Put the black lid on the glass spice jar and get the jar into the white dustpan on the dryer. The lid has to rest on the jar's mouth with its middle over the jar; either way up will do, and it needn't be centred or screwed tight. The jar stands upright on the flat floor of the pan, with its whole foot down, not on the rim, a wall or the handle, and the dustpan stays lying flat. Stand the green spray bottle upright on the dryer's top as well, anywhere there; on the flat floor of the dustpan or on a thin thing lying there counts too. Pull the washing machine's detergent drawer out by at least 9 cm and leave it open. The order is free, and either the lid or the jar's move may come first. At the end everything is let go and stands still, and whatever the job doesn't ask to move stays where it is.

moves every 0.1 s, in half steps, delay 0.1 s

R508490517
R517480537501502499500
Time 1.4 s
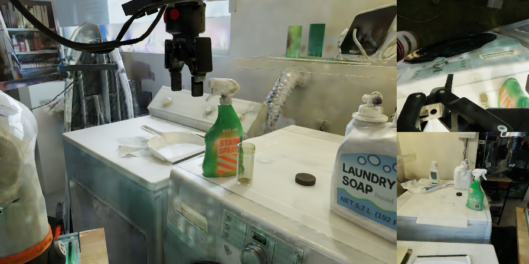C517 R495529397500600496452504588088e387464346

R530468561503504497500
R539458582504506496500
R542454591506508497500
R545458599507508499500
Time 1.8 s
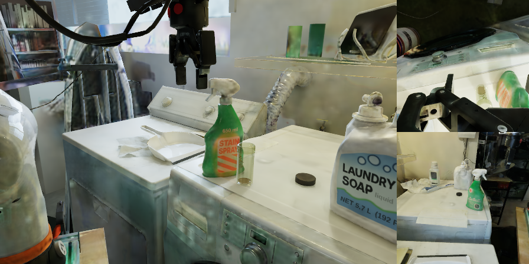C517 R497525403502600496453505588088e390463348

R548460602507508499500
R547464600507508499500
R547470603507508499500
R548474605507508499500
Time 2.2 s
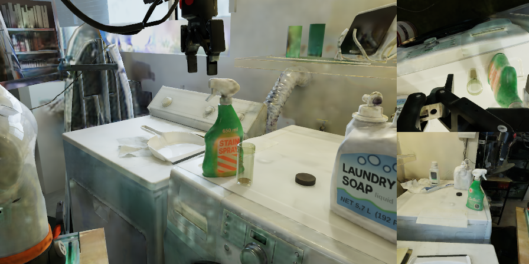C517 R503521415504600498456504590088e398459353

R547478603507508499500
R547484606507508499500
R545488602507508499500
R542492593507506499500
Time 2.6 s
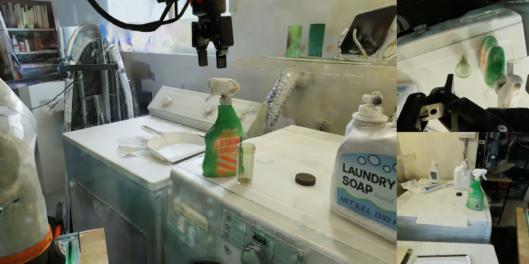C517 R509519427507600499458503591088e407457358

R535492581506506500500
R530494567506506500500
R525494557506504500500
R523494548504504499500
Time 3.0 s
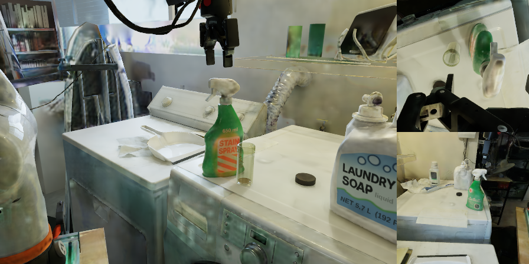C517 R514519437507600501460502592088e414455362

R518494541
R517494537
R516494533
R513492527
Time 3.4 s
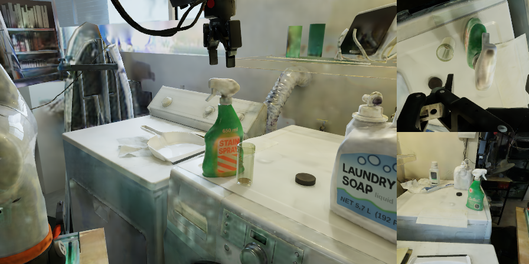C517 R516519441507600502461501592088e417455364

R513494527503504497500
R514494528
R513494524
R510494518
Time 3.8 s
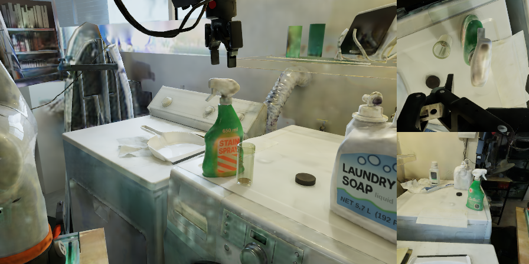C517 R517519444507600503462500592088e419455365

R508492514
R508492511
R506492511
R506492511
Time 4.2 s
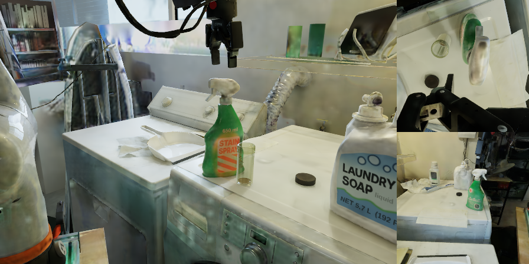C517 R517520445507600503462500592088e420455365

R506494508
R506496506
R504498501
hold
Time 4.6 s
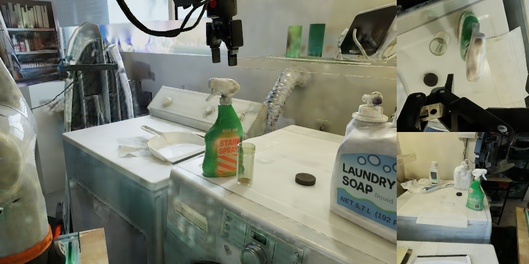C517 R517519446508600504463499593088e420455365

hold
hold
hold
R501518487500512500482
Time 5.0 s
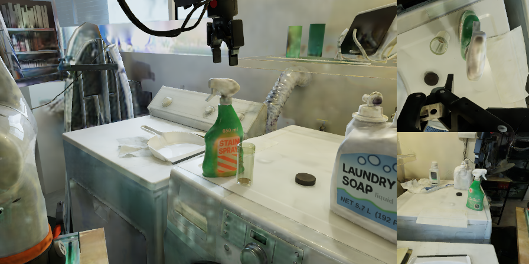C517 R518519446508600503463500593088e421455365

R501536476500524500482
R501554476500522500484
R500566477500514500494
R500570480500508500500
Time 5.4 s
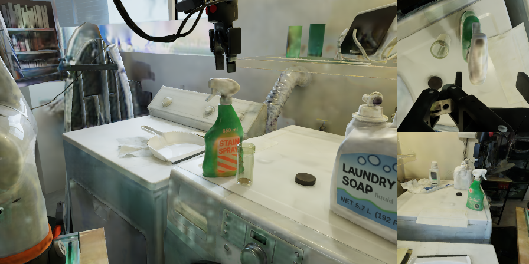C517 R518522445508600503470500595070e421455366

R499570482
R499554484
R497540486
R496524487
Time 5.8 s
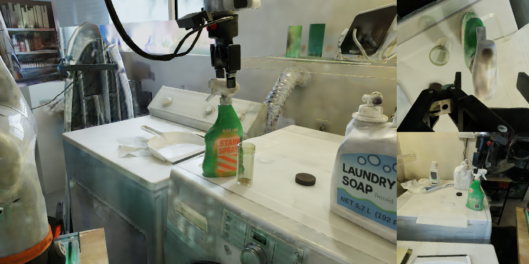C517 R519531444508600502472500596071e421455366

R497514489
R497508489
R497506489
R497506489500500500460
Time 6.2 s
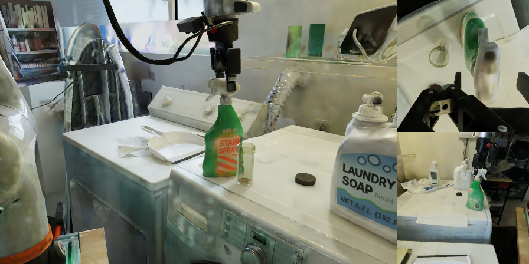C517 R519533444508600502472500596071e421455366

R497506489500500500460
R496504490500500500460
R496502490501500499460
R497500492501500499460
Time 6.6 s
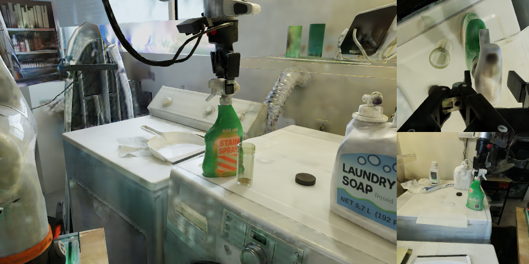C517 R519534444508600502472500596046e421455366

R496498493501500499460
R494496497500498500468
R494496500500498500472
R496496501500498500472
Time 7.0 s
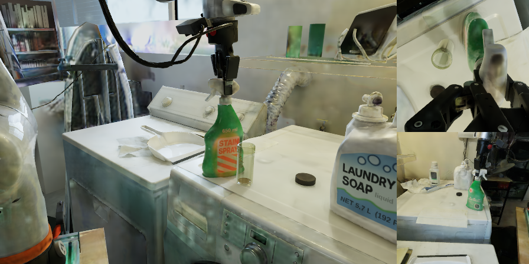C517 R518534443509600502473500596028e420455365

R497498500500498500472
hold
hold
hold
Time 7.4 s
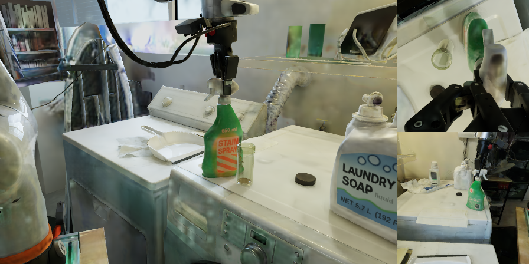C517 R518534443509600502473500596028e419455365

hold
R499474504501502501490
R496452504
R476438521501512501490
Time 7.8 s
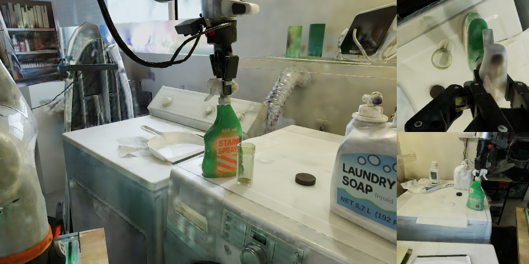C517 R518534443509600502472500596028e419455365

R456428541501520501490
R445432552501526501490
R433444564501530501490
R428454566500534503490
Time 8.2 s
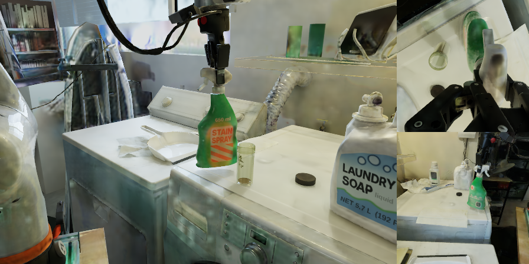C517 R513527447510600502478501598028e417455365

R428462566501536504490
R425468569501538504490
R425472572503538503490
R426474571503538503490
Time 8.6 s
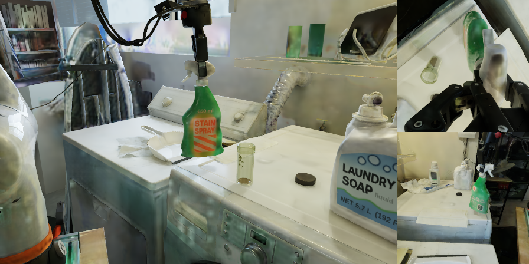C517 R502524455510599500493501600028e414456366

R425482572501538504490
R425488572503540506490
R426494573503540506490
R428504575503540506490
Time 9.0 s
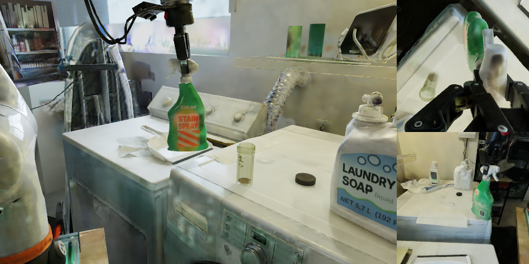C517 R491523464511599499510500599028e413456367

R428512575501540507490
R432516573501540507490
R435522573501540507490
R438526573501538504490
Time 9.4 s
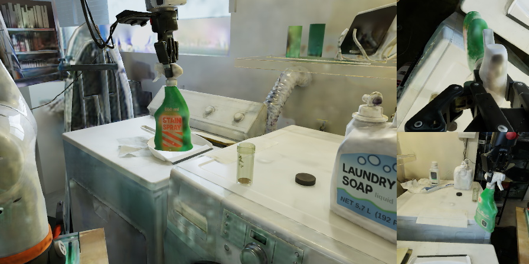C517 R480527473510599497527500596028e414456370

R442528572501538504490
R445532575501538501490
R449534576503536500490
R450536578503536500490
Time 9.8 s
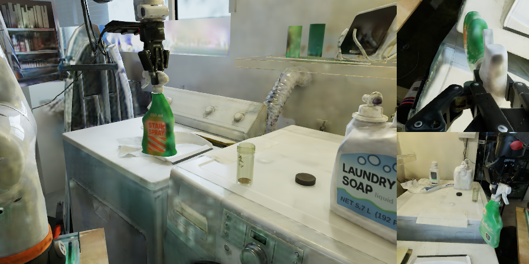C517 R469534480507600495543501590028e418456373

R452540576503536500490
R452544576503534500490
R455542573503532500490
R469530562503526500490
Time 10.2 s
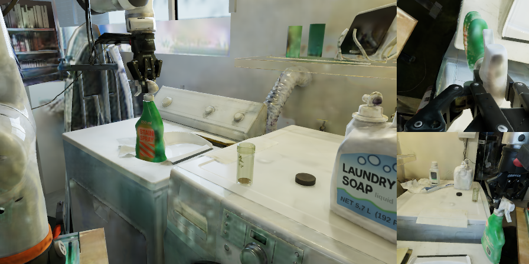C517 R461542487507600494557501582028e423457377

R477528554503520500490
R486524548503516500490
R487522544504514499490
R487520541504514499490
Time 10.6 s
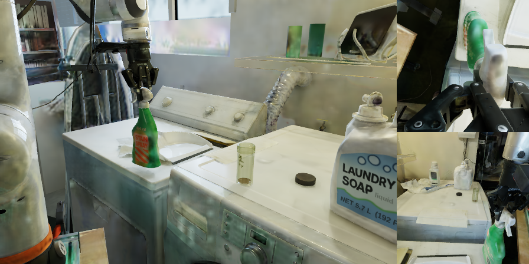C517 R456548491506600493563501577028e428458380

R491512537504510499490
R494510531503508500490
R497510528503506500490
R499512527504506499490
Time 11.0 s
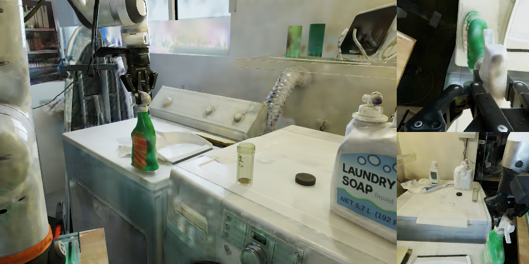C517 R455551493506600493566502575028e431459382

R500514525504506499490
R499516524503506497490
R497512520503506497490
R497508520
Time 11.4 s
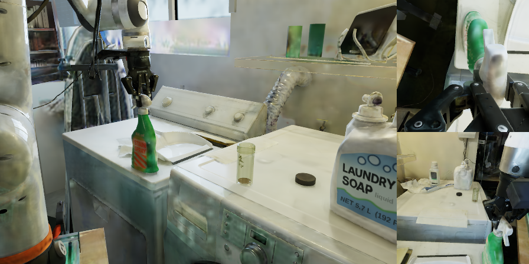C517 R455554494505600493566502575028e432459383

R497502520
R499500518
R499500518
R499500518
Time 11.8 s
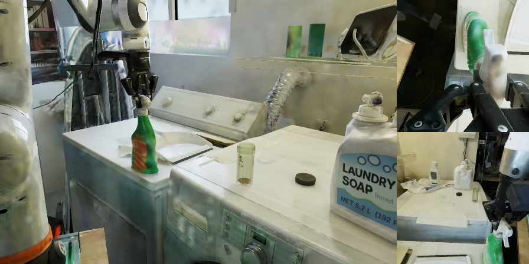C517 R455554494505600493567501574028e432459383

R500500517
R501500513
R503500511
R504500507
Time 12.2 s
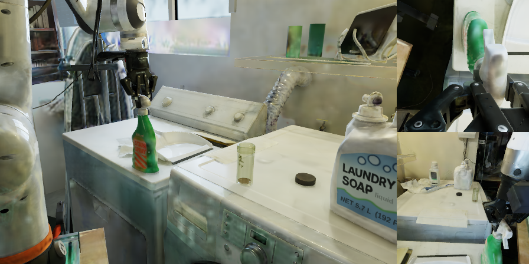C517 R455554495507600494568499573028e433459384

R501500504
hold
hold
hold
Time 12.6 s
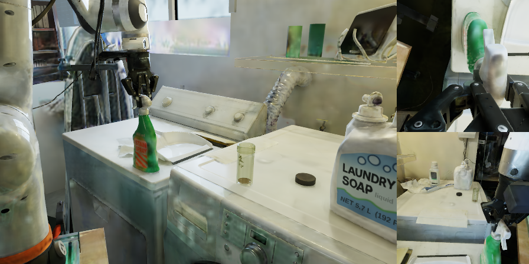C517 R455554497506600495568500573028e434460385

hold
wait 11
R500500497497498500525
R500500497499498499525
R500500497499498499525
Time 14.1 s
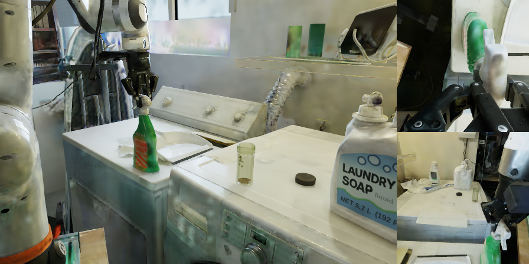C517 R455554497506600495568500573031e434460385

R500500497500500500518
R503500497500500500510
R504500496
R504500496
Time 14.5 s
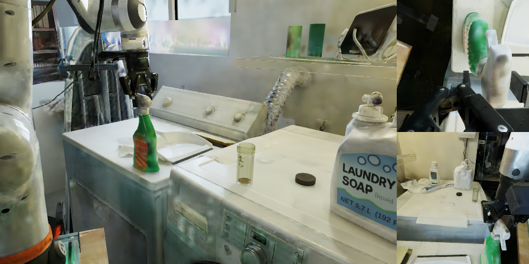C517 R454554497506600495568500574053e434460385

R503500497
R503500497
R503498497
R503500497
R503500497
hold
R503478497499500501526
R501454496499500501526
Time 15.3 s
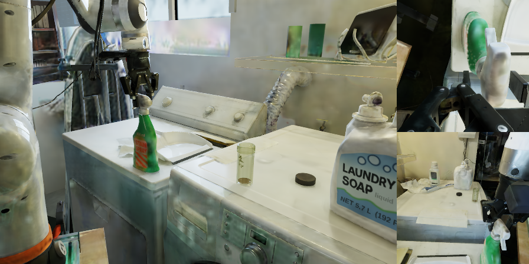C517 R455554496507600494568500573054e433460384

R514434492500500500525
R524420487500500500516
R544436473499502501507
R559454463
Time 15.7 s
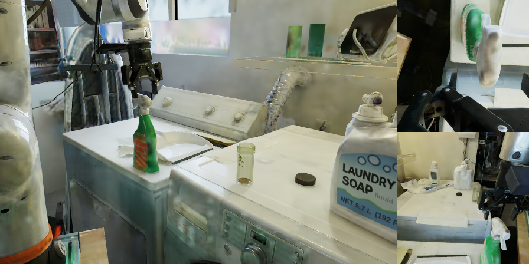C517 R459546494509599493568499573080e431459383

R567474459499502504500
R572488456499502504500
R571498455497504503500
R568502452
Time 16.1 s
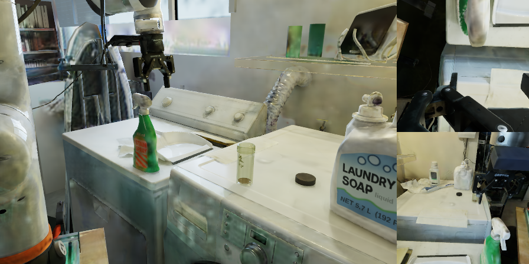C517 R470541488510599492569499573079e429458380

R567504451499504501500
R568504449497502500500
R568502452
R569504453499502499500
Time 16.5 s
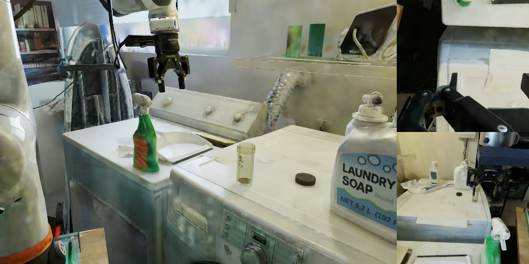C517 R483541480511599489570500572079e429457378

R572504453
R572504453499502499500
R576506455497502497500
R579506455
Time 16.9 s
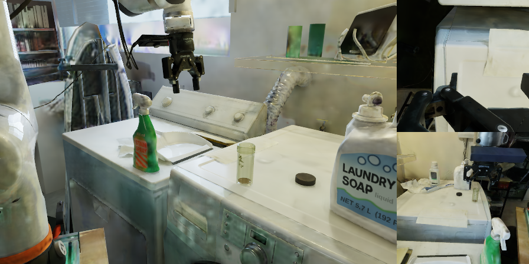C517 R494540473511599488571501570079e430457377

R581508456497502494500
R582510455497502494500
R584514456497500494500
R585518461497500494500
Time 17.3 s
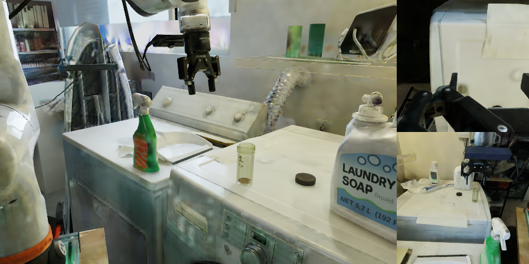C517 R506540465512598486573501569079e431457376

R586522462
R591528466499500496500
R589532470499500496500
R591538472499500496500
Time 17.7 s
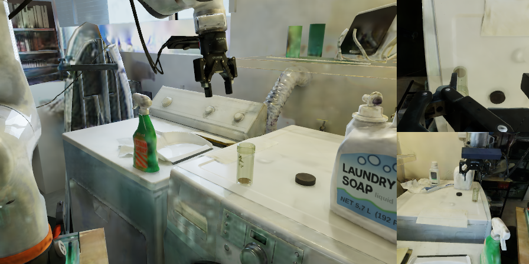C517 R517540456513598483574502567079e433457375

R592542473499500496500
R591544475499498496500
R589546476499498496500
R591550478499498496500
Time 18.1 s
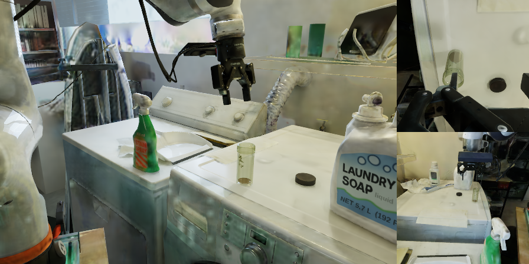C517 R529544448515597481575502566079e438458375

R589550479500500494500
R589556482
R589560482499500496500
R586562482
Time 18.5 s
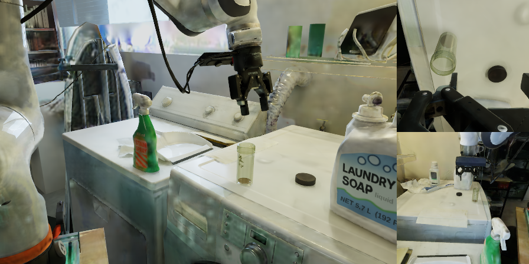C517 R540550441517596479576501565079e443459375

R586568485499498496500
R585572486499500496500
R583574487
R581580490499500496500
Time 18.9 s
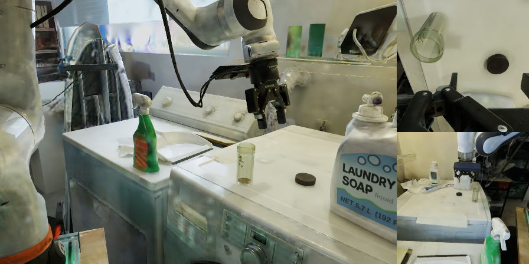C517 R550557435518595476576502564079e450461376

R579584492
R575582493500500494500
R558566504
R549560507
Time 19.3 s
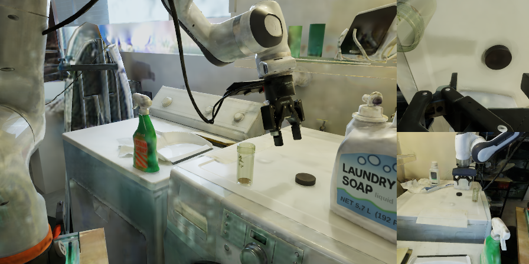C517 R559566429519595474576502565079e457464376

R544554513503502494500
R542552511503504494500
R540550511501504496500
R534544514
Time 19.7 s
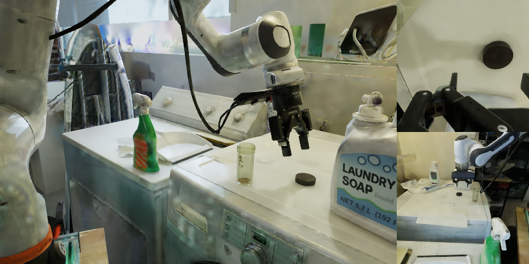C517 R564572427520594473577502564079e461467377

R531540517
R527536518
R527536518503502494500
R527536516503502494500
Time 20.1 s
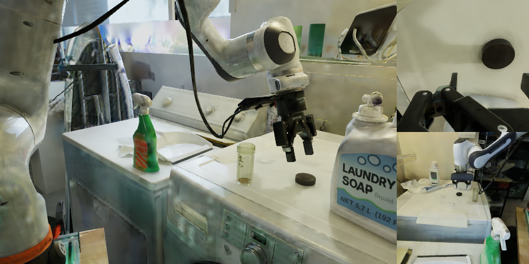C517 R566574426519594473577503564079e464468377

R527538516503502494500
R525538517
R523534520
R518528521
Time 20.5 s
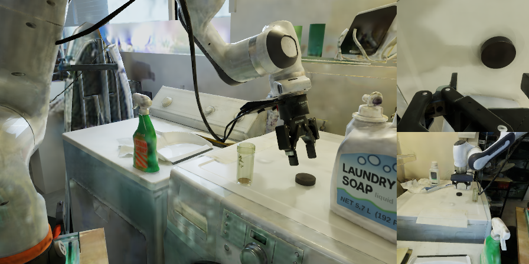C517 R568577425520594472577502563079e465469377

R517524523
R516522524
R514522523
R514522523
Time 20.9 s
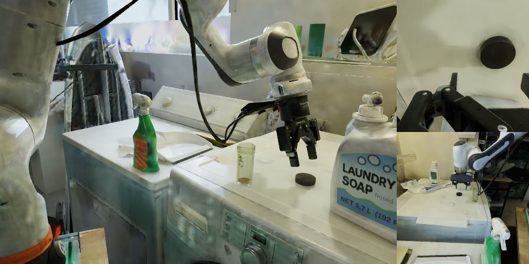C517 R568577425520594473577502563079e466470377

R511522520
R508516517
R503508511
R501500507
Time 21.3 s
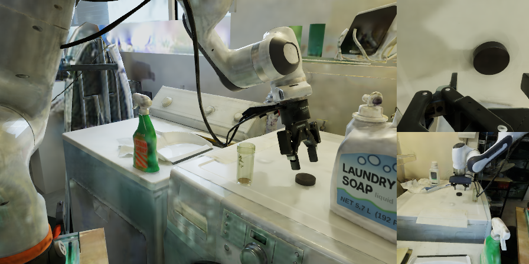C517 R570580427521594474578500563079e468471378

R500496500
R499494499
R499496496
R497498494
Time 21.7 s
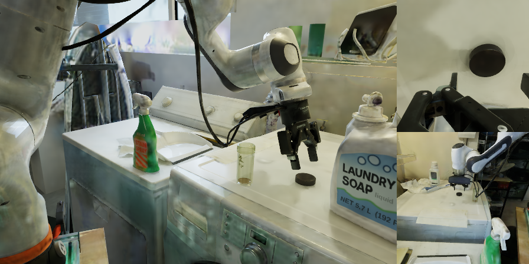C517 R570580428521594474578500563079e469471378

R497498494
R496498496
R496498496
R496498496
R496498496
R496498496
R496498496
R496498496
R494498497
R494498497
R494498497
R496498499
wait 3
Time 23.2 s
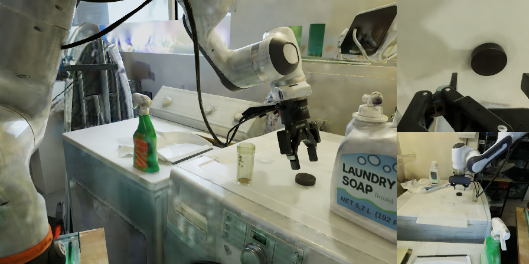C517 R570580428522594474578500563079e468471378

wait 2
R506516500
R513532501
R511546503
R513558507
R513556510
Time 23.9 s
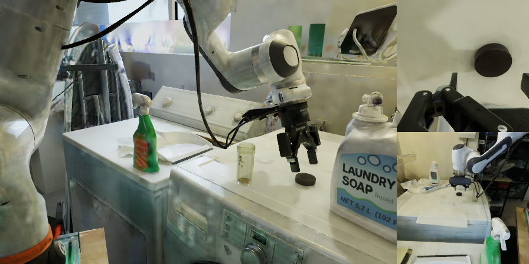C517 R570582427521594472578501563079e469472378

R516548513
R516532513
R516520513
R514514514
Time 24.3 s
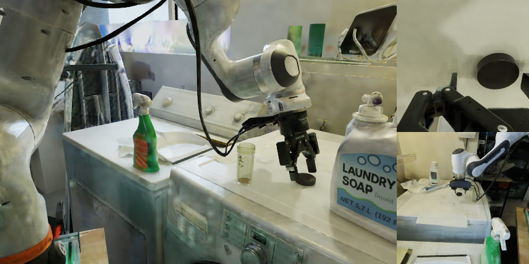C517 R570587426520594472577502563079e471473379

R514512514
R514512514
R514512511
R511510509501500499460
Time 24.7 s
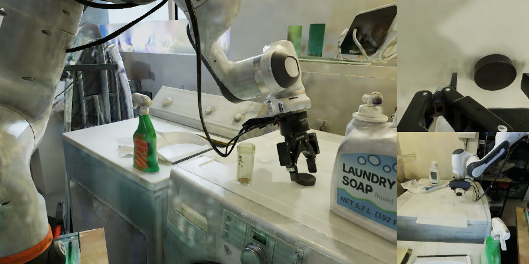C517 R570588427521594473578501563079e471474379

R508506506501500499460
R507502504500500500460
R506498503500500500460
R503496500500500500460
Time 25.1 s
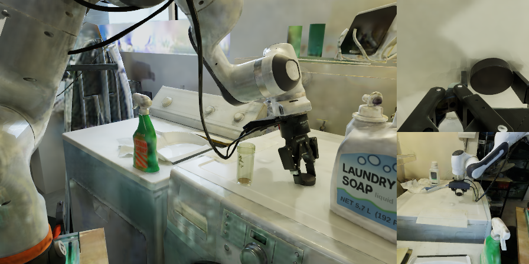C517 R571589428522594474578500563054e472474379

R500498500500500500460
R499500499499500501460
R497500497499500501460
hold
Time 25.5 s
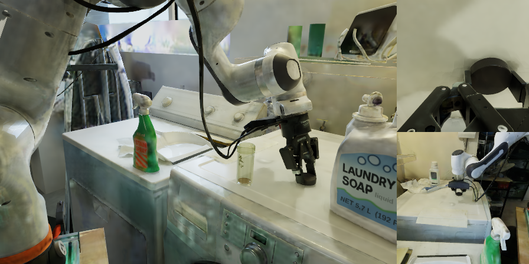C517 R572589428522594474578499563050e472475379

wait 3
R496476499
R494452497499498501490
R482412499499486501490
R466378497500474503490
R441358494500460503490
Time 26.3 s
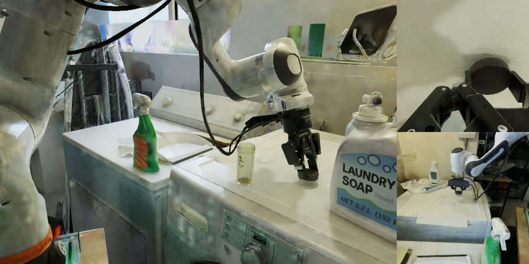C517 R573584428523594473576500565050e470473379

R419352490501452504490
R401376480501452504490
R394402473501456504490
R387434472501458504490
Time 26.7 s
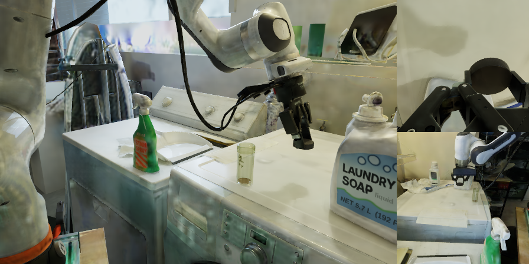C517 R567563430528594479560500580050e457465376

R384456474501458501490
R385468476503458500490
R383478476503460500490
R387484474503464500490
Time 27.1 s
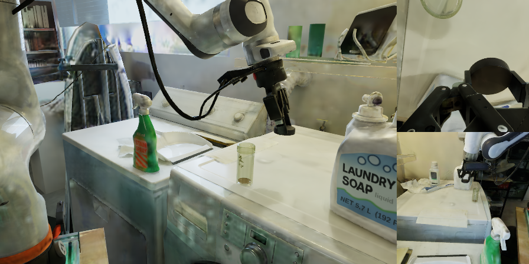C517 R554555429530594484543501590050e441458372

R395488474504468499490
R408492479503472497490
R424500480503478497490
R438508483504482499490
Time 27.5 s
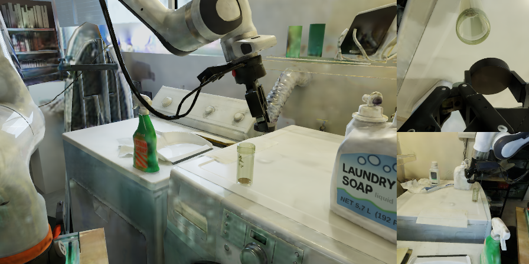C517 R541553428532594488529502596050e427456369

R449512486504486499490
R459514487504488499490
R465512487504488499490
R467510490506490500490
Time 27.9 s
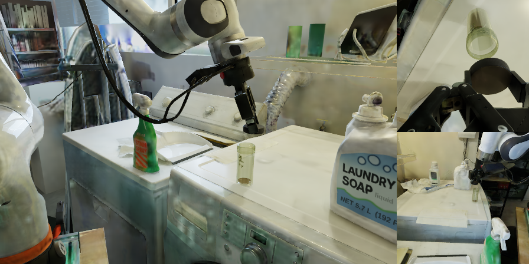C517 R535554427533594490523503597050e421455368

R475506491507492499490
R480510491507494499490
R484514493506496497490
R484514493504496499490
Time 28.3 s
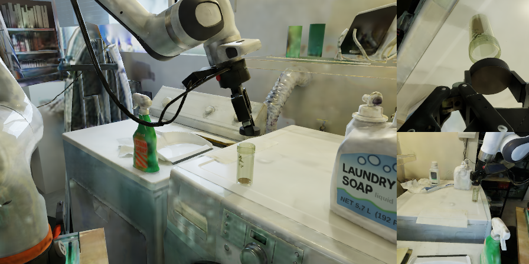C517 R533555426533594491520502598050e419455367

R486510494
R489506494
R490502496
R490502496
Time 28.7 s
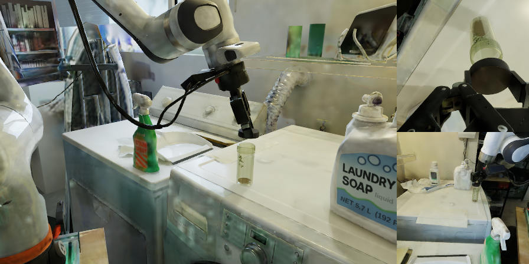C517 R533557426533594492520502598050e418455367

R492502494
R493500493
R497498494
R500498497
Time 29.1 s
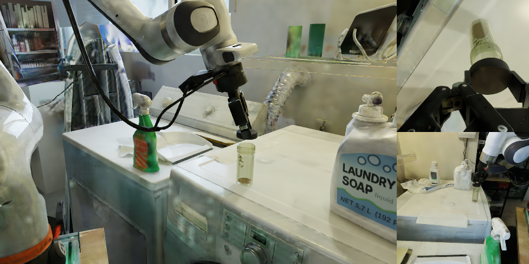C517 R531557426534594493518500598050e417455366

hold
hold
R503502500
R503502500
R503502500
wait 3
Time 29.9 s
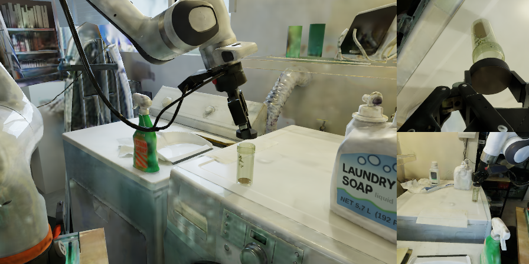C517 R531557425534594493518500598050e416456366

R503502503
R503502503
R503502503
R501502504
R501502504
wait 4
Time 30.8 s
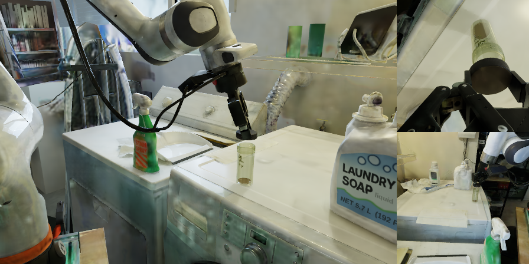C517 R531557425534594494518500598050e416456366

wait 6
R499504501
R499510504
R499518504
R500522503
R500520500
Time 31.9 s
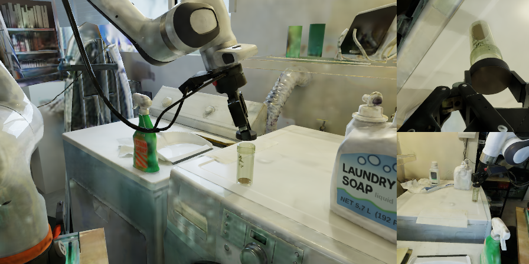C517 R531558426533594494518500598050e417455367

R501518499
R500516497
R500516497
R499516496
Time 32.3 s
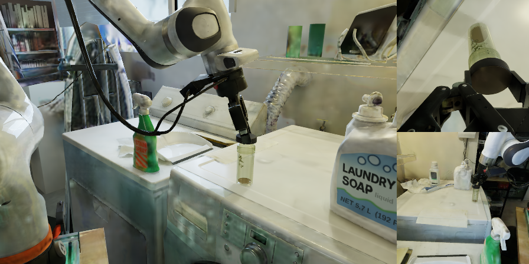C517 R531560427532595494517500598050e419455367

R497518494
R499516493
R499516493
R499514493
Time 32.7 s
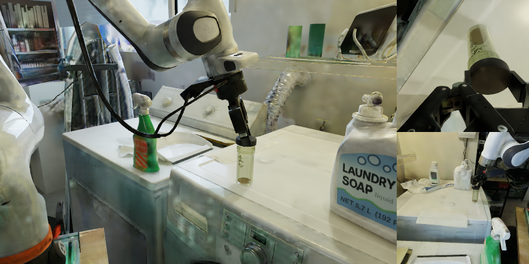C517 R531562427532595495518500598050e420455368

R499512493
R499508493
R500506492499502496520
R500504492499502496520
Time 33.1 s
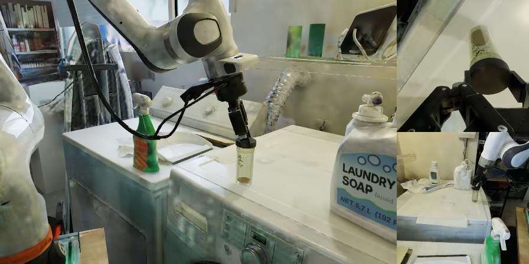C517 R531563427532595495518500598050e421455368

R499504493499502496520
R499502493499502496515
R497500494500502497506
R497498497
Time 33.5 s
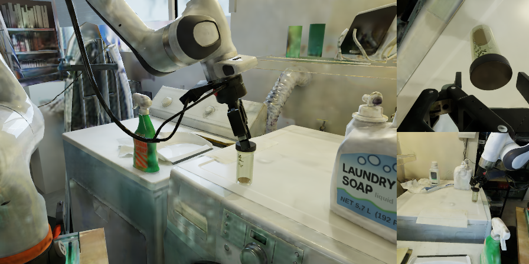C517 R531564426533594494519500598070e421455368

R497496497
R497494497
R497494497
R497496497
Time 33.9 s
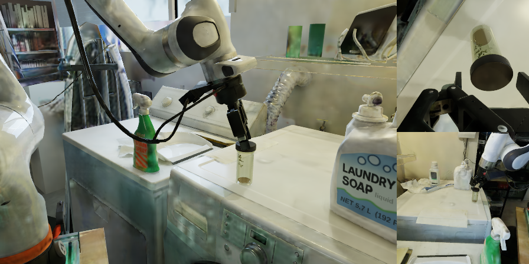C517 R531564426534594494519500598070e420455368

hold
hold
hold
hold
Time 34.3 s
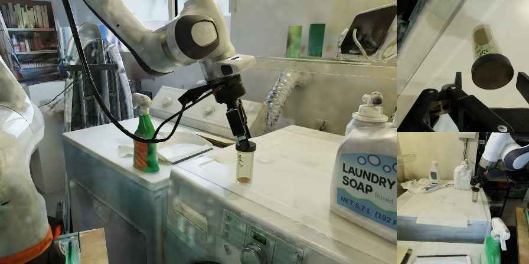C517 R531564426534594494519500598070e419455368

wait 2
R500512503497500489500
R501522504496500476500
R499536504492500460508
R497546503490500453508
R494550500490500450511
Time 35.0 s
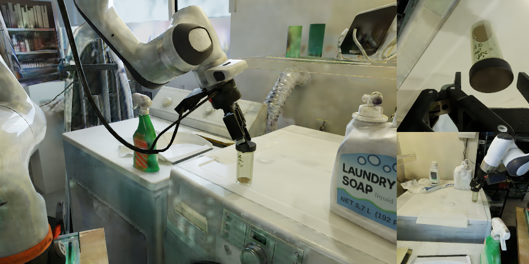C517 R532567427546589491519500598075e419456370

R496546499492500449500
R500534500494500460505
R501520501497500469500
R507508504500500483500
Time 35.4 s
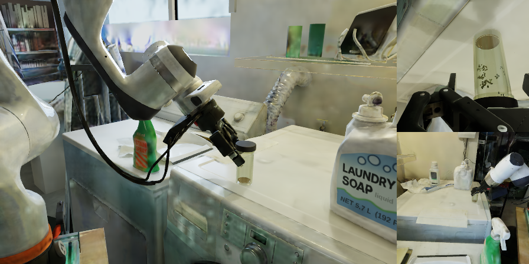C517 R530575426565575486519501598083e418457376

R508504506501500490500
R510500504501500493500
R508498506
R507496507
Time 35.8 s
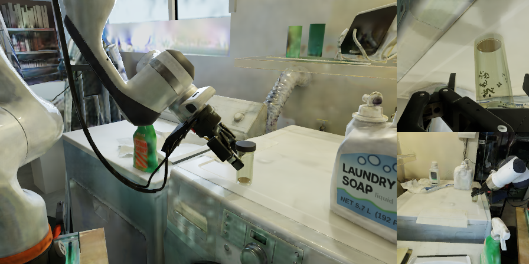C517 R530576426569571486519500598083e418457378

R507496507
R507496507501498499460
R507496507501498499460
R507496507500498500460
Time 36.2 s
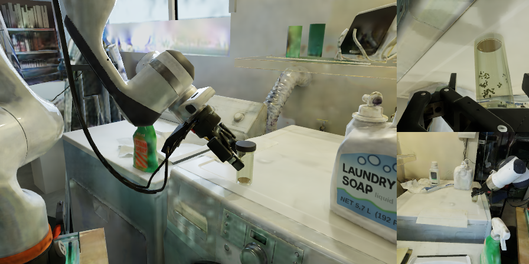C517 R530576426569571486519500598076e418457378

R506496508500498500460
R506496508500498500460
R504498507500498500460
R501500504501500501460
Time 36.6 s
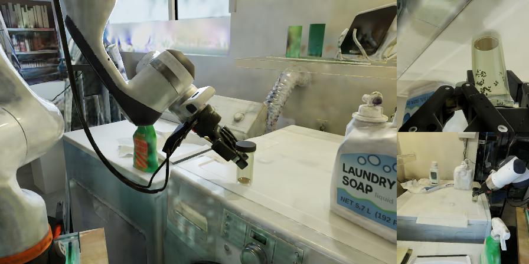C517 R531576426570571486519500598043e418457378

R503500503501500501460
R503500503501500501460
R501500501501500501460
hold
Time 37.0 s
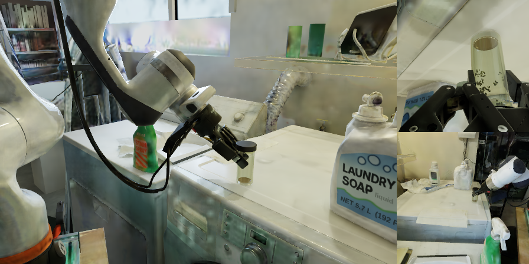C517 R531575427570571487519500598042e418457378

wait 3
R500478503500498500490
R499456507500496500490
R493444533499484499490
R484440558497472497490
R476450578497460497490
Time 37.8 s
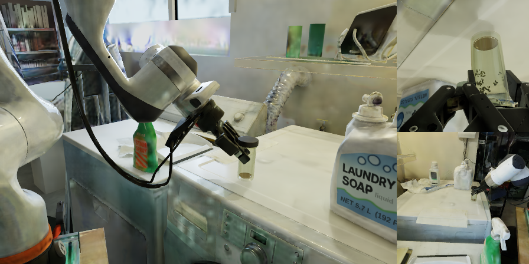C517 R532572430569572491514499599042e417457377

R472462588497456497490
R473470589497454497490
R474476590497452497490
R477480593496450496490
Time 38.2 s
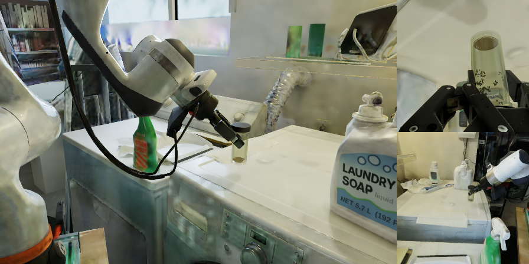C517 R529567443569572506493498600042e415457377

R477484599497450497490
R477488602496450499490
R480492605497450500490
R480494605497448500490
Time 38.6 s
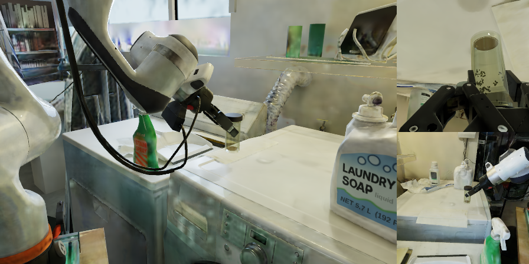C517 R525564456567570523469499595042e419457376

R479498606499448501490
R476502606499446501490
R473504609500446503490
R470506609501446501490
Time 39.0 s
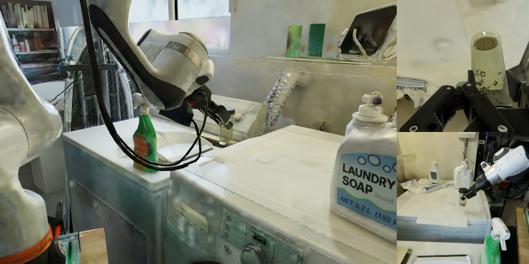C517 R522563470560571538446501584042e428457376

R466508610501446501490
R462512612501444501490
R457514613501444501490
R452518613501442501490
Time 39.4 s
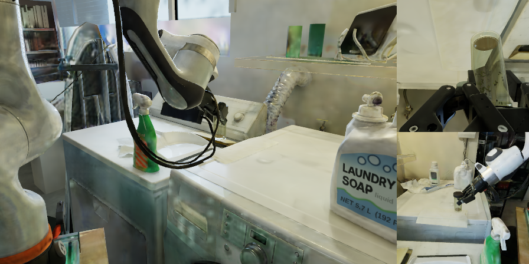C517 R518564483548571551426501568042e442459375

R446522613503442503490
R442526612503442503490
R440530607501442501490
R439534603501444501490
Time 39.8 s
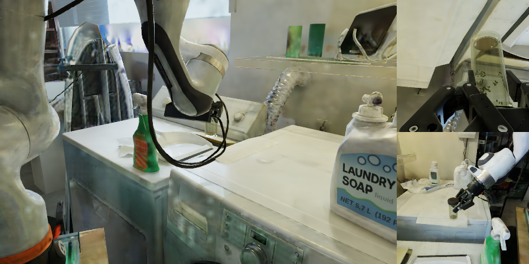C517 R511566497532571563411501545042e457464375

R439536597501448501490
R449526576501460501490
R446528573500460503490e605574480
R443530573500458503490
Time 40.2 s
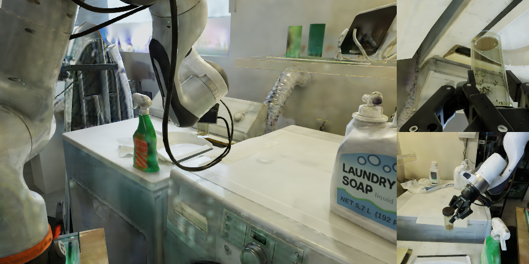C517 R505570508517571569403501523042e470472377

R438536576500452503490
R432540582501450504490
R429542588503448506490
R425542592503448508490
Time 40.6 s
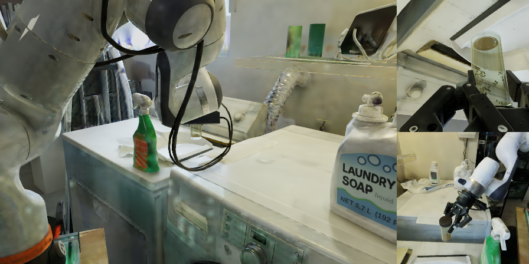C517 R498575517503572570400503502042e484485373

R422540592503446508490
R419540592501446507490
R416544592501446507490
R416546589500450508490
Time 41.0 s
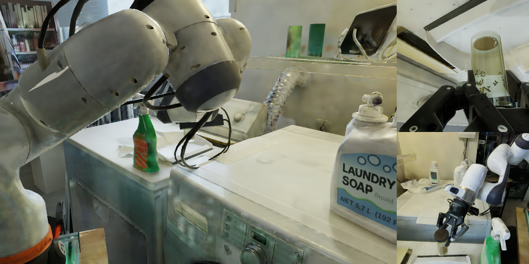C517 R491581527486572569403503478042e496505374

R428536572500460508490
R436536561500468506490
R445532547499474504490e499556549
R449530537497478503490
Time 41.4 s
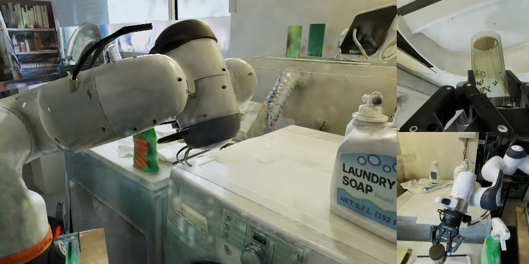C517 R485588536473570566408501461042e500520380

R450526532497480503490
R456516527497484503490
R459516521496486501490
R462514515496488501490
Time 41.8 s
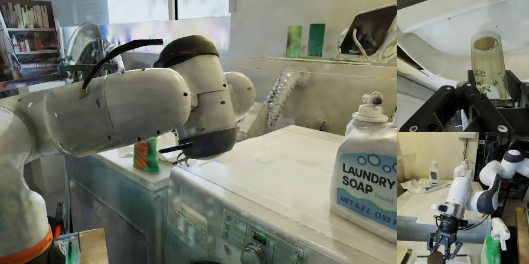C517 R483592539469570564410501456042e500526383

R462514513496490501490
R462516513496490501490
R463518511496492501490
R463518511496492501490
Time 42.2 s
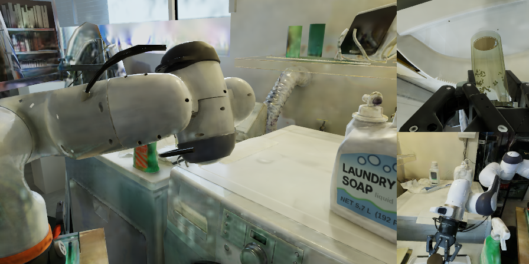C517 R482594539468570564411501454042e500528384

R465514510494492500490
R466508511494492500490
R466504511494492500490
R465504510494492500490
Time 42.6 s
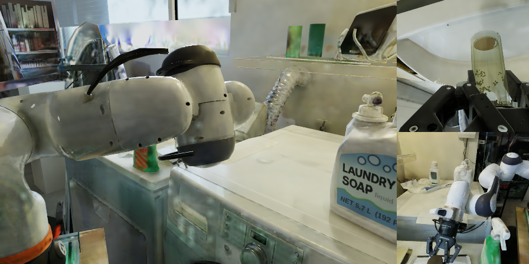C517 R482596540467569564411500454042e500529384

R465504510494492500490
R469502508496494499490
R480500506
R493500499
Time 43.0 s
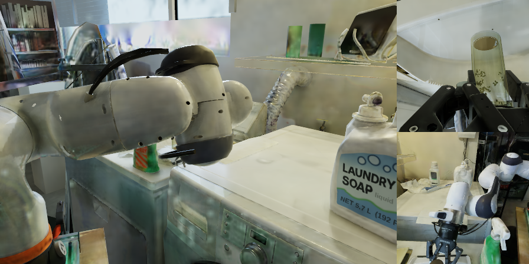C517 R478596541465570562412500452042e500529386

R504498496
R510498493
R508498492
R506500492
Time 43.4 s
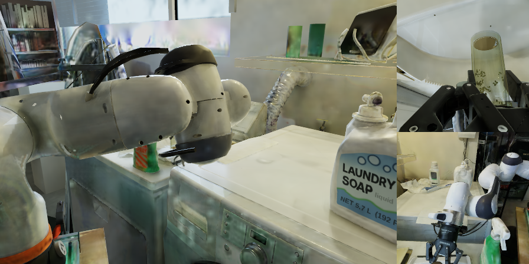C517 R477596542465570562413499451042e499529387

R503500492
R499502493
R497500494
R494500494
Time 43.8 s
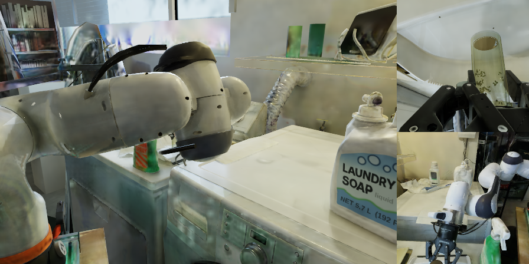C517 R479596541466571561413501451042e499528387

R496500496
R496500496
R499498499
hold
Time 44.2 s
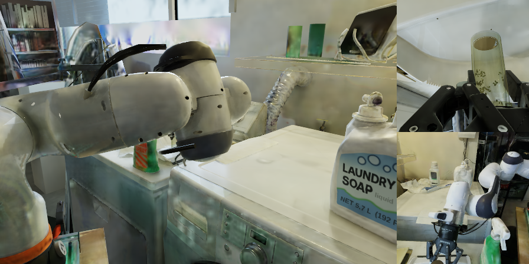C517 R478596541466571561413500451042e499528387

hold
hold
hold
R499498501501500501524
R499498501501500501524
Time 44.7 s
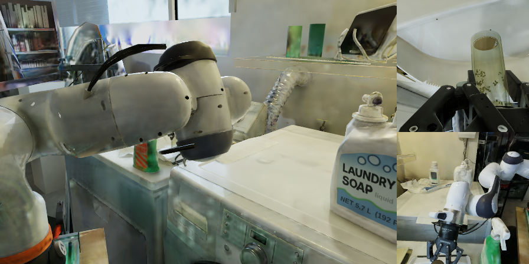C517 R478596540466571561413500451042e499528387

R499498501501500501524
R499498501501500501519
R499498504501500501510
R499498504
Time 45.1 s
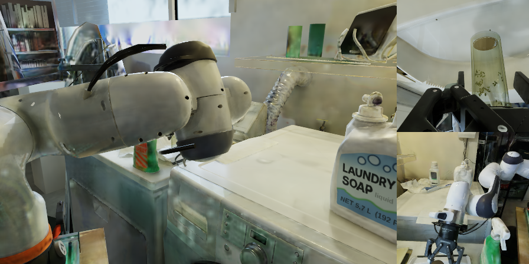C517 R478596540466571561413500451065e499528387

hold
hold
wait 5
R506482489501502501513
R511464477500502503513
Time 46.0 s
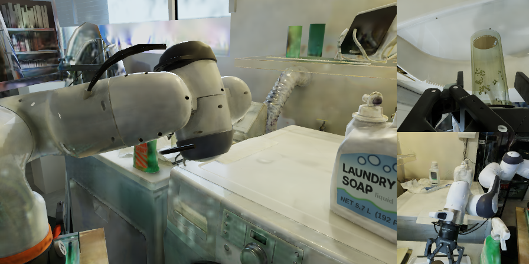C517 R478596541466571561413500451067e500528386

R521440445500506508511
R530422414497510514500
R530434391493516518500
R524452380489518523500
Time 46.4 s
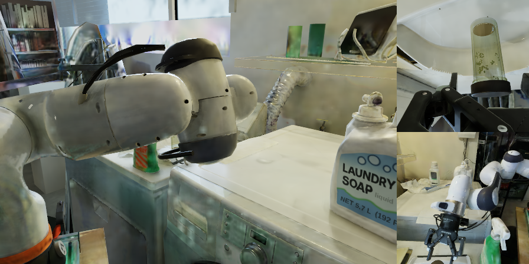C517 R481586536464567565411496455079e501526379

R514472378486520525500
R506482381486522528500
R503484387487524530500e495458393
R503482390490524530500e490458394
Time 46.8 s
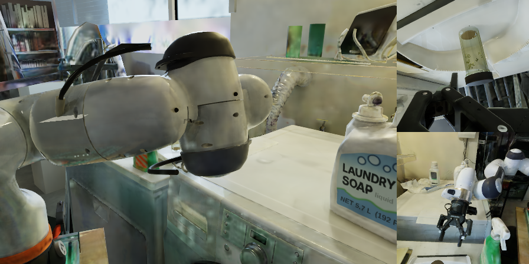C517 R486581521461563567408481465079e504524362

R506480393490526530500
R507480391490526530500
R509480393490528530500
R509478393490528530500
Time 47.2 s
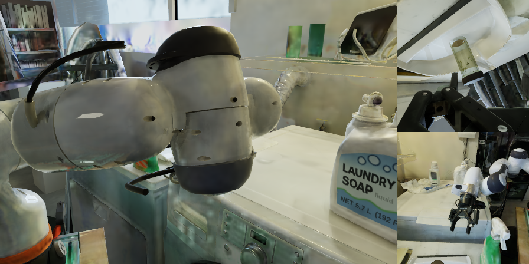C517 R487578507459557571410463478079e502523346

R507478394490528530500
R506478395491526531500
R506478398491526531494
R506476398493526533494e446480395
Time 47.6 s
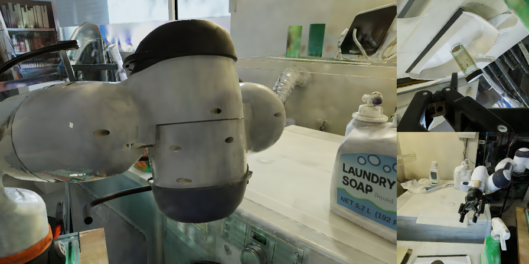C517 R490575492460553575415447492078e498522330

R504476400493528533494
R504476400494528534500
R503478401493528533500
R503480401494528534500
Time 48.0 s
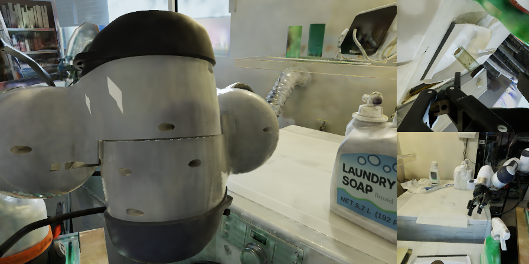C517 R492572477462548579426433505072e490521315

R500480401496528535500
R497482401496528535500
R494484401496528538494
R493486400496528538494
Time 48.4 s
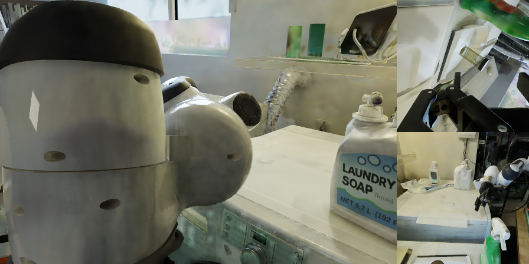C517 R494571463466544584441421517072e478521301

R490492400496528538492
R487496400494528540500
R483506401496528541495
R480514401496528541500
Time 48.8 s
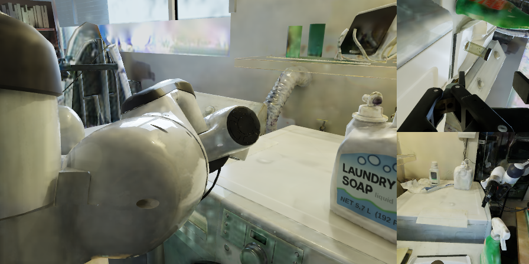C517 R495570449473539588461412527063e463522289

R476524405496528541495
R473530408496528541500
R466542415496526541495
R462552419494526540500
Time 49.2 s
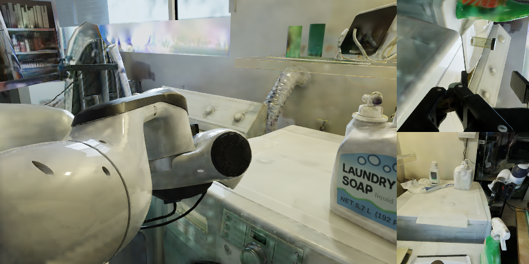C517 R494573435480535591486407533058e444522282

R459564425493524538493
R455570429491524537495
R455578432490522535494
R456582433490520535500
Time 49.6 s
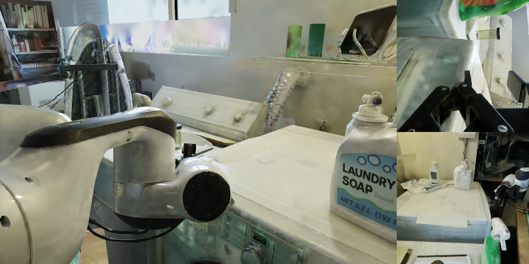C517 R491581425487532594509406533050e429522279

R463590441490518533494
R468596448490516527495
R475596455491514523500
R484594467493510516500
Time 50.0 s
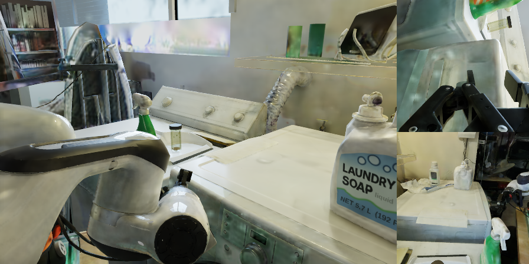C517 R487593416492532594529410533044e421519279

R494588477493506510500
R500580486493500504500
R501572493493498501500
R503560497496496499500e545526497
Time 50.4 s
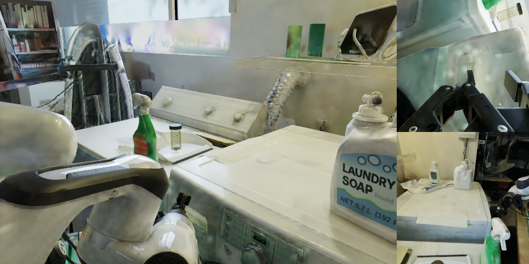C517 R487604413496533594538413532043e422520279

R503546500e533526496
R504534501499496496500
R504528504500496494500
R506526506500494494500
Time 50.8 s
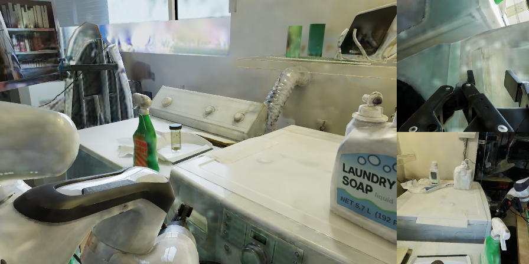C517 R487610412496534594540414533043e427522279

R504528507500494494500
R506528508499494493500
R506526508499494493500
R503520508499494493500
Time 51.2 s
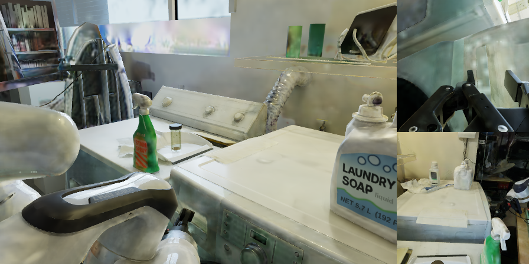C517 R488613412496534594540415533043e429524279

R501516507499494493500
R500512506500494492500e506522497
R497510506500494492500e503520497
R497508506500494494500
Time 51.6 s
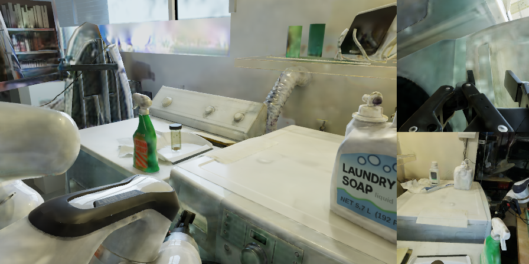C517 R488614412496534594540414533043e430525279

R497506506500494494500
R499506504
R499504504
R499504501
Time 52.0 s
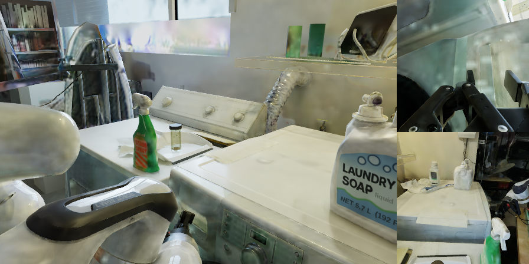C517 R488615413495535594537413534043e430527278

hold
hold
R496500499
R496498499
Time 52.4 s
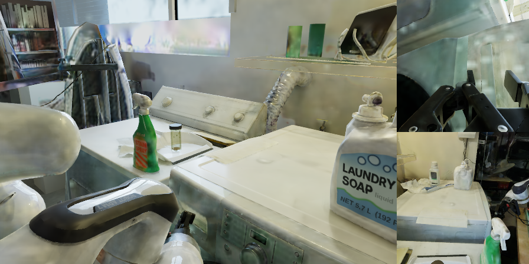C517 R489615413495535594536413534043e431528278

R496498499
hold
hold
hold
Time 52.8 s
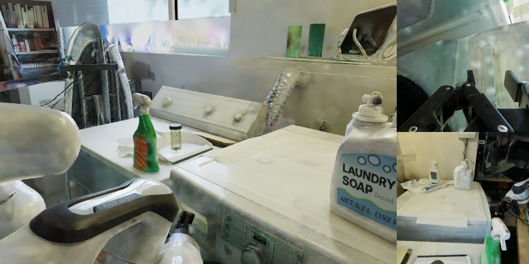C517 R488615413494534594536413534043e431528278

R518512516
R537524534
R547526544
R555526552
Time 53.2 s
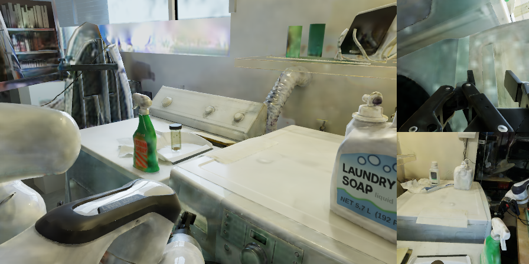C517 R489616414493535593536414535043e434529279

R547520547
R541516535
R534514523501506499500
R527512513501508499500
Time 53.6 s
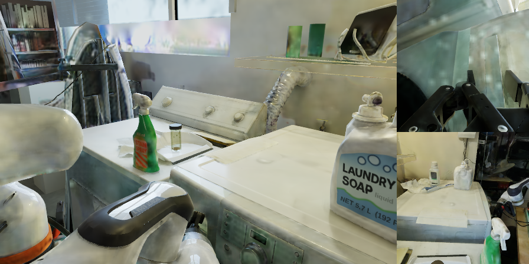C517 R494620420491535593536414536043e444534280

R521514510501508499500
R517516509501508499500
R514518509501506499500
R511518509
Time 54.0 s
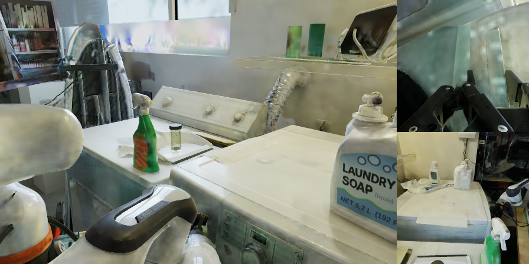C517 R495622420492535594537414535043e445536280

R510518507
R508520506
R506522503
R504524499
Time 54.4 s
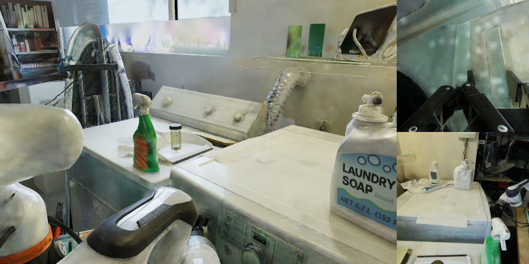C517 R496622421493534594538414534043e445538281

R482524479e487488496
R459524456e459472490
R455524452
R436524436
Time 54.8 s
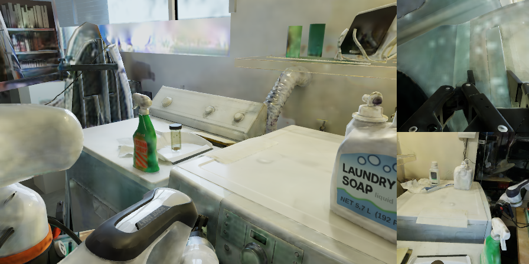C517 R495622420494533594537413533044e444538280

R422524422
R411524411494500500500
R405524405492498500500
R404524404490498499500
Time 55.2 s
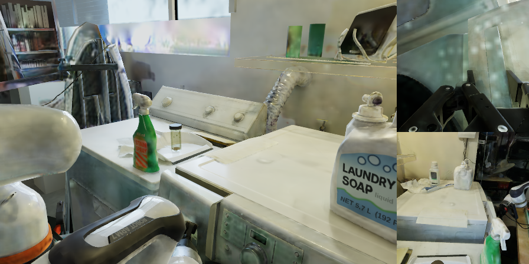C517 R489622414495530595537412530044e433536278

R405524405489498500500
R417524414487498499500
R427524424487498499500
R442522439489498497500
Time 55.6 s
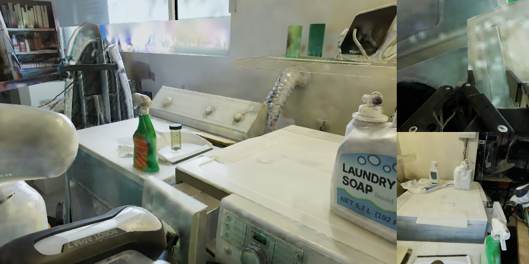C517 R479622405495530595538412529044e420528278

R458520452489498497500
R470512465489496497500
R479502473490496496500
R484490479492496497500e483454511
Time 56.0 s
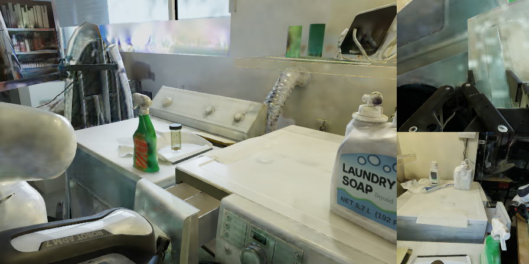C517 R475622402495531595538413530044e415523279

R487476482492498497500
R487466482494498497500
R486456483
R487448470
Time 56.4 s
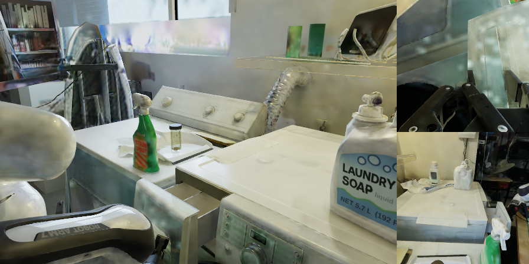C517 R475620400494533594537413532043e413520280

R489442458
R492440446496502499518
R493442442496504501518
R492448452497504503540
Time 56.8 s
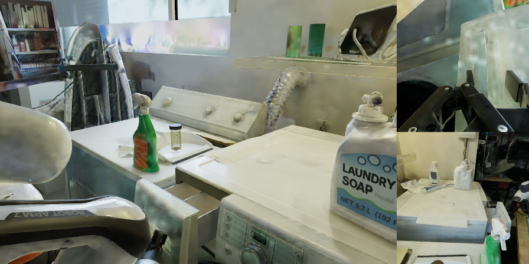C517 R475614394494534594535413534050e405514283

R492456463499504501534
R493468482499502501525
R494478494500502500516
R496482501501502501508
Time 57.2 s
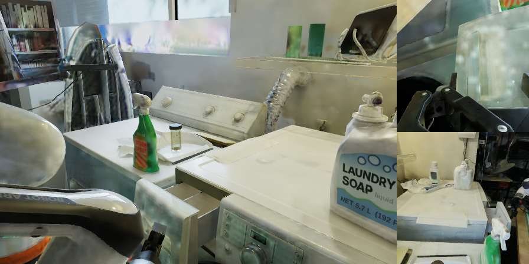C517 R474610388494535593536413535084e397508287

R496484504
R499486504
R499486504
R497490503
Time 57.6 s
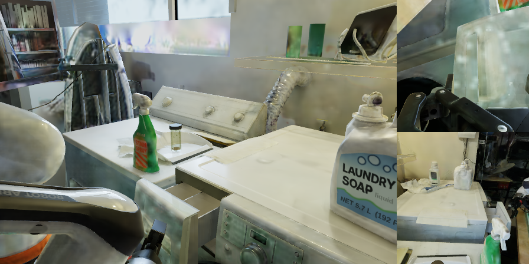C517 R474609389494535594537413534088e397507288

R497494500
hold
hold
hold
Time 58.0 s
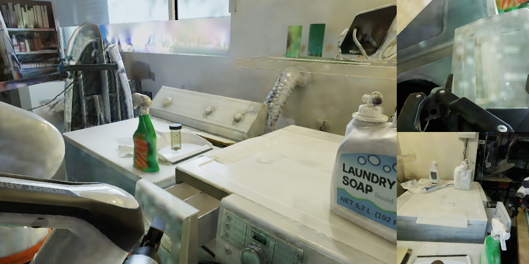C517 R473607389494534594538414534088e397505288

hold
R504500501
R504500501
hold
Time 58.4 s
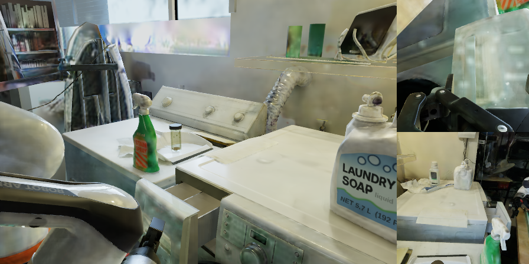C517 R473607388494535594537414534088e396505289

R504500501
R504500501
R504500501
hold
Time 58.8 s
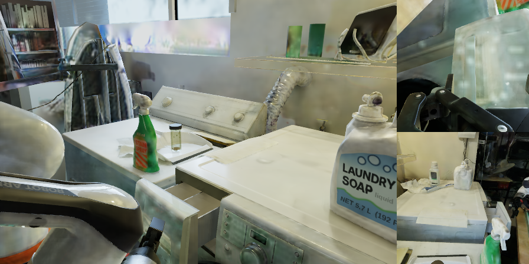C517 R473607388494535594537413534088e396505289

hold
hold
hold
hold
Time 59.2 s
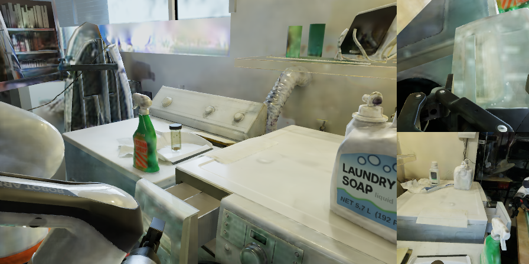C517 R473608388495535594537414534088e396505289

hold
hold
hold
hold
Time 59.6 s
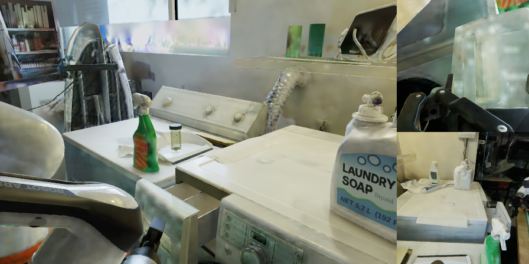C517 R474607388495535594537413534088e396505289

done
